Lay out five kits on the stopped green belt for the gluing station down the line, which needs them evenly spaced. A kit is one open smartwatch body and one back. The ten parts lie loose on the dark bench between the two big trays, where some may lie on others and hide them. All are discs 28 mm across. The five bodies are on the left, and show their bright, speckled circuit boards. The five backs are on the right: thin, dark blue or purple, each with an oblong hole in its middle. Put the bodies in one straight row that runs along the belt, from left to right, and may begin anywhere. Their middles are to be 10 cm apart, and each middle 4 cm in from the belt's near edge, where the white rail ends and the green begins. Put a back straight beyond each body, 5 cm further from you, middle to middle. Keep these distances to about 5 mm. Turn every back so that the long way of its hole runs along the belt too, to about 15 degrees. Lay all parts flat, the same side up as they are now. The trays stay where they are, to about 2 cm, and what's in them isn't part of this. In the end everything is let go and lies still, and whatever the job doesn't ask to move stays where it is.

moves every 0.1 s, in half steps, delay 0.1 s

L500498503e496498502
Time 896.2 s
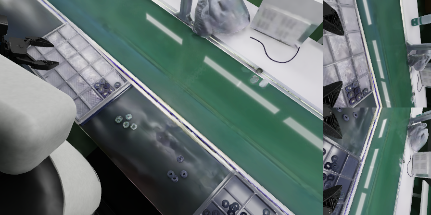C567 R556677231528558577593501464092e457659176 L397681383575559532542496409092e347660281

L503492508503502503500e485492511
L508484518508506507500e469484521
L516476524511510509500e454474532
L526470528514514512500e444462544
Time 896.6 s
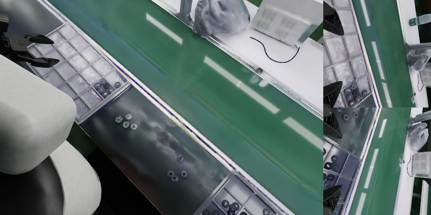C567 R556677231528558577593501464092e457659176 L399678386574559532539501408092e342656285

L537468527515516513500e437452554
L551468523515520513500e434442564
L565472514514524515500e436430577
L578480502511526515500e441422586
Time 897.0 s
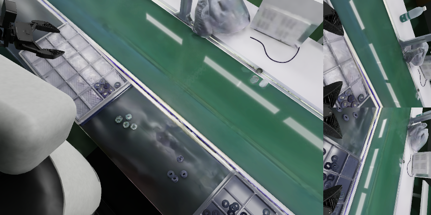C567 R556677231528558577593501464092e457659176 L407672391573562531529513405092e331647295

L588492487508528515500e451414596
L594506471505528515500e465410602
L597518452501530517500e479408606
L596532432497530516500e496408611
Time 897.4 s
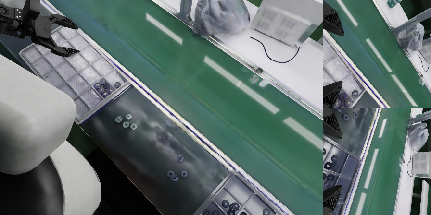C567 R556677231528558577593501464092e457659176 L425670389572567521510520403092e323631314

L588546417494528516500e512412611
L577556402491528519500e527418609
L563562393490526521500e544430605
L549566389490524521500e555440598
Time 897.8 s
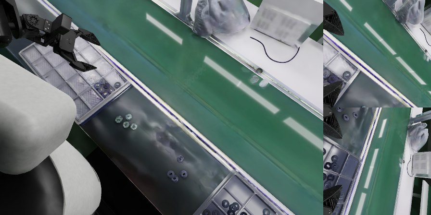C567 R556677231528558577593501464092e457659176 L443678373566574506491516402092e325614335

L532568387489522519500e560450587
L518564391489520519500e563460576
L509556399490518518500e564470566
L502546412491516516500e559480554
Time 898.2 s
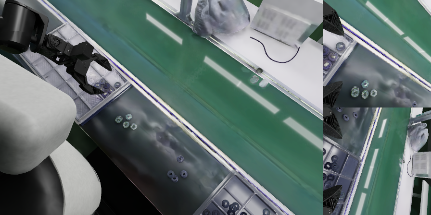C567 R556677231528558577593501464092e457659176 L449691351556582492476507403092e337605352

L498538426494512513500e551488542
L495528448496508510500e540490530
L493516468496506507500e524492518
L498506487e510496506
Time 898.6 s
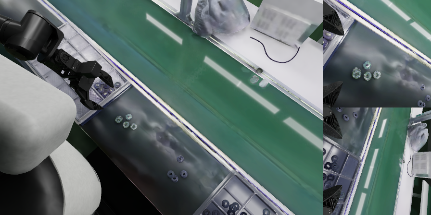C567 R556677231528558577593501464092e457659176 L448697338548586484469500405092e346602359

hold
hold
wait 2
R503498500e502496494
R510494498494498498500e511488478
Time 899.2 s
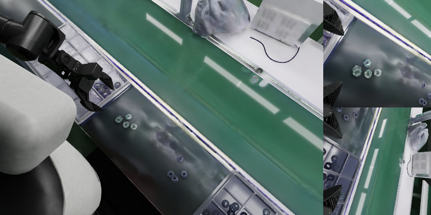C567 R557677231528558577593501464092e457658175 L448698338547587484468500405092e347601360

R517492496488494495500e524474457
R521486500485490493500e536458441
R524486505482488493500e549442429
R525490514480486493500e561426423
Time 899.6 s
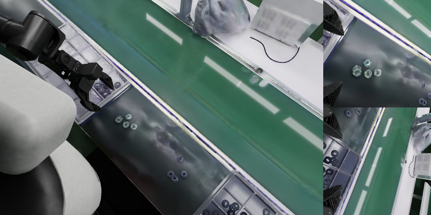C567 R561674232528562573595494469092e463652167 L448698338547587484468500405092e347601360

R519496524477482493500e574412424
R510506538476478497500e587402433
R496516550475476502500e601394448
R484530558473476503500e607392466
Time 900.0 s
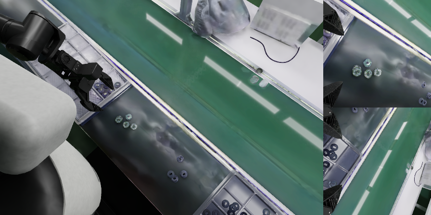C567 R565673240521572566598486484092e481632153 L448698337547587484468500405092e347601360

R469544563475474505500e611396485
R452556564475474507500e610406505
R438566560475476510500e609416524
R428570552477476512500e603430537
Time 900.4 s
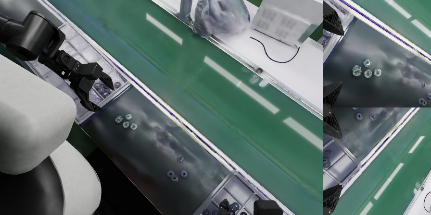C567 R559681252510582557599488501092e500615151 L448698337547587484468500405092e347601360

R424568542478478513500e593446546
R427564532480482511500e579460550
R433554522484484510500e561472545
R447542512488488508500e544482535
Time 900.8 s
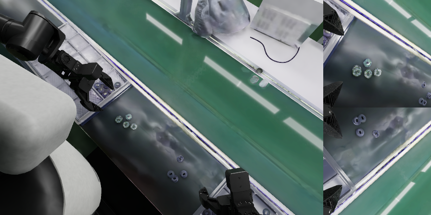C567 R545693260496589545599497516092e518605159 L448698337547587484468500405092e347601360

R468526507493494505500e524492521
R487512502e509496508
R496504499
hold
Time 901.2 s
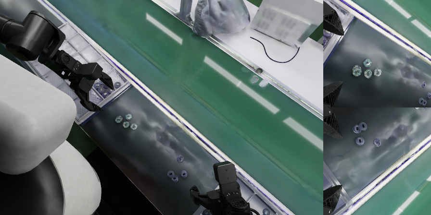C567 R539698262492591541598500520092e523603164 L448698337547587484468500405092e347601360

hold
hold
hold
R496502505500500500460 L504502495500500500460
R492504506500500500460 L508504494500500500460
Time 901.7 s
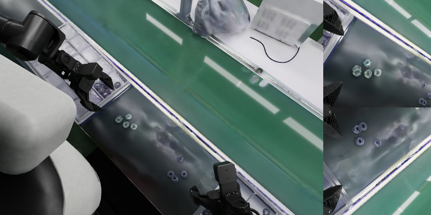C567 R539698262492591541598500519090e523603164 L448698337547587483468499405090e348601361

R471516525500500500460 L525514477501500498460
R452526540500500500469 L541524459503500500467
R429534557499496502483 L554538435500502503482
R421538566499498502491 L564544426499502502491
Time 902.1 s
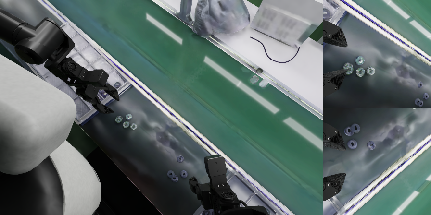C567 R533701269493591542598499518045e529602170 L455701332548586485469500405044e358601366

R428538559 L559540432
R439534545 L548534441
R464524527 L531522464
R478514513 L517512480
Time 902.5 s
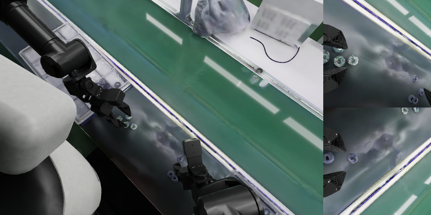C567 R520707280492591542598500519039e539601185 L466708319548586484468500405039e379604372

R495506503 L505504497
hold
hold
hold
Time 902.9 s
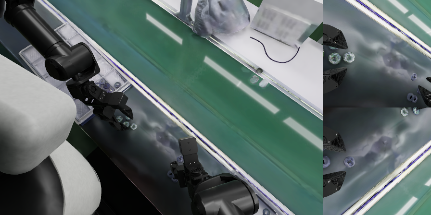C567 R518709281492591541598500519039e540601189 L468709318548586483468500405039e383605372

R499506502 L504506501
R499514504 L506512500
R499524507 L508524497
R499530510 L510532498
R498530509 L508532497
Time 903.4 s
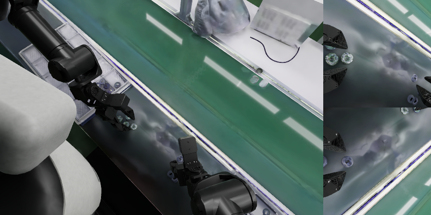C567 R518712283492591542598500519039e541602191 L469712318548586484468500405039e385606372

R498528506 L505530497
R499520502 L503520497
R500512500 L498514499
R500506500 L497508500
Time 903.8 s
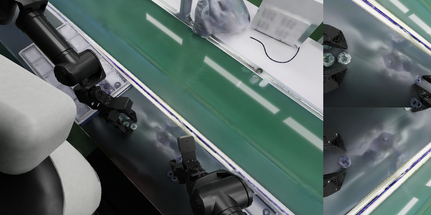C567 R518716284492591541598500519039e543603195 L471716317548586484468500405039e388609372

R500504497 L497506500
R501504496 L496504502
R501504496 L494504500
R501504496 L494506500
R501504496 L494506500
R501504496 L494504500
R501504496 L494504500
R501504496 L494504500
R501504496 L494504500
R501504496 L494504500
R501504496 L494504500
R501504496 L494504500
R501504496 L494504500
R501504496 L494504500
R501500496 L494500500
R501496496 L494494500
R501498496 L494496500
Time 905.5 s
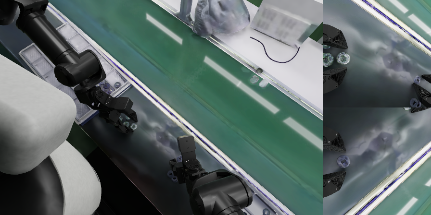C567 R518716284492591541598500519039e543603195 L471716317548586484468500405039e388609372

R498502499 L500498503
R500502500500500500485 L503500503502500501484
R500502500500498500485 L503500503500500500484
R500502497500498500488 L502498501500502500487
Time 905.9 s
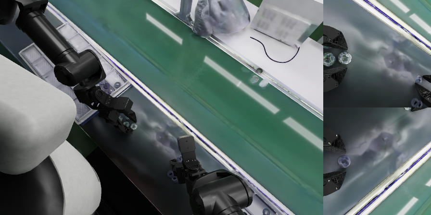C567 R518716285492591542598500520029e543603195 L471716317547587484468500405028e388609372

R501502496500500500495 L499500502500500500495
R500500494
R500498494 L499498502
R500490497 L499490502
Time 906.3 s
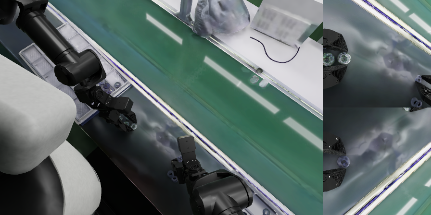C567 R518716284492590542598500520026e542603194 L471716317547587484468500405027e389609372

R501480498 L500482500500500500506
R502468504 L503470500
R502462504 L507462501
R500468506 L509466502
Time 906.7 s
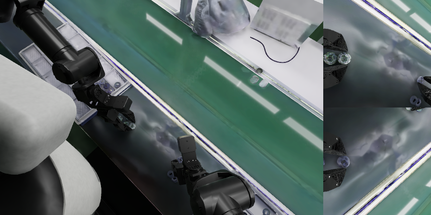C567 R518712283492591541598500520026e542602193 L469713317546587483468499405027e387607372

R502476507 L509474502
R502486504 L504486501
R502492504 L506492500
L506494500
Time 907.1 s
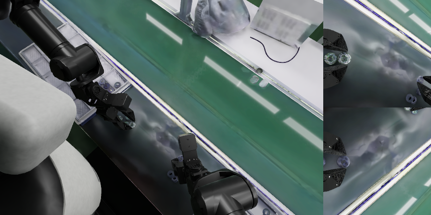C567 R518709284492591541598500520026e542601192 L470709317547587484468499405027e387605372

L506496500
L506496500
L506496500
L504496501
L503496500
hold
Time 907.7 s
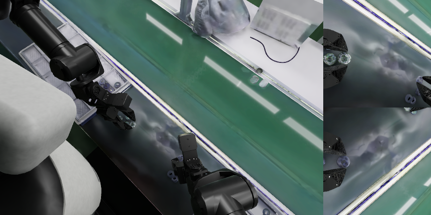C567 R518708284492591542598500520026e542601191 L470709317547587484468500405027e387605372

hold
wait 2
R504500501500496500500 L506500502
R511498502500492500500 L511498502
R543496511498474499500 L540494506
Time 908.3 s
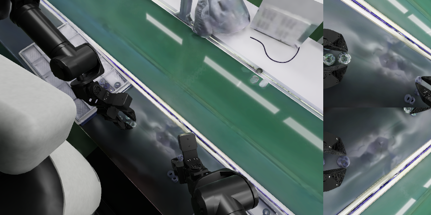C567 R518708284490590541597501523026e542600192 L471709318547587484468500405027e389605372

R568496517498456499500 L567492508
R600496526501446496500 L600490516
R612498526500442497500 L616492516
R625502527498458496500 L626494520
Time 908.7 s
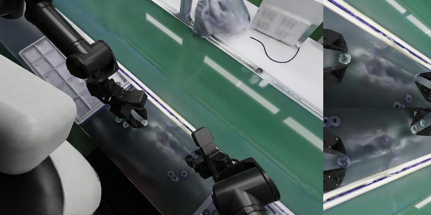C567 R533706289474590535581501558026e543599197 L488707320547587483468499405027e402604371

R628504526498474496500 L627496518
R625508527498498499500 L625500518
R625510529498516499500 L623504517
R620514530498536499500 L622512516
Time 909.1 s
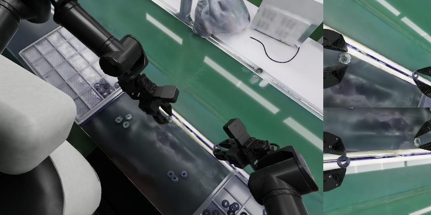C567 R558707295473590533578500563026e546599208 L513707323547587483468499405027e421604364

R617518530498552499500 L622516516
R598524524498554499500 L603522513
R581528523498550499500 L586526514
R546528514500532500500 L552530508
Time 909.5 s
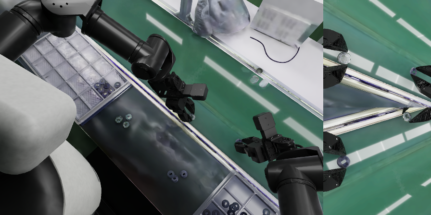C567 R578710300486591540594500534026e546602215 L533709326548586483468499405027e435606356

R522526506500516500500 L524530505
R507522501 L504526501e502530491
R502516501 L500520500e497528497
R499508502 L498510496
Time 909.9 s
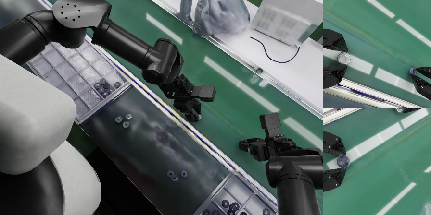C567 R582714301490591541597500523026e546605218 L538714327547587484467500405027e440611351

R500506500 L498504499
hold
L497504500
L497504500
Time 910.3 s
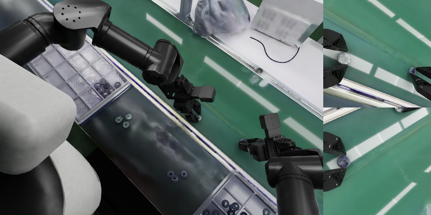C567 R583714301490591541597500523026e546606218 L538714326547586484468500405027e439612351

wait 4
R500504500 L500504500
R498506499 L498508499
R498506499 L498506499501500498514
hold
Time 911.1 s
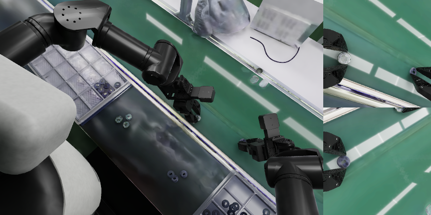C567 R582715301490591541597500523026e546606219 L538715326547587484468500405028e439613351

R500500500500500500513 L500502500502500501509
R500500500500500500513 L500500500
R500500500500500500510 Le494512500
Le493514502
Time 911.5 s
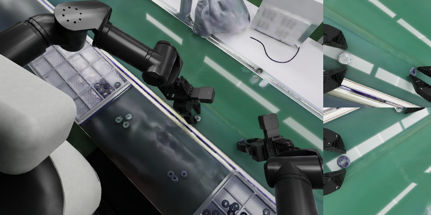C567 R582716301490591541597500523036e546606219 L538716327547587485468501405039e439613351

L501498496
hold
hold
hold
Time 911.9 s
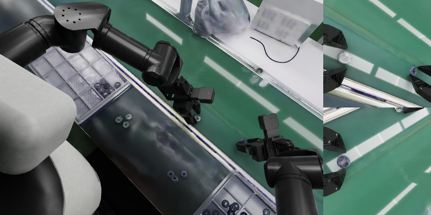C567 R582716301490591541597500523038e546606219 L538716326547587484468500405039e439614351

hold
hold
hold
hold
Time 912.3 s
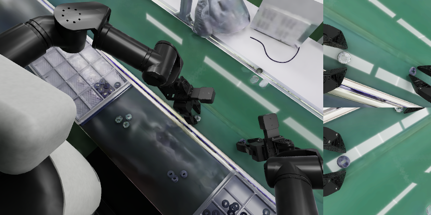C567 R582716301490591541597500523038e546606219 L538716326547587484468500405039e439614351

hold
R500492500 L500494500
R500486500 L500488500
R498474499 L500474500
R498466496 L499462502500502497500
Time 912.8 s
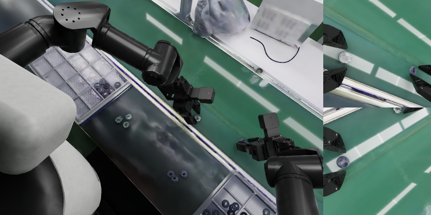C567 R582714301490591541597500523038e546605218 L537714326547587484468500405039e438614352

R476464487500492500500 L473460500500508500500
R453468478500486500500 L448464499502514501500
R418480460500478500500 L415476497502522501500e437480551
R397488450500472500500 L390490495500528503500e422482554
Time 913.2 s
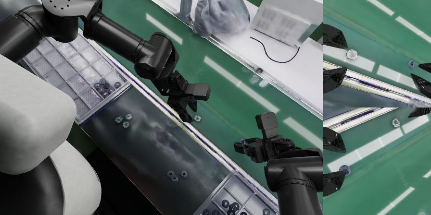C567 R575708298488591540595500530038e546601211 L530708326546587482461501408039e432609357

R384496444500470503500 L375498492500530506500
R383498446502470501500 L372498492502532504500
R381498445500470500500 L369498492502534504500
R378498445500470500500 L368500494502532504500
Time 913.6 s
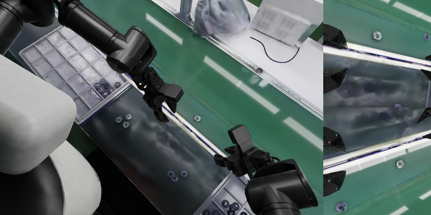C567 R552707287480591536587500549038e543599197 L506707324538588473442501419039e416605367

R378498445502470501500 L370500491502532504500
R377500443500470503500 L368500491502532504500
R381502445499470502500 L372502492502530504500
R384502447499470502500 L373504493502530504500
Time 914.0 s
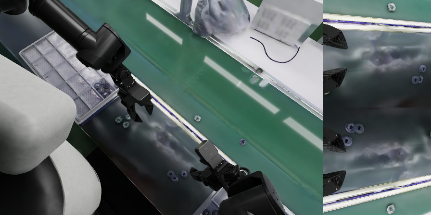C567 R529707276472591531574500567038e539600185 L480707323529590467424501435039e399600372

R406502456499478502500 L397506493502524504500
R428504467500484503500 L420508494500516503500
R459504480502490501500 L456504493499510502500
R479504487 L477504496
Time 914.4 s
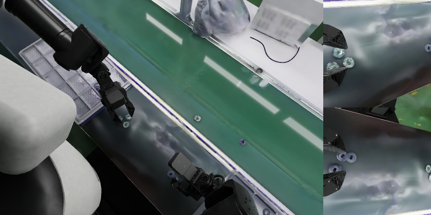C567 R511708269467591527563500578038e536602180 L461709322522591464415500448039e387597373

R494502495 L496500499
R497502497
hold
hold
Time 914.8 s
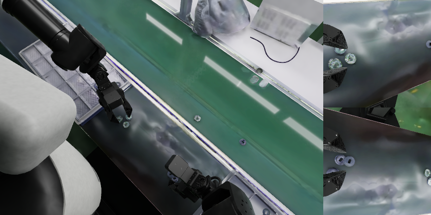C567 R510708268467591527562500578038e536602179 L460709322522591464415500448039e386597373

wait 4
R497506500 L500506497
R495512503 L501512496
R490524505 L504524490
R491530508 L505530488
R489530504 L505528488
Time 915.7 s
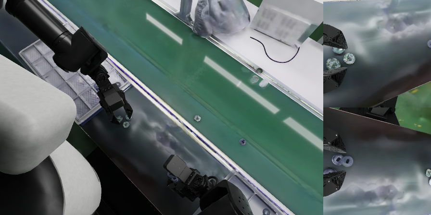C567 R509711269467591527563499578038e537602182 L461711321522591464415500448039e387598373

R492526503 L506526490
R494518500 L504518493
R497512500 L501512496
R500506500497500500486 L503506500501500498484
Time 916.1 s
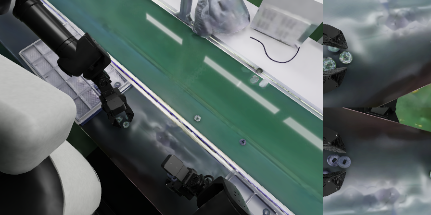C567 R508716270467591527563500578038e539603186 L461716319522591464415500448039e390601373

R500502500497500500486 L501502498501500498484
R501502498500500500489 L500502497500500500487
R500502497500500500495 L498502499500500500495
R501500496 L500500500
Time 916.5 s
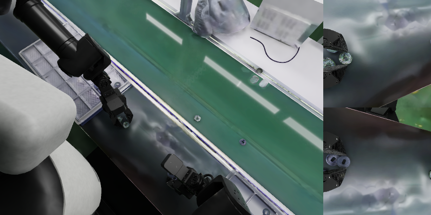C567 R508716270467591527562500578026e539603186 L462716319522591464414500448027e390601373

R501498496
R501490498 L500492500502500501506
R502482501 L500484500
R502470504 L503470500
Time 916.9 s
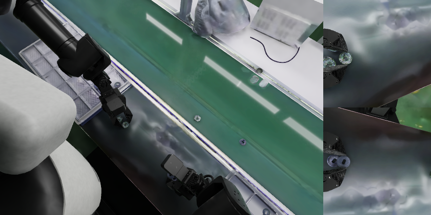C567 R508715269467591526563501578026e539602185 L461715319522591464415500448027e390601373

R503464505 L504462501
R503470508 L504468501
R503478508 L504476501
R502488504 L503488500
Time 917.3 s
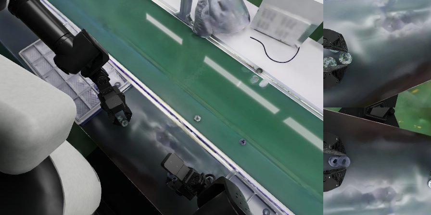C567 R508710269467591526563501578026e538602183 L461710319522591464414500448027e389598373

R502492504 L504494501
R502496504 L502496501
R503496505 L502496501
R502496504 L502496501
R502496504
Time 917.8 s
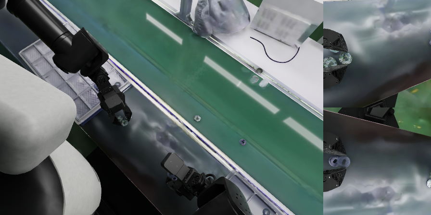C567 R508709269467591526563501578026e537602182 L462709319522591464414500448027e389597373

hold
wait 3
R505498504500502500500 L506498502
R509498508500504500500 L510498504500498500500
R530496526500518500500 L531496513500492500500
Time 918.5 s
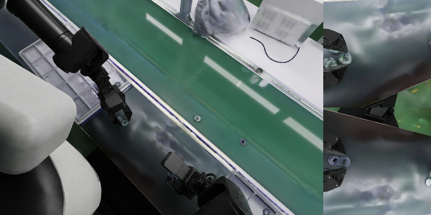C567 R508708270467591527563500578026e537601183 L462709319522591464415500448027e389597373

R548496542500530500500 L550494522500488500500
R569494560498540499500 L573494532500484497500
R580496570498548499500 L585494537500480497500
R586496575500550497500 L589498538501478498500
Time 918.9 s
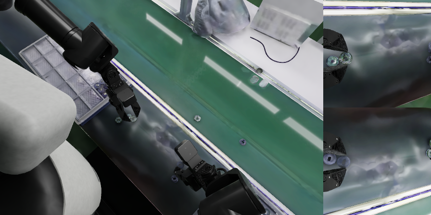C567 R519707280474591533580501560026e540600188 L472707324525591466420499440027e394598372

R586500572500552500500 L592498538501478498500
R586502575500552500500 L590500536500480500500
R587504573498552499500 L591502539501480498500
R585504573498550499500 L591504539501478498500
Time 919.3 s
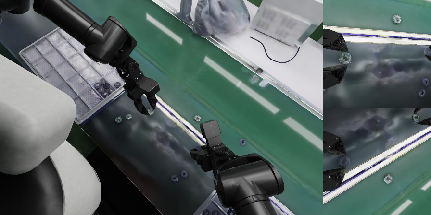C567 R536707295489591541597500525026e544600200 L490707332530591470430500428027e405599371

R585504573500550500500 L589504538500478500500
R583512572500552500500 L590510536500478500500
R583518572500552500500 L589516535500480500500
R568524562500542500500 L574524530500482500500
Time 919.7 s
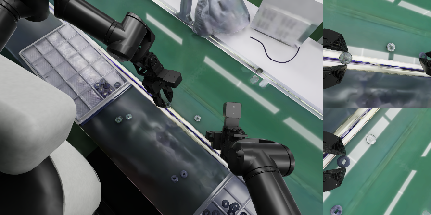C567 R556708311507591542599500483026e546602215 L510708340535591476444500417027e418603366

R559528551498536499500 L563528525500484500500
R533530529497522500500 L538530514500490500500
R515528516499510502500 L520526504
R506522502 L506520500
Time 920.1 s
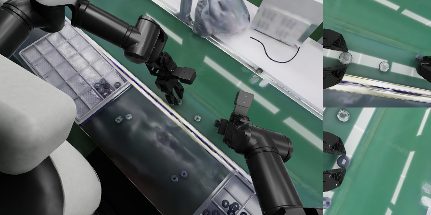C567 R564712318514591540594500467026e546606224 L519712344537591479450500413027e425607362

R500516500 L501516498
R496510499 L498512499
R496506499 L498508499
R496504499 L498506499
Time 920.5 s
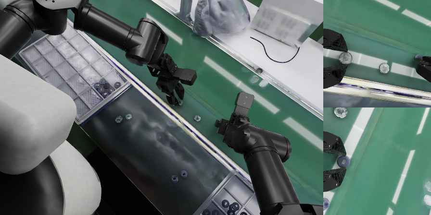C567 R565714319514591540594500466026e546607225 L519714344537590479450500413027e426609362

R496504499 L498506499
R496504499 L498504499
R498504499
hold
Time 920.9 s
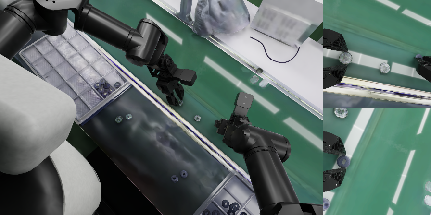C567 R564715319514591539594500466026e546607225 L519715344537590479450500413027e426609362

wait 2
R498504499 L498504499
R498506499 L498508499
R498504499500502500504 L498506499502498501514
R500502500
R500500500500500500511 L501500498500500500509
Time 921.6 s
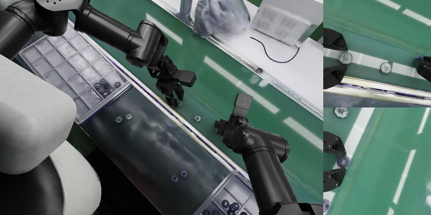C567 R564716318514591539594500465027e545608225 L519716344536591479450500413033e426609361

R500500500500500500510
R500500500500500500507
hold
hold
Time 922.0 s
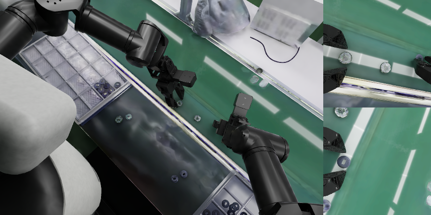C567 R564716318514591539594500465037e545608225 L519716344536591479450500413039e426609361

hold
R502492501 L502492501
R502486501 L500486500
R500472500501498498500 L499472502
R500464497 L497464503
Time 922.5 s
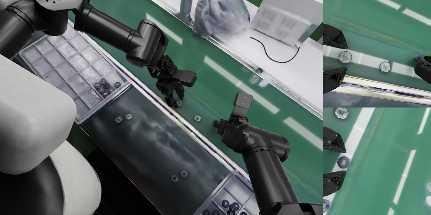C567 R564714318514591539594500466037e546606224 L518714343536591479450499413039e425608362

R483464480500484500500 L480462499501496498500
R466466465502470501500 L464464493501494498500
R449478440500452500500 L437476485500492500500
R434488421500440500500 L421486479500490500500
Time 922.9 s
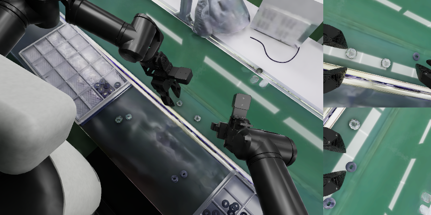C567 R557708312505591542599500487037e546603216 L512708342538591481454500411039e418605366

R421496411500436500500 L405494475500488500500
R420498409500434500500 L405496475498488499500
R417498409500432500500 L402500473498488499500
R420498409500434500500 L402500470499488502500
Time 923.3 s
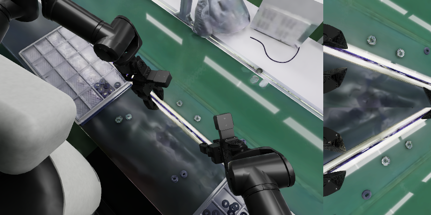C567 R543707296488591540595500530037e544600202 L495707338540591484461501408039e404605370

R418500408499434502500 L400502469499488502500
R420502409499434502500 L402502473500488500500
R421504411500436500500 L400506472499488502500
R423504412500436500500 L404506470497488500500
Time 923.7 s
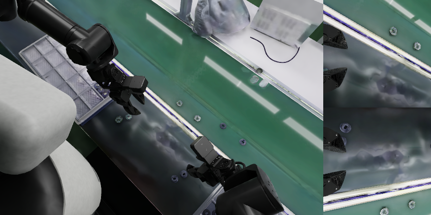C567 R526707278470591529569500572037e540600188 L476707333541591488470501405039e388606372

R437504429499450502500 L423508476497490500500
R455504448499464502500 L439508482499492502500
R475504473500480500500 L467506490
R489504488500492500500 L484506494
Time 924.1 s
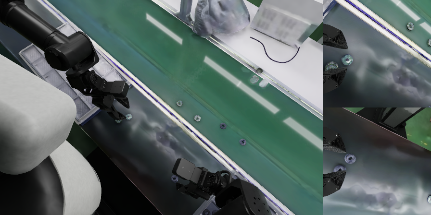C567 R515708266462591518542500591037e537601182 L463708329541591490476500403039e376607371

R495502496 L496502499
R498500496
hold
hold
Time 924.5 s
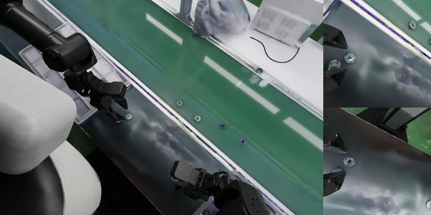C567 R514708265462591517540500592037e537601181 L462708329541591490476500403039e375608371

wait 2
R497506500 L503506500
R495512503 L506512500
R490524502 L507524498
R487532502 L510530498
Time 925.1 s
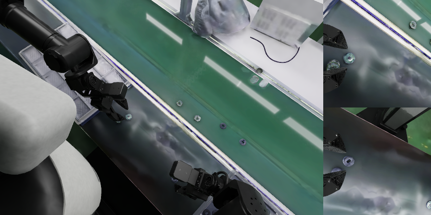C567 R514710265462591517540499592037e537602182 L462710329541590490477500403039e375609371

R487532499 L508530497
R489528501 L508526497
R494518500 L504518495
R498512499 L501512498
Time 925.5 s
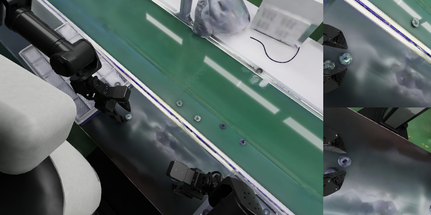C567 R511715266462591517540500592037e539602186 L464715328541591490477500403039e378611371

R500506500500500500486 L500506500500500500484
R498504499500500500486 L500504500500500500484
R498502499500500500489 L500502497500500500487
L500502497500500500495
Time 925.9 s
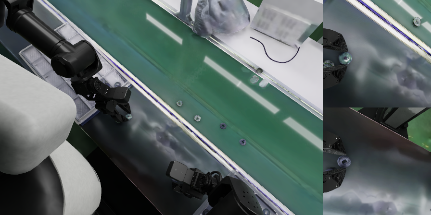C567 R511716266462591517540500592027e540602187 L464716328541591491477501403027e379612371

R500500497 L498500499
R500498497
R501490498 L498492499499502502506
R502482501 L498484499
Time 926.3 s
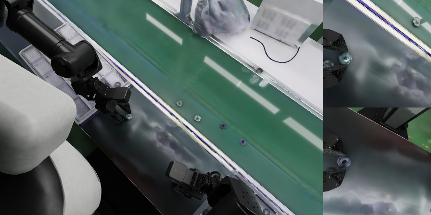C567 R511716265461591517540500592026e539602186 L464716328541591490477500403027e379611371

R503472503 L503470503
R502466504 L506462505
R503470505 L508468507
R503478505 L506476505
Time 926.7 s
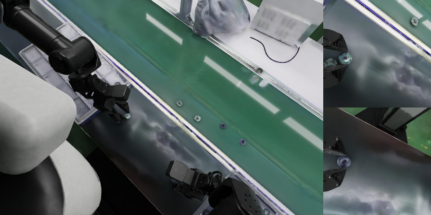C567 R511711265461591516540501592026e538602184 L463711328540591489476499403027e378609371

R503488503 L505486504
R502496504 L505492504
R502498504 L505496504
R503498503 L505496504
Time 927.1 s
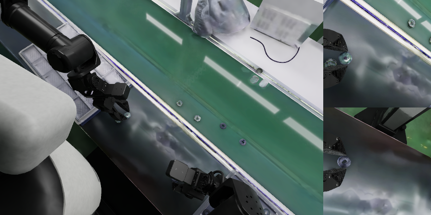C567 R511709265461591517540500592026e537601182 L464709328541591489476499403027e378608371

L505496504
L503496503
L503498503
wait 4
R502498507500502500500 L503498503
R504498511500504500500 L506496505
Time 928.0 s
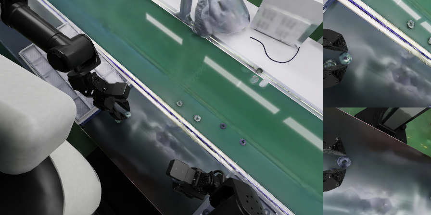C567 R511709266462591517540500592026e538601183 L464709328541591490476500403027e378608371

R518496537500514500500 L518494516
R528494559500522500500 L530494526
R541494584501530498500 L547492541
R548496597500536500500 L553492549
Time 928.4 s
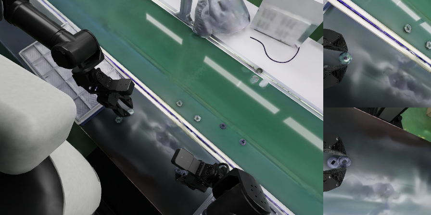C567 R516707275464591522552500585026e540600189 L468708332541591490476500403027e380607372

R553498604500536500500 L558494553
R551500606498536499500 L559496554
R550502604498538499500 L558498553
R549500609501538498500 L559498554
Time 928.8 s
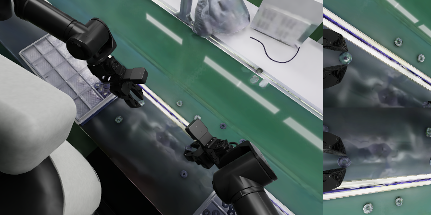C567 R526707296471591531573501568026e545600205 L479707342541591489476499403027e388605372

R550502607500538500500 L558500553
R550504607500538500500 L558502553
R551512606500538500500 L558508553
R548518603500538500500 L558514553
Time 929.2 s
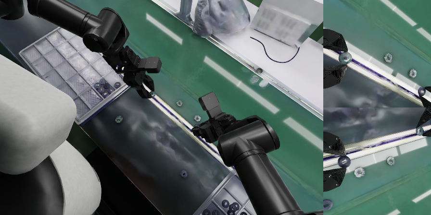C567 R537707318481591538590500544026e546602222 L491707352541591489476500403027e397605372

R542524589500534500500 L550520543
R534526574500528500500 L538528536
R521528542498516499500 L520532520
R509528521498508499500 L508530509
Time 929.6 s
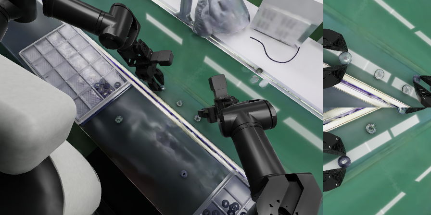C567 R546711335490590541597500523026e543607237 L501711361541590490476500403027e405606370

R500522506 L500524500
R497516500 L498518499
R497508500 L497512497
R498506499 L495508496
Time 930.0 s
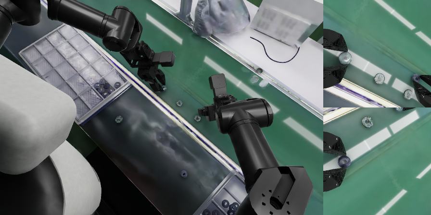C567 R546714336491591541598500521026e542609240 L501714362541591490476500403027e407608370

R498504499 L497506497
R498504499 L497506497
L497506497
L497506497
L497504497
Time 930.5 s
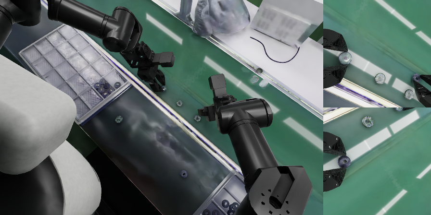C567 R546715336491591541598500521026e542610240 L501714362541591490476500403027e407608370

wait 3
R500504500 L500504500
R501508498 L500508500
R501506498 L500506500500500500514
hold
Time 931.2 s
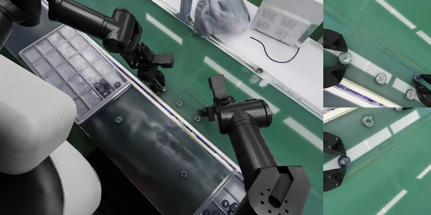C567 R546715336491591541598500521026e542610240 L501716361541591490476500403028e407609370

R500500500500500500513 L502500501500500500509
R500500500500500500513
R500500500500500500510
hold
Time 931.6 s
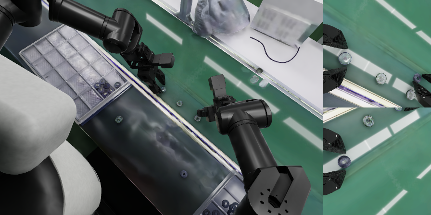C567 R546716336491591541598500521036e542610240 L501716361541591490476500403039e407609370

hold
hold
R500494500 L500478500
R500486500 L500456500
R500474497502498501500 L500416503
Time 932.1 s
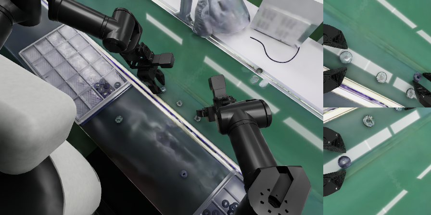C567 R546715336491591541598500522037e543609239 L500713361540591489476499403039e405606370

R501464496 L500392506
R494462471500492500500 L480386514502498494500
R481462449500484500500 L457394519501496493500
R472478410500474500500 L420434525500494494540
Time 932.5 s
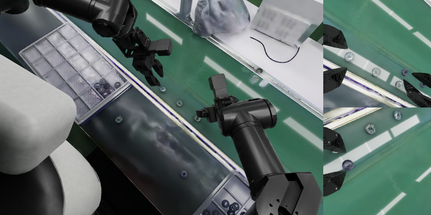C567 R544709332488591541597501526037e544606234 L497695361541590489476499403039e398599372

R463488383500468500500 L401462528499496492540
R456496364500466500500 L382488530498494493540
R452496366500464500500 L380496528498494493527
R451498365500464500500 L379498527498494493516
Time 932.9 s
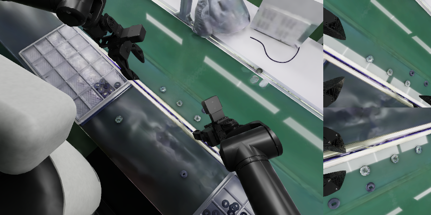C567 R537707309480591537588500548037e546602214 L477688367546588490479500402081e374596371

R452498366500464500500 L379498527498494493508
R453500369499466502500 L381498527498494493500
R454500373500466503500 L386498525498492493500
R463500399502474501500 L408498521500492494500
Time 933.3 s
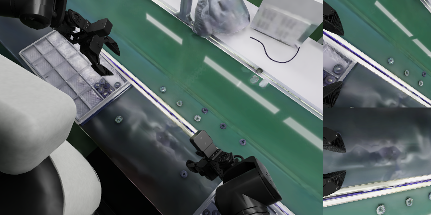C567 R527707282471591530571500570037e542601192 L453688373550586491482500402093e348600361

R472502423500482500500 L430498513498494496500
R483498461500490500500 L462496507
R493500483 L483500504
hold
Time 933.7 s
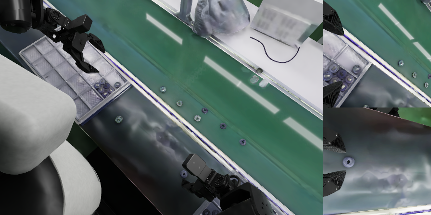C567 R522708268467591526563501578037e536602179 L441688375552585492485500401093e336603351

hold
hold
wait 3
R500504503
R496510505
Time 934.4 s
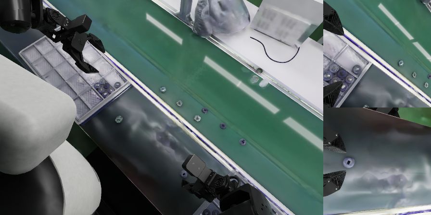C567 R522708268467591526563500578037e536602179 L441688375552585492485500401093e335603351

R492522506
R489530506499498502500
R489530506
R492526503
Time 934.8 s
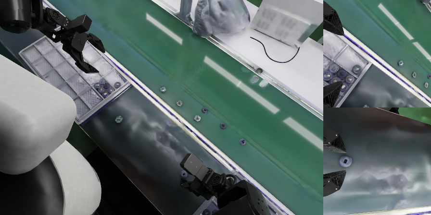C567 R521712270467591526562500578037e537602182 L441688375552585492485500401093e335603351

R494518500
R496512499
R498508499500500500486
R498504499500500500486
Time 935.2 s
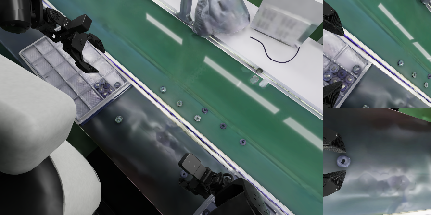C567 R520715270467591526562500578036e538603185 L441688375552585492485500401093e335603351

R500502500500500500489
hold
hold
R500500500
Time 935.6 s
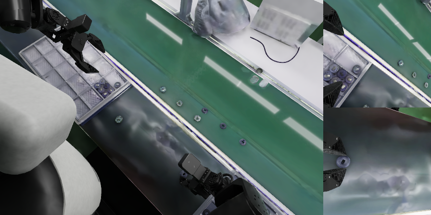C567 R520715270467591526562500578026e538603184 L441688375552585492485500401093e335603351

R500492500
R500484500
R502470501
R503464503
R503470505
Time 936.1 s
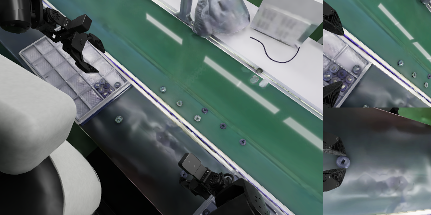C567 R520712270466591526562501578026e538602183 L441688375552585492485500401093e335603351

R502478504
R502488501
R502494501
hold
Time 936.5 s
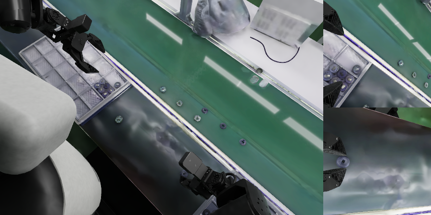C567 R520708270467591526562500578026e537602181 L441688375552585492485500401093e335603351

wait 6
R500498506500502500500
R501498511500504500500
R503496540500514500500
R504496562500524500500
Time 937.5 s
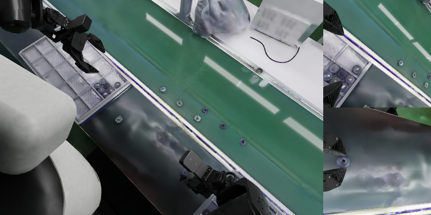C567 R520708272468591527565500576026e538601183 L441688375552585492485500401093e335603351

R505494589500530500500
R507496602500536500500
R506496612501538498500
R506500609500540500500
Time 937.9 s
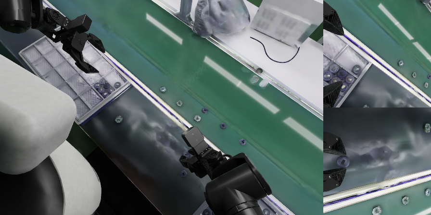C567 R522707290476591535582500557026e543600198 L441688375552585492485500401093e335603351

R505500610500540500500
R508502613500540500500
R505502613502540501500
R506502612500542500500
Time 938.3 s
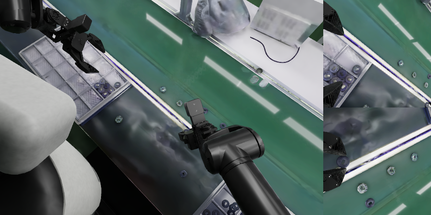C567 R524706312487591540595500530025e546603218 L441688375552585492485500401093e335603351

R506502609499542502500
R506502612502540501500
R508512610502540501500
R505518607499540502500
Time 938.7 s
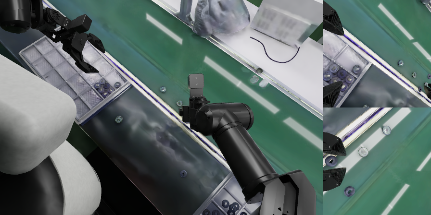C567 R527707335500590543600500500024e543608237 L441688375552585492485500401093e335603351

R504524593499536502500
R503526579500530500500
R502530544500518500500
R496528523499508502500
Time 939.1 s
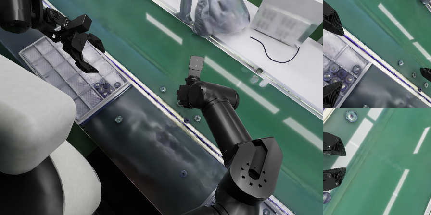C567 R528711352510590541597500477024e536613252 L441688375552585492485500401093e335603351

R500522506
R497516503
R498510499
R498506499
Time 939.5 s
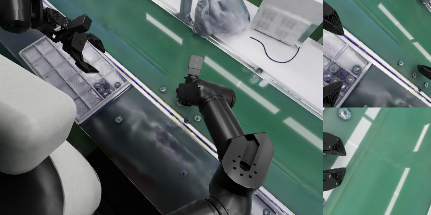C567 R528714354510591541597500475024e534615256 L441688375552585492485500401093e335603351

R497504500
R497504500
R496504499
R496504499
R498504499
hold
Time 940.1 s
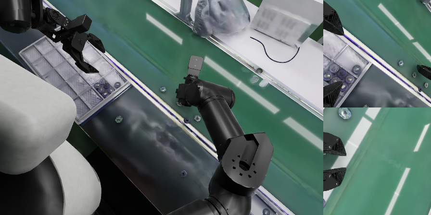C567 R528714354510591541597500475024e534616256 L441688375552585492485500401093e335603351

hold
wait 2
R500494500500500500514
R500490500500500500514
R500480497501500498511
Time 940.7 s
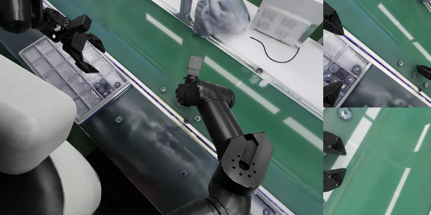C567 R528714354510591540597500475030e534615255 L441688375552585492485500401093e335603351

R502472494501498498500
R502472467502486501500
R502474443502476501500
R506484402498464499500
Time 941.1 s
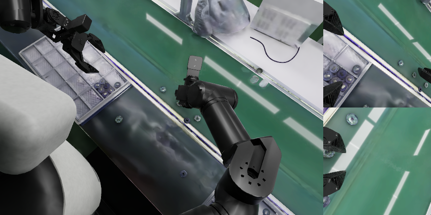C567 R527710350507591542598501482037e537613250 L441688375552585492485500401093e335603351

R497490381498454499500
R503496384501458498500
R500496399500462500500
R498498435500476500500
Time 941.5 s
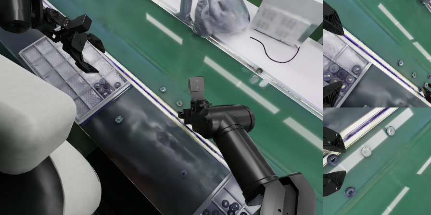C567 R527709328495591542599500512038e544607233 L441688375552585492485500401093e335603351

R502496467500490500500
R499496489
R503496497
hold
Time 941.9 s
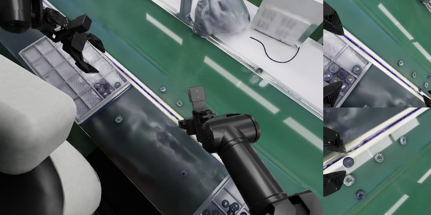C567 R526709322491591541598501520038e546606226 L441688375552585492485500401093e335603351

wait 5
R500506503
R500514506
R498524509
R494532510
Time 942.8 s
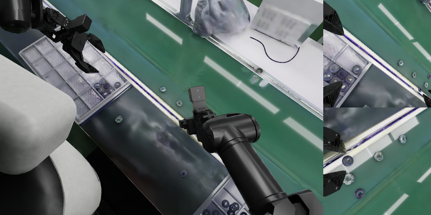C567 R527710323492590542598500519038e545606227 L441688375552585492485500401093e335603351

R495532509
R496530507
R496522505
R496514502
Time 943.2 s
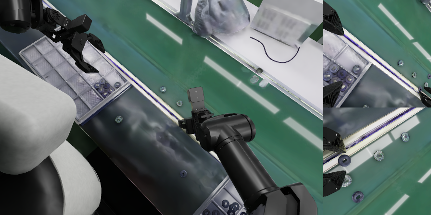C567 R527715324491591542598500519038e545609229 L441688375552585492485500401093e335603351

R497508500498500499486
R498506499498500499486
R497506497498500499489
R503504497500500500495
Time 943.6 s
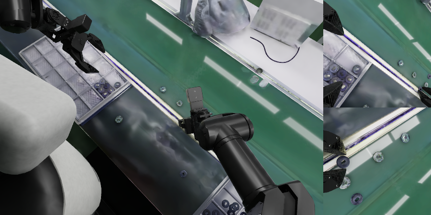C567 R526715325492591542598500519027e545609230 L441688375552585492485500401093e335603351

R501502496
R501500496
R500492497
R500484497
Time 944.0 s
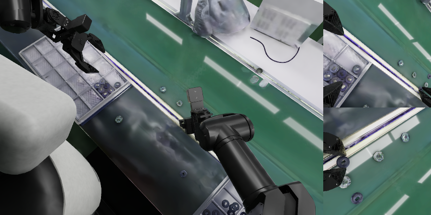C567 R526715324491591542598500520024e545609230 L441688375552585492485500401093e335603351

R500472500
R500464503
R500470506
R500480506
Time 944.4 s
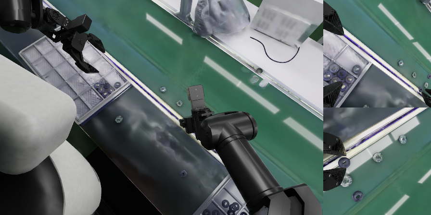C567 R526710324491591541598501520024e545607229 L441688375552585492485500401093e335603351

R500490500
R502496501
hold
hold
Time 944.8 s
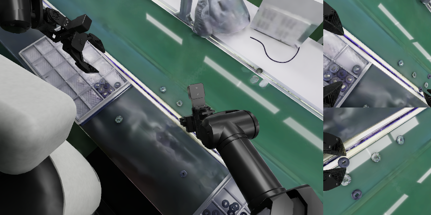C567 R526708324491591541598500519024e545606228 L441688375552585492485500401093e335603351

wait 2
R499502502500500500514
R499506502500500500514
R500508500500500500511
R500510497500500500505
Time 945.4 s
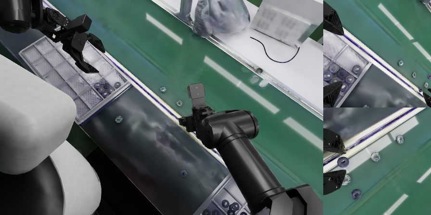C567 R527709324492591542598500519036e545606229 L441688375552585492485500401093e335603351

R500520497
R501530496
R500532494
R500530494
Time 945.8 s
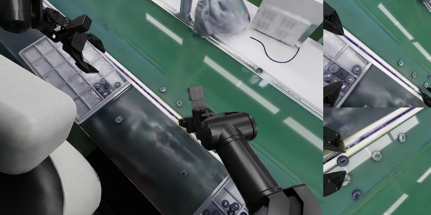C567 R527712324492590542598500519038e545607229 L441688375552585492485500401093e335603351

R498522496
R498514496
R498508499498500499485
R498504499498500499485
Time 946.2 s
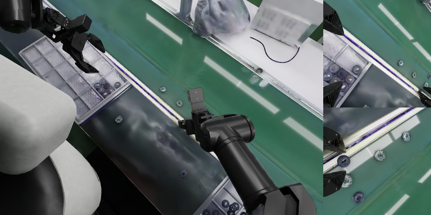C567 R527715324492591542598500519037e545609229 L441688375552585492485500401093e335603351

R497504497500500500488
R501504496498500499495
R502504494
R502500494
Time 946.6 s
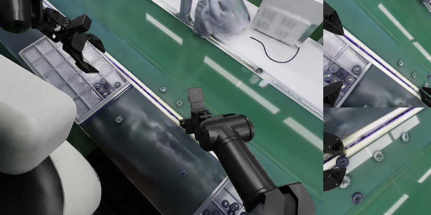C567 R527715325492590542598500519024e545609230 L441688375552585492485500401093e335603351

R501492496
R500484497
R500472500
R502462504
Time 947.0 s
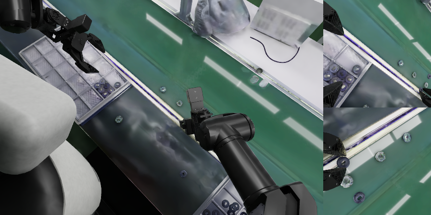C567 R527714323492591540598500519024e545608229 L441688375552585492485500401093e335603351

R500466506
R500476506
R500486503
R502492504
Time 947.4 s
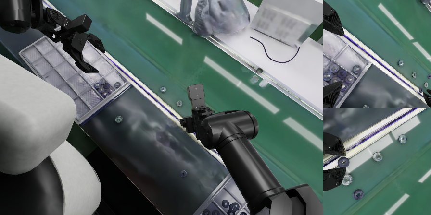C567 R527709323492591541598500519023e545606228 L441688375552585492485500401093e335603351

R499494504
R499496504
R499496504
R499496504
R500496503
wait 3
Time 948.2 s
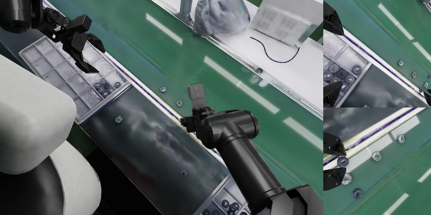C567 R527708324492591541598500519023e545606228 L441688375552585492485500401093e335603351

hold
R500502500502500501515
R500506500502500501515
R501510496500500500512
R500512494
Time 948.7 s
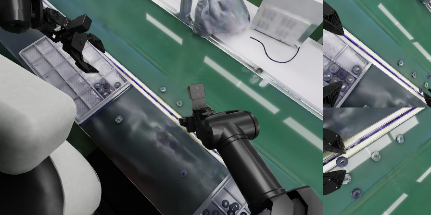C567 R527708324492590542598500519035e545606228 L441688375552585492485500401093e335603351

R502522494
R502530494
R501532493
R497528497
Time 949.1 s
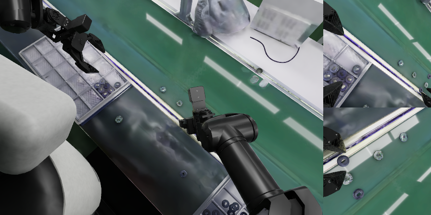C567 R528712323492590542598500519038e545607228 L441688375552585492485500401093e335603351

R497522497
R497516497
R498508499500498500485
R498506499500498500485
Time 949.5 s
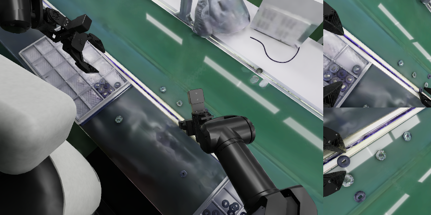C567 R527715323492590542598500519037e545609228 L441688375552585492485500401093e335603351

R498504499500500500488
R500504497497500500495
R498502496
R500500497
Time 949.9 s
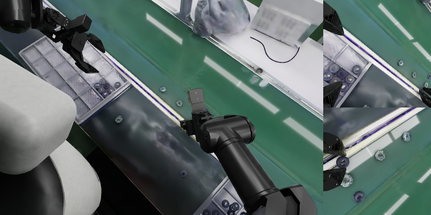C567 R527715324492590542598500520024e545609229 L441688375552585492485500401093e335603351

R500492497
R500484497
R500472500
R503464503
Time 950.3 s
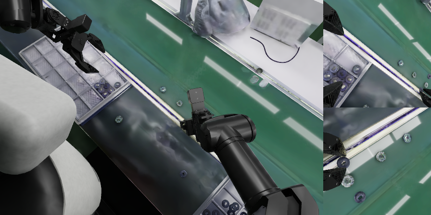C567 R527713323491591541598500520023e545608228 L441688375552585492485500401093e335603351

R502470504
R502478504
R502490501
R502494501
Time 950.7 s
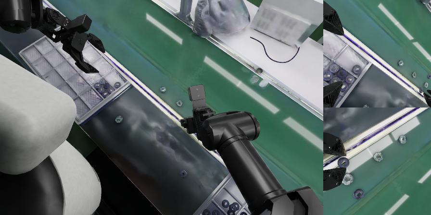C567 R527709323491591541598500520023e545606228 L441688375552585492485500401093e335603351

hold
hold
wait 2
R502502501501500498515
R500506500500500500515
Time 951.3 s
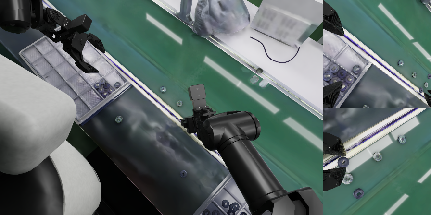C567 R527708323492591541598500520025e546605227 L441688375552585492485500401093e335603351

R498510499500500500512
R500512497
R500520497
R501528498
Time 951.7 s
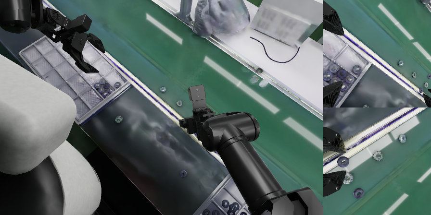C567 R528710323492591542598499520038e545606227 L441688375552585492485500401093e335603351

R498532496
R497530497
R497522497
R497514497
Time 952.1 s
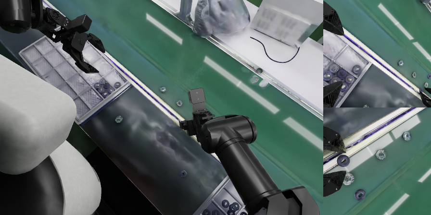C567 R528714323492591542598499520038e545608228 L441688375552585492485500401093e335603351

R497508500500500500484
R497506500500500500484
R497504500500500500488
R498506496499500502495
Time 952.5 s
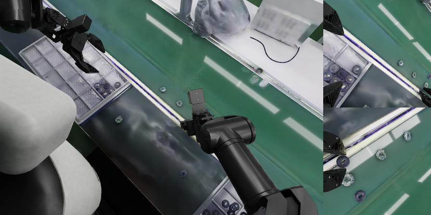C567 R528715323492590542598499519026e545609228 L441688375552585492485500401093e335603351

R498504496
R498500496
R498492496
R500484497
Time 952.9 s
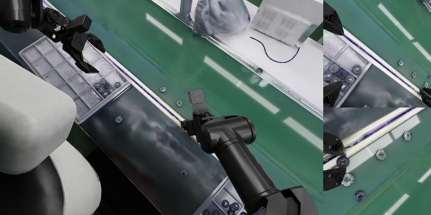C567 R528715323492591542598500519024e545609228 L441688375552585492485500401093e335603351

R500472500
R502462504
R502464507
R502474507
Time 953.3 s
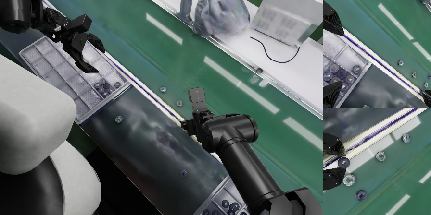C567 R527711322492591541598500520022e545607227 L441688375552585492485500401093e335603351

R502484504
R502490504
R502494504
R502494504
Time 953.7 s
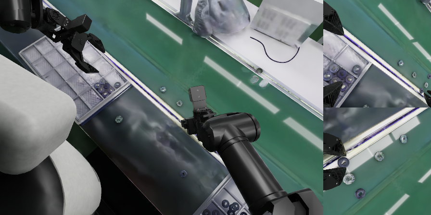C567 R527709322492591541598500520022e546606227 L441688375552585492485500401093e335603351

R502494504
R502494504
R502494504
R500496503
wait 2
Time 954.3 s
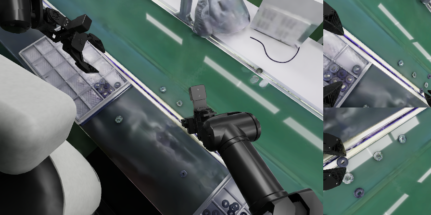C567 R528708323492591541598500519022e546605227 L441688375552585492485500401093e335603351

hold
R501502498500500500516
R501506498500500500516
R501510498500500500512
R501512496500500500505
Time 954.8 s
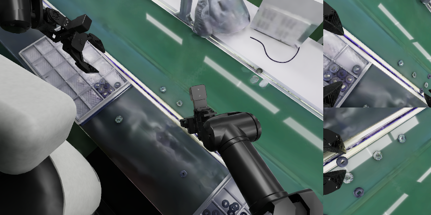C567 R528708323492590542598500519035e546606227 L441688375552585492485500401093e335603351

R500522494
R500530494
R498534493
R497530495
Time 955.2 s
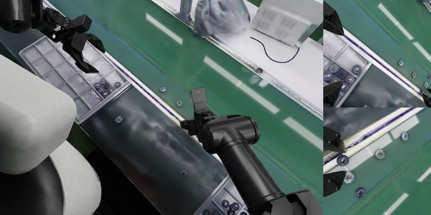C567 R529713322492590542598500519038e545608227 L441688375552585492485500401093e335603351

R495522496
R495516496
R496508499500498500484
R498506499498498499484
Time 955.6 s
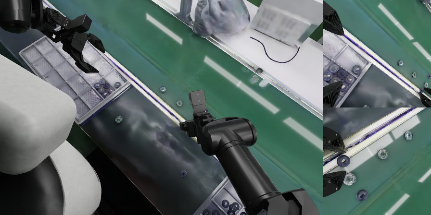C567 R528715322492590542598500519036e545609227 L441688375552585492485500401093e335603351

R498506499498500499487
R501506496498500499495
R500504494
R500502494
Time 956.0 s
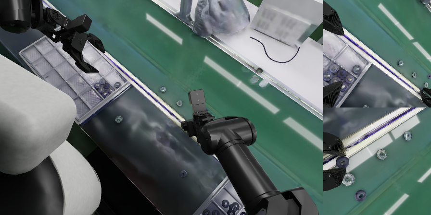C567 R528715323492590542598500520024e545609227 L441688375552585492485500401093e335603351

R500494494
R500486494
R500474497
R500464503
R500468506
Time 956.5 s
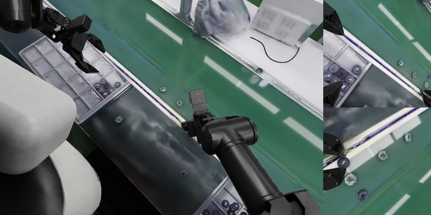C567 R528712321492591541598500520023e545607227 L441688375552585492485500401093e335603351

R500478506
R500488503
R500494503
hold
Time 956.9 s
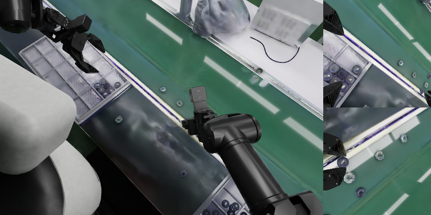C567 R528709322492591541598500520023e546606226 L441688375552585492485500401093e335603351

hold
hold
R500498500500504500516
R500500500500506500516
R498502499500520500512
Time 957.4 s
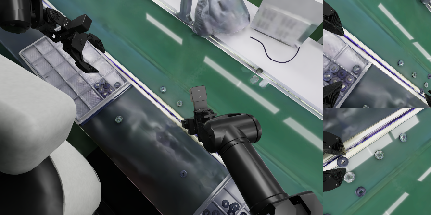C567 R528708322493591542598499518030e546606226 L441688375552585492485500401093e335603351

R498506499499536502500
R497508497500550503500
R497508497502560501500
R494512492499562502500
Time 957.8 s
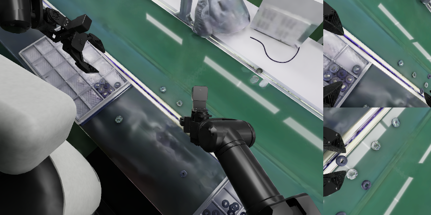C567 R530709322506590543599499488037e545609225 L441688375552585492485500401093e335603351

R491514492497562503500
R491512495500552503500
R488512495500542503500
R491508495499526502500
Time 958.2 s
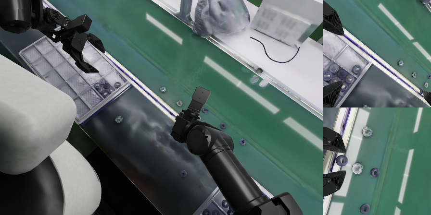C567 R530710321524590536584500446038e544617225 L441688375552585492485500401093e335603351

R490506496499510502500
R496502499
R496502499
R496502499
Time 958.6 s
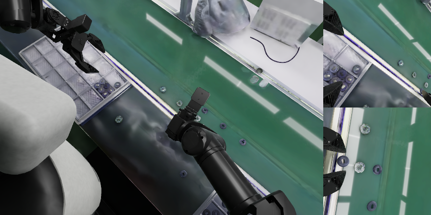C567 R529711321525590535582500442038e543619225 L441688375552585492485500401093e335603351

R496502499
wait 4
R500504500
R500508500
R501514498
R501518498
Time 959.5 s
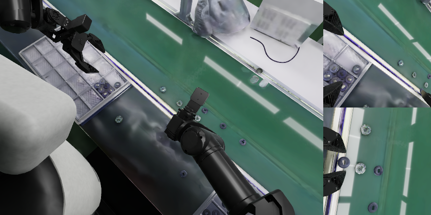C567 R529712321525590535582500442038e543619226 L441688375552585492485500401093e335603351

R501520498
R501518498
R503512497
R501508498
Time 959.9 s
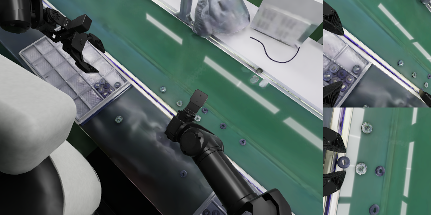C567 R529715321525591535582500442038e542621226 L441688375552585492485500401093e335603351

R501504498
hold
hold
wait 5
R501500498499502502486
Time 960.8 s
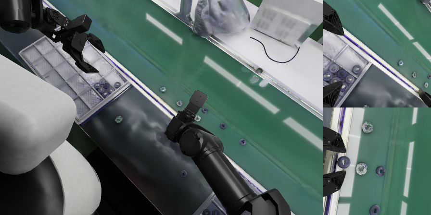C567 R529715321525590535582500442038e542621226 L441688375552585492485500401093e335603351

R501500498499502502486
R503500500500500500489
R501502498500500500495
R503500497
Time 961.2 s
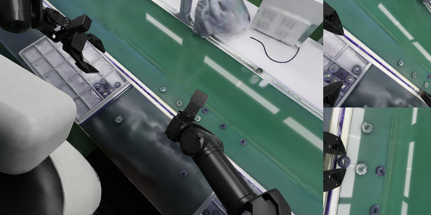C567 R529715321524590535581501442026e542621226 L441688375552585492485500401093e335603351

R503498497
R501490498
R500482500
R499468504
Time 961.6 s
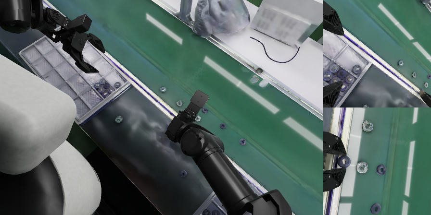C567 R529715320524591534581500441026e543620226 L441688375552585492485500401093e335603351

R502460507
R501464508
R502474507
R500484506
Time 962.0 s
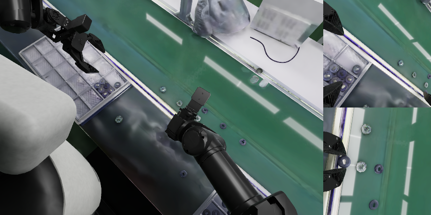C567 R529709320524591534581500442026e543618225 L441688375552585492485500401093e335603351

R500490506
R500494506
R500494506
R500494506
R500494506
R499496504
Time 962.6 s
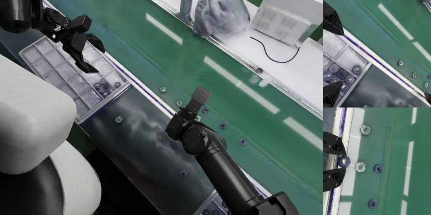C567 R529708321524591534581500441026e544618225 L441688375552585492485500401093e335603351

R497498503
R499498502
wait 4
R499498507500502500500
R499498513
R499498544500512500500
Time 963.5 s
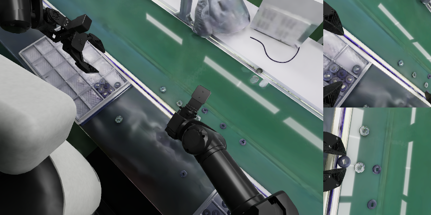C567 R529708322524591534581501441026e543618228 L441688375552585492485500401093e335603351

R501500569498522499500
R491506601500528500500
R492514615499532502500
R492520604499530502500
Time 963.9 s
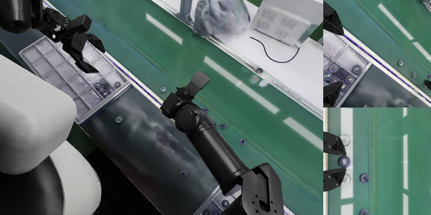C567 R529708337530591530570500428026e539621241 L441688375552585492485500401093e335603351

R496524587500526500500
R498530548500516500500
R497528524499508502500
R500522506
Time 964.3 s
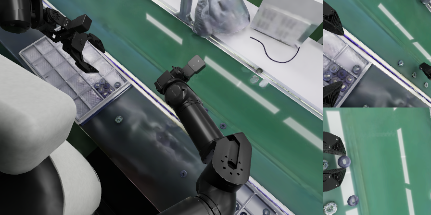C567 R528712353534591525558501418026e529625257 L441688375552585492485500401093e335603351

R497516500
R498512496
R498508496
R498504499
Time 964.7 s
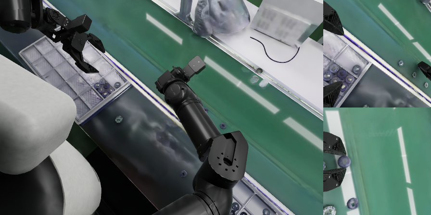C567 R528714353534591525558501418026e528626259 L441688375552585492485500401093e335603351

R498504499
R497504497
R497504497
R497504497
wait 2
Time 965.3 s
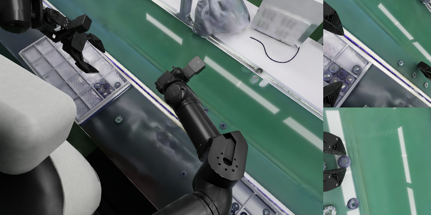C567 R528714353534591524558500418026e528626259 L441688375552585492485500401093e335603351

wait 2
R500504500
R500508500
R502506501
R503502500
R501502498498500499513
R501502498498500499513
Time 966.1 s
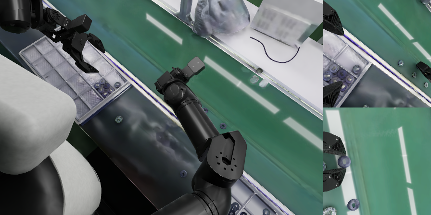C567 R528715353534591524558500418027e528627259 L441688375552585492485500401093e335603351

R500500500500500500510
hold
hold
hold
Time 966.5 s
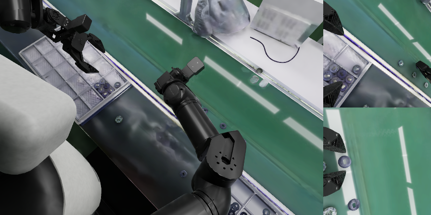C567 R528716353534591524558500418037e527627259 L441688375552585492485500401093e335603351

hold
R503492500
R502486501
R501474498
R500468494501496498500
R498466469501486498500
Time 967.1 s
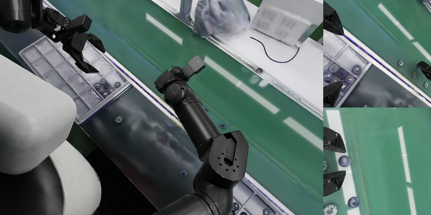C567 R528712353534591524558500419037e529625257 L441688375552585492485500401093e335603351

R496468444501476498500
R496480404503462497500
R493490377503450497500
R491500357500444497500
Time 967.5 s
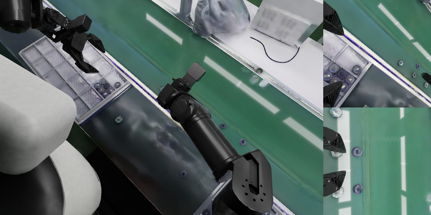C567 R527707339529590533574501433037e538621242 L441688375552585492485500401093e335603351

R491498357503444497500
R491498355503446497500
R490500353501446498500
R490498356503446500500
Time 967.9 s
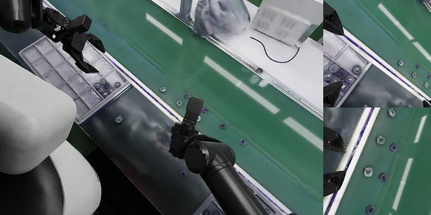C567 R524707310514588544595500469037e544612211 L441688375552585492485500401093e335603351

R493498356503446500500
R491500357503448500500
R492502363503450500500
R492506387500460500500
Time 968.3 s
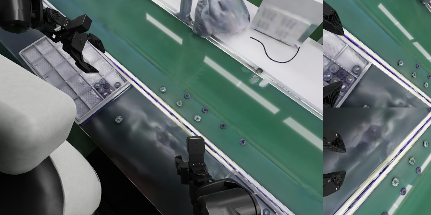C567 R522707282495587549599500510037e537605182 L441688375552585492485500401093e335603351

R493506414500472500500
R493504454502484501500
R497506476
R497504495
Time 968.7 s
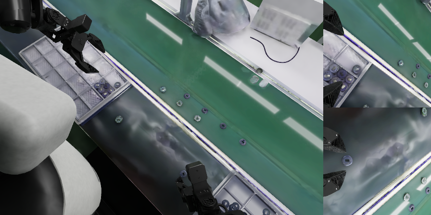C567 R522708268486587548596500528037e527602167 L441688375552585492485500401093e335603351

R500504497
hold
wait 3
R499506502
R496512505
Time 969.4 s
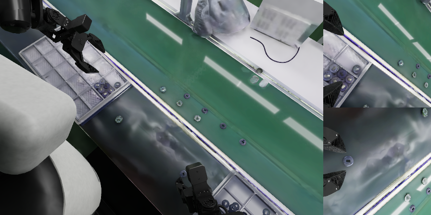C567 R521708267486587548596500528037e527602167 L441688375552585492485500401093e335603351

R495522509
R494530510
R493530508
R493528505
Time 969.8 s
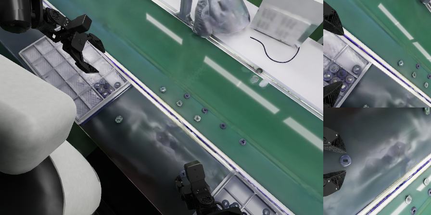C567 R521713269487587548596499528037e530603171 L441688375552585492485500401093e335603351

R497518503
R497512500
R500506500500500500486
R498504499500500500486
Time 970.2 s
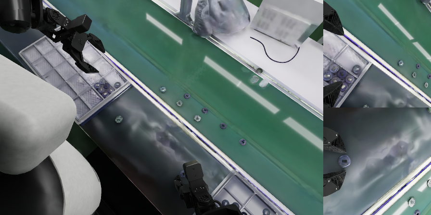C567 R520716270486587548596500528036e531604173 L441688375552585492485500401093e335603351

R500502497500500500489
R501502496
R501500496
R501498496
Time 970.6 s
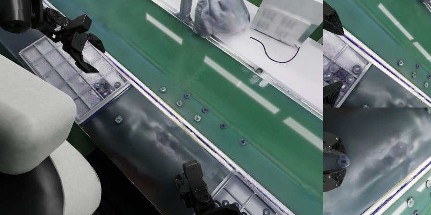C567 R520716270486586549596500528026e531604173 L441688375552585492485500401093e335603351

R501490496
R501482498
R502470504
R500462506
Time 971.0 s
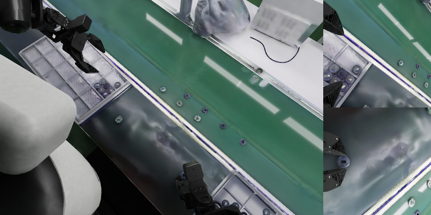C567 R520713269486587547596500528026e530604171 L441688375552585492485500401093e335603351

R502468507
R502476507
R502488504
R502492504
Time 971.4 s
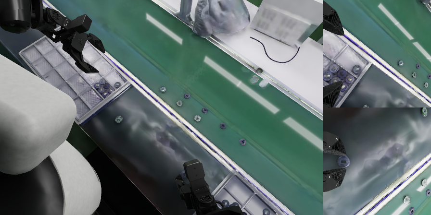C567 R520709269486587548596500528026e529603170 L441688375552585492485500401093e335603351

R500496503
R500496503
R500496503
R500496503
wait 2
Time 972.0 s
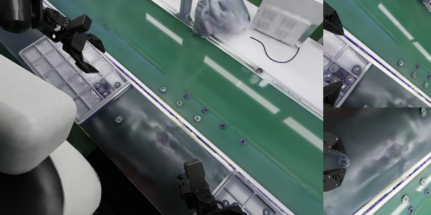C567 R520709270486587548596500528026e529602170 L441688375552585492485500401093e335603351

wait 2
R499498504500496500500
R498498509500494500500
R498496533500480500500
R497494553500468500500
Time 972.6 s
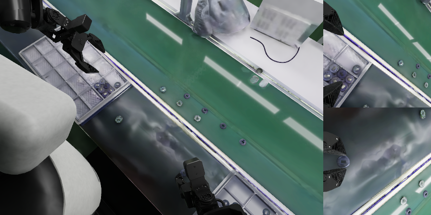C567 R519708272482587547594501534026e531603174 L441688375552585492485500401093e335603351

R497492580501458498500
R495494591501450498500
R494496598501450498500
R495498597500454497500
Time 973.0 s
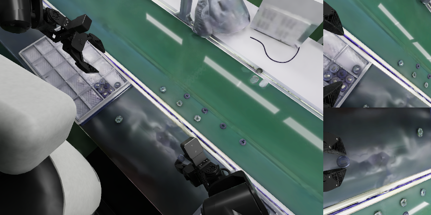C567 R517707286469586540580501560026e539605188 L441688375552585492485500401093e335603351

R494500598500458497500
R496500600501462498500
R494502598501468498500
R495502597501472498500
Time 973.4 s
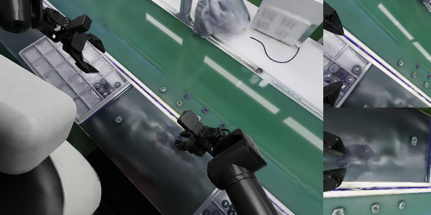C567 R515707305459586529559501581026e545607212 L441688375552585492485500401093e335603351

R493502597501480498500
R493504597500486497500
R488502596500492500500
R490502597
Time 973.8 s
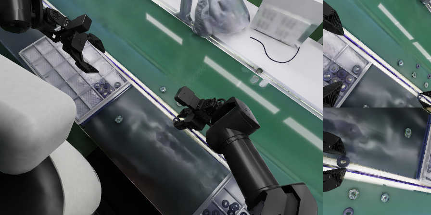C567 R513707327456587523547500588026e543610235 L441688375552585492485500401093e335603351

R490504594500504500500
R488502596500508500500
R487504597500514500500
R488506596500520500500
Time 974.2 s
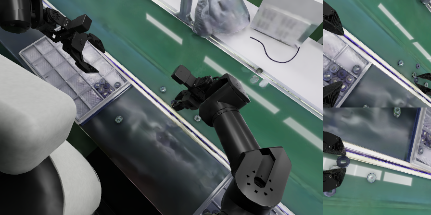C567 R512707347458587526552500585026e536613252 L441688375552585492485500401093e335603351

R487510594500524500500
R487516594500526500500
R487522582500522500500
R488526569500520500500
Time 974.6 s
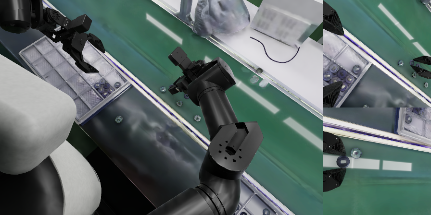C567 R510709365463587533566500575026e527617264 L441688375552585492485500401093e335603351

R496526541500514500500
R494526519500506500500
R500522506
R496516502
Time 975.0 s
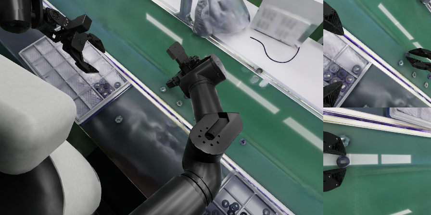C567 R509713371465587535571500571026e521620270 L441688375552585492485500401093e335603351

R497510500
R497506500
R498504499
R497504497
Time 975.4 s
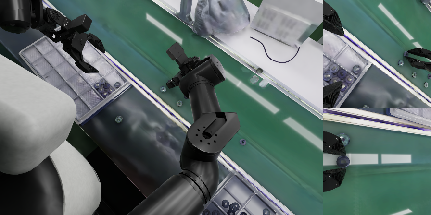C567 R509714371465587535571500571026e520621271 L441688375552585492485500401093e335603351

R497504497
hold
hold
hold
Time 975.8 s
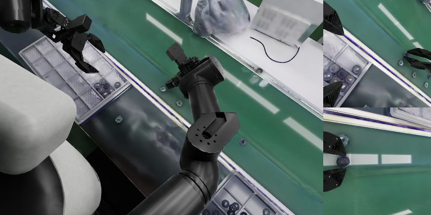C567 R509714371465587535570500571026e520621271 L441688375552585492485500401093e335603351

hold
R502504501
R502508501
R499506502500500503504
hold
R497500500500500500512
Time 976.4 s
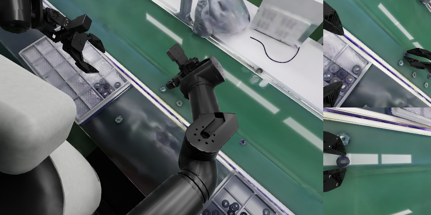C567 R509715371465587535571500571027e519622271 L441688375552585492485500401093e335603351

R497500500500500500510
R500500500500500500507
hold
hold
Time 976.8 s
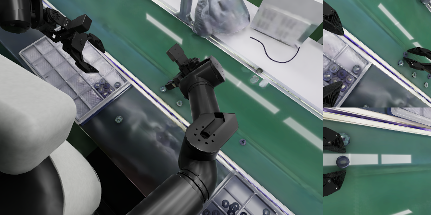C567 R509715371465587535571500571037e519622271 L441688375552585492485500401093e335603351

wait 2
R500492500
R500486500
R500472500
R498464499
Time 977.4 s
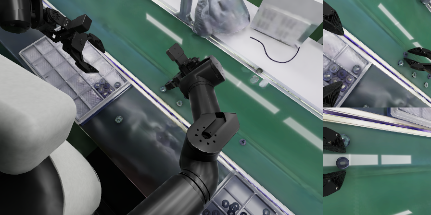C567 R509714370464587535570500571037e520621270 L441688375552585492485500401093e335603351

R476462482500504500500
R456464465498508499500
R422474437498510499500
R402482420500514497500
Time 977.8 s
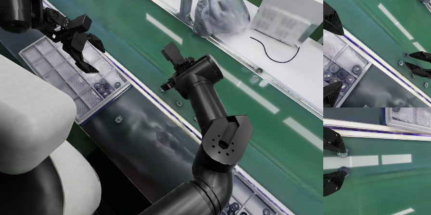C567 R502708363469588536576500565037e528618264 L441688375552585492485500401093e335603351

R387490407497514500500
R383492406497512500500
R384494405497514500500
R383496403497514500500e484578467
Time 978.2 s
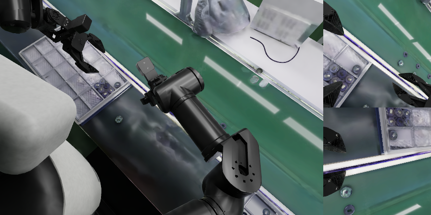C567 R480707344476589538583499556037e531624255 L441688375552585492485500401093e335603351

R387496407496514502500e473584474
R386496409496516502500
R409496428497512500500
R425500443497508503500
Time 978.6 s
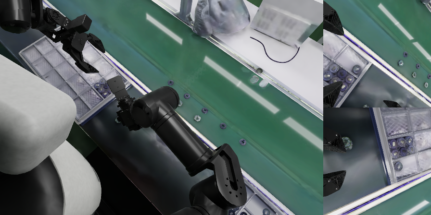C567 R463707328481591538588499547037e528636250 L441688375552585492485500401093e335603351

R461500472
R479502482e500498500
R495498496e505490504
hold
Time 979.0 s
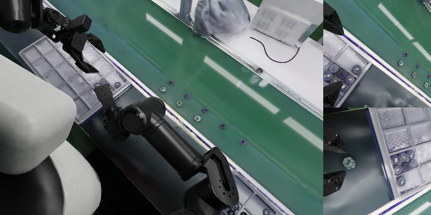C567 R455707322481591538590501544037e525640249 L441688375552585492485500401093e335603351

hold
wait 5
R499506504
R498512506
R495522509
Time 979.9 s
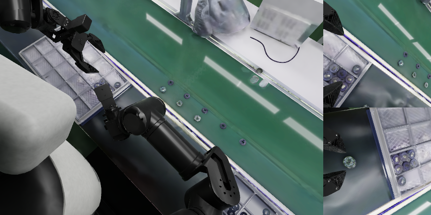C567 R455707323481591538590500544037e525640249 L441688375552585492485500401093e335603351

R491528511
R492528509
R492526509
R493518505
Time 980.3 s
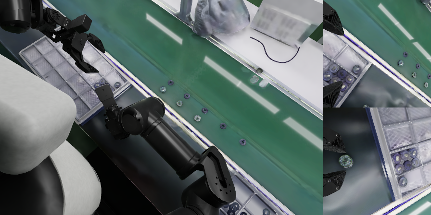C567 R455712325481591538590500544037e524641250 L441688375552585492485500401093e335603351

R494512500
R496506499500500500485
R497504500500500500485
R497502500500500500488
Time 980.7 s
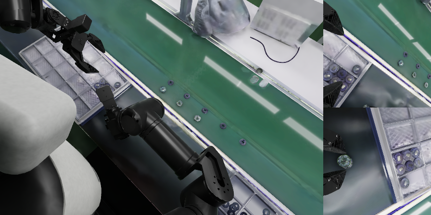C567 R454714325482591538590500544031e523642250 L441688375552585492485500401093e335603351

R497500500499500502495
R497500500499500502495
R497498500
R497490500500500500506
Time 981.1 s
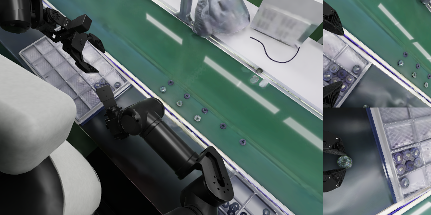C567 R454714325481591538590500544027e523642250 L441688375552585492485500401093e335603351

R499482502
R497470503e509480511
R500464503e511476512
R503472503
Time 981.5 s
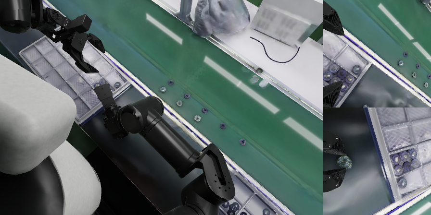C567 R454710325481591537590501544027e524640251 L441688375552585492485500401093e335603351

R503480503
R503490503
R502494504
R502498501
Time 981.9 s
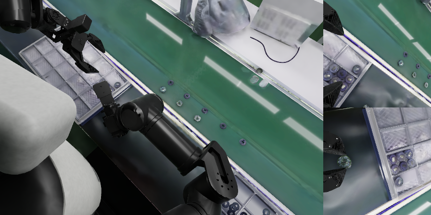C567 R454707325481591538590500544027e525638252 L441688375552585492485500401093e335603351

hold
R507498501
R514498499
R548498494
R576498489500504500500
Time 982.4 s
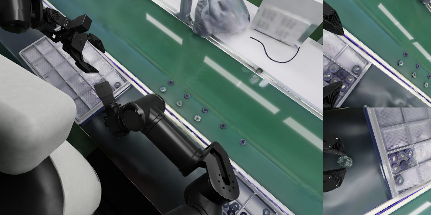C567 R457707324480591537589501545027e528637249 L441688375552585492485500401093e335603351

R613498489501510498500
R627496485501510498500
R639496480501508498500
R638496482501508498500
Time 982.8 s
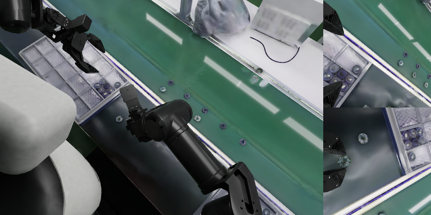C567 R477707321482591538591501540027e535632238 L441688375552585492485500401093e335603351

R640498482500510497500
R636496481501510498500e529448433
R640496482501510498500e524448436
R643500476500510497500
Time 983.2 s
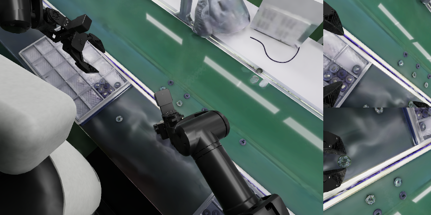C567 R504707318484590540594501535027e542623223 L441688375552585492485500401093e335603351

R640500479498510499500
R639502478498510499500
R640508479500510497500
R637516476498510499500
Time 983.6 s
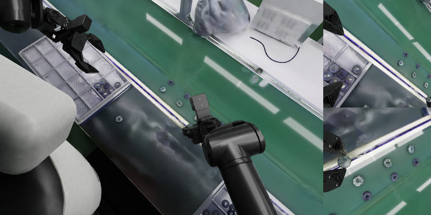C567 R531707314487590540595500530027e544617214 L441688375552585492485500401093e335603351

R618522478498508499500
R601524482498508499500
R561524487
R533522492
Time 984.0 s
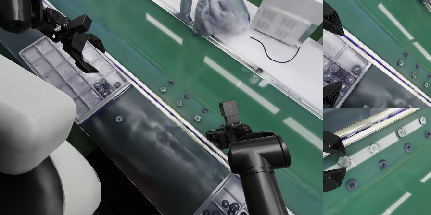C567 R553711310489591540597500525027e544615211 L441688375552585492485500401093e335603351

R506518500
R500516497
R498508499
hold
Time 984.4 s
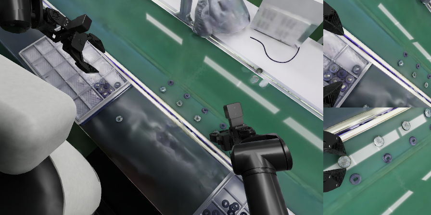C567 R555714310490591540597500525027e544616212 L441688375552585492485500401093e335603351

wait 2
R498506499
R498510499
R498508499500500500514
R500504500
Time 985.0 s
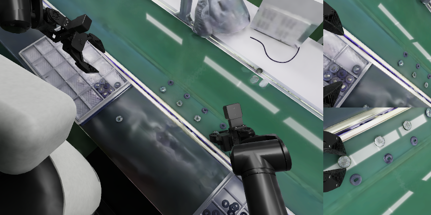C567 R555715309489591540597500525028e544617212 L441688375552585492485500401093e335603351

R500502500500500500509
hold
hold
hold
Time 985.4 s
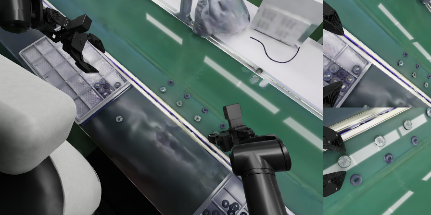C567 R555715309489591540597500525039e544617212 L441688375552585492485500401093e335603351

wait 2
R500492500
R500486500
R499472502
R497464500
R469462508503498500500
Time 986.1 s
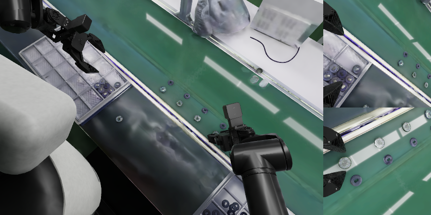C567 R554712309489591540597501525039e544616211 L441688375552585492485500401093e335603351

R445464511
R403476517502494501500
R381484521501492498500
R356494523502488501500
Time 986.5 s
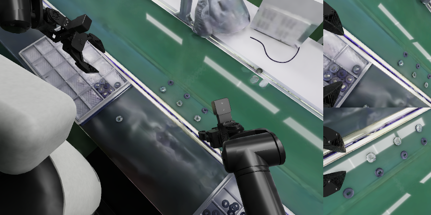C567 R542708311489591540596500526039e544615212 L441688375552585492485500401093e335603351

R351496522500488503500
R355498520500490503500
R353496523502490501500
R354496522500490500500
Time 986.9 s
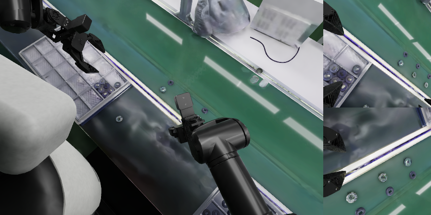C567 R513707316487591540595500532039e543620219 L441688375552585492485500401093e335603351

R353496520500488503500
R355498520500490503500
R357500519500490500500
R357500519502490501500e461530585
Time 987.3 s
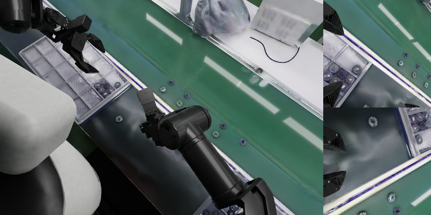C567 R484707320485591539592499538039e538629233 L441688375552585492485500401093e335603351

R361504517500490503500e456524584
R393506510497492500500
R417506510500494500500
R455506506
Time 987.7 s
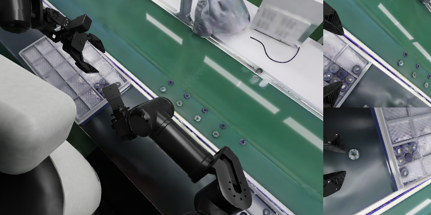C567 R458707324482590539590499544039e530634248 L441688375552585492485500401093e335603351

R479504500
hold
hold
hold
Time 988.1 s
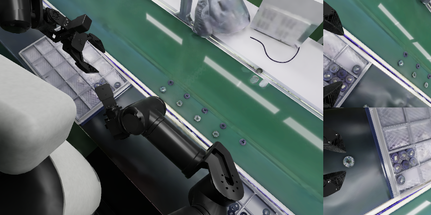C567 R456708324481590539590500544039e527636251 L441688375552585492485500401093e335603351

hold
R499506502
R499512504
R495522509
R494528510
R493528508
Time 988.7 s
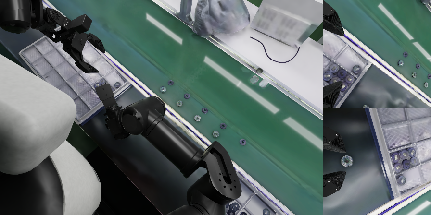C567 R455711325481590539590500544039e526637251 L441688375552585492485500401093e335603351

R495526506
R496518505
R499512502
R500504500497500500484
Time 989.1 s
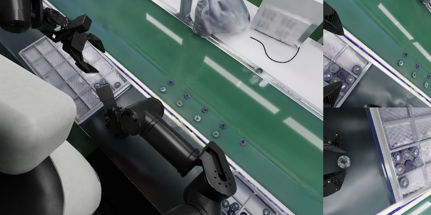C567 R454715326481590538590500544039e525639252 L441688375552585492485500401093e335603351

R500502500497500500484
R500500500500498500487
R501502498500498500495
R503500497
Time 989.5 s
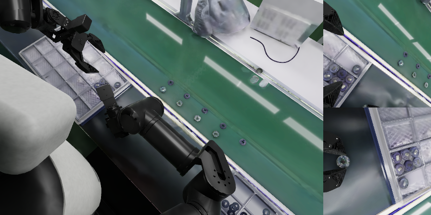C567 R454716327481591538590500544027e524639253 L441688375552585492485500401093e335603351

R503500497
R504492498500500500506
R503484500
R500470503
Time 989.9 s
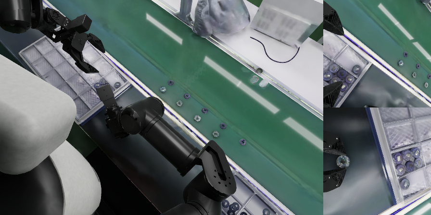C567 R454715326481591537589501545027e525638253 L441688375552585492485500401093e335603351

R499462504
R500468506
R500476506
R502488504
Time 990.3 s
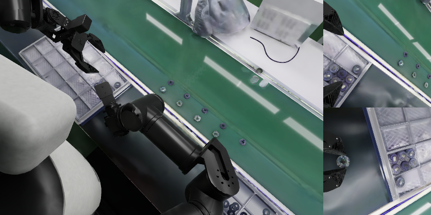C567 R454709326481591537590501545027e526636253 L441688375552585492485500401093e335603351

R500492506
R500496503
R499496504
R500496503
R500496503
R500498503
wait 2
R506498500
R513496498
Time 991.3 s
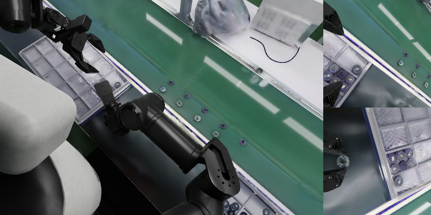C567 R454709326481591538589501545027e526636253 L441688375552585492485500401093e335603351

R542496489501502498500
R570494481501504498500
R602494472498506499500
R617494469498506499500
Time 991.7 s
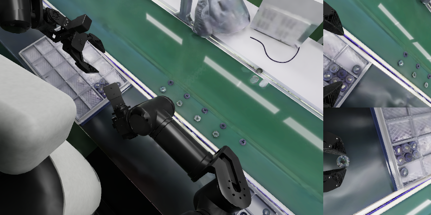C567 R464708323481591538590501543027e531633246 L441688375552585492485500401093e335603351

R628496468501508498500
R625496466501508498500
R625498466501508498500
R625498466501508498500
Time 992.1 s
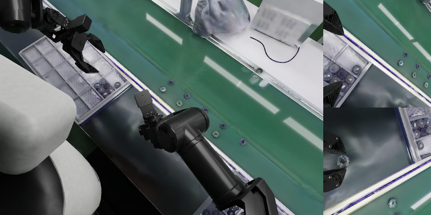C567 R489707317483591539592501539027e540626229 L441688375552585492485500401093e335603351

R627498464498508499500e520450422
R627500464498506499500e514452430
R631500465500508497500
R629502461498508499500
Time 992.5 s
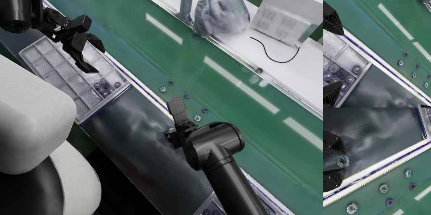C567 R517707309485591540594500535027e544616212 L441688375552585492485500401093e335603351

R626502461500508500500
R629504461500508497500
R629506458498508499500
R626504461498508499500
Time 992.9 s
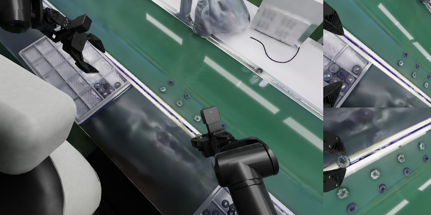C567 R539707303486590540595500532027e544612203 L441688375552585492485500401093e335603351

R629512461498510499500
R626518461500508500500
R609524463498508499500
R593528467497508500500
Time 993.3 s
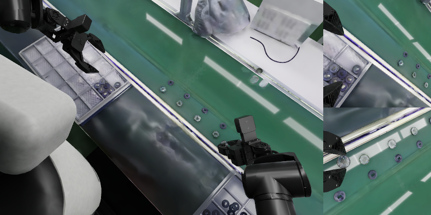C567 R566709295490590541596499526027e543611200 L441688375552585492485500401093e335603351

R551530481
R526530488
R504524495
R500518497
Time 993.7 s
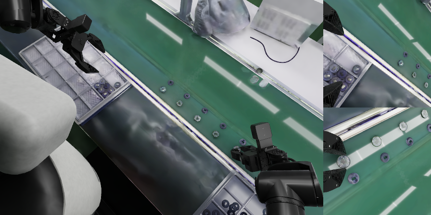C567 R574713293490591541597500525027e543612202 L441688375552585492485500401093e335603351

R497510497
R497508497
R497506497
R497506497
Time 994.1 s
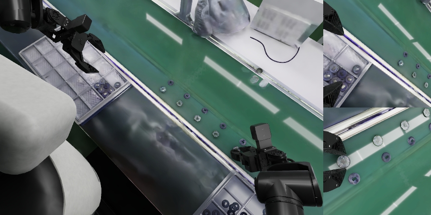C567 R574714293489591541597500525027e543613202 L441688375552585492485500401093e335603351

R498504499
R498504499
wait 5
R498504499
R500508497
R500508497500500500514
hold
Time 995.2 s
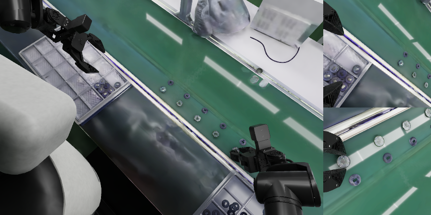C567 R573715292489591541597500525028e543613202 L441688375552585492485500401093e335603351

R500500500501500498509
hold
hold
hold
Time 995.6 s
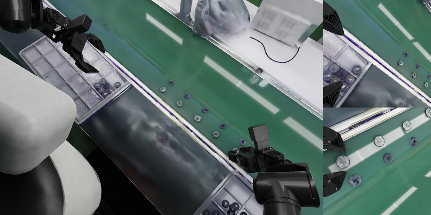C567 R573716292489591541597500525039e543613202 L441688375552585492485500401093e335603351

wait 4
R500478500
R502456501
R503418503
R500394503
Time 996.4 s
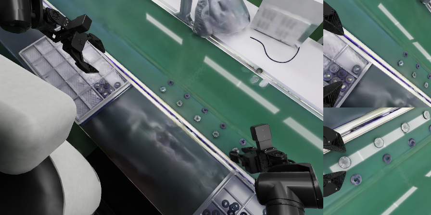C567 R573710291489591540597500525039e543611199 L441688375552585492485500401093e335603351

R496388483504502498500
R489394464506502500500
R481434428509504502540
R472464410511504502540
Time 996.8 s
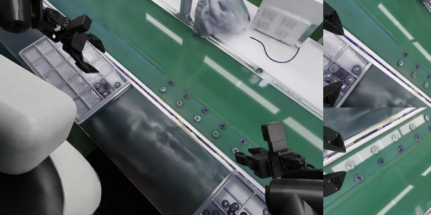C567 R571691285490590543597500524043e540603188 L441688375552585492485500401093e335603351

R470492389509506502540
R466500393509504502527
R471504411507504504515
R478506431505504504507
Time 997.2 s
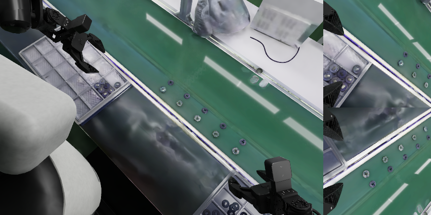C567 R566687266490586550598499521088e528598169 L441688375552585492485500401093e335603351

R487504463
R492504482
R494500498
hold
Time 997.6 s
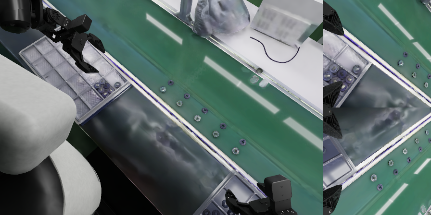C567 R563688259490585552598500519092e523596163 L441688375552585492485500401093e335603351

hold
hold
hold
hold
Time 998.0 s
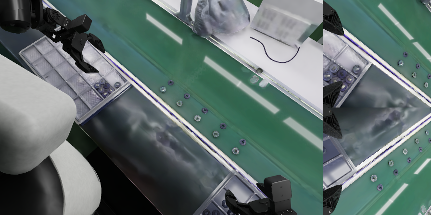C567 R563688259490585552598500519092e523596163 L441688375552585492485500401093e335603351

hold
hold
hold
hold
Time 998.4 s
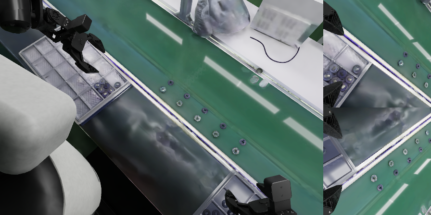C567 R563688259490585552598500519092e523596163 L441688375552585492485500401093e335603351

hold
hold
hold
hold
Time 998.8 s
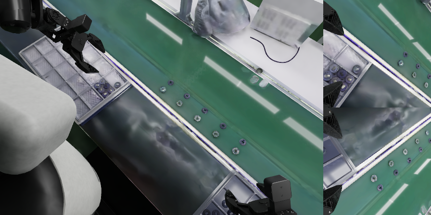C567 R563688259490585552598500519092e523596163 L441688375552585492485500401093e335603351

done
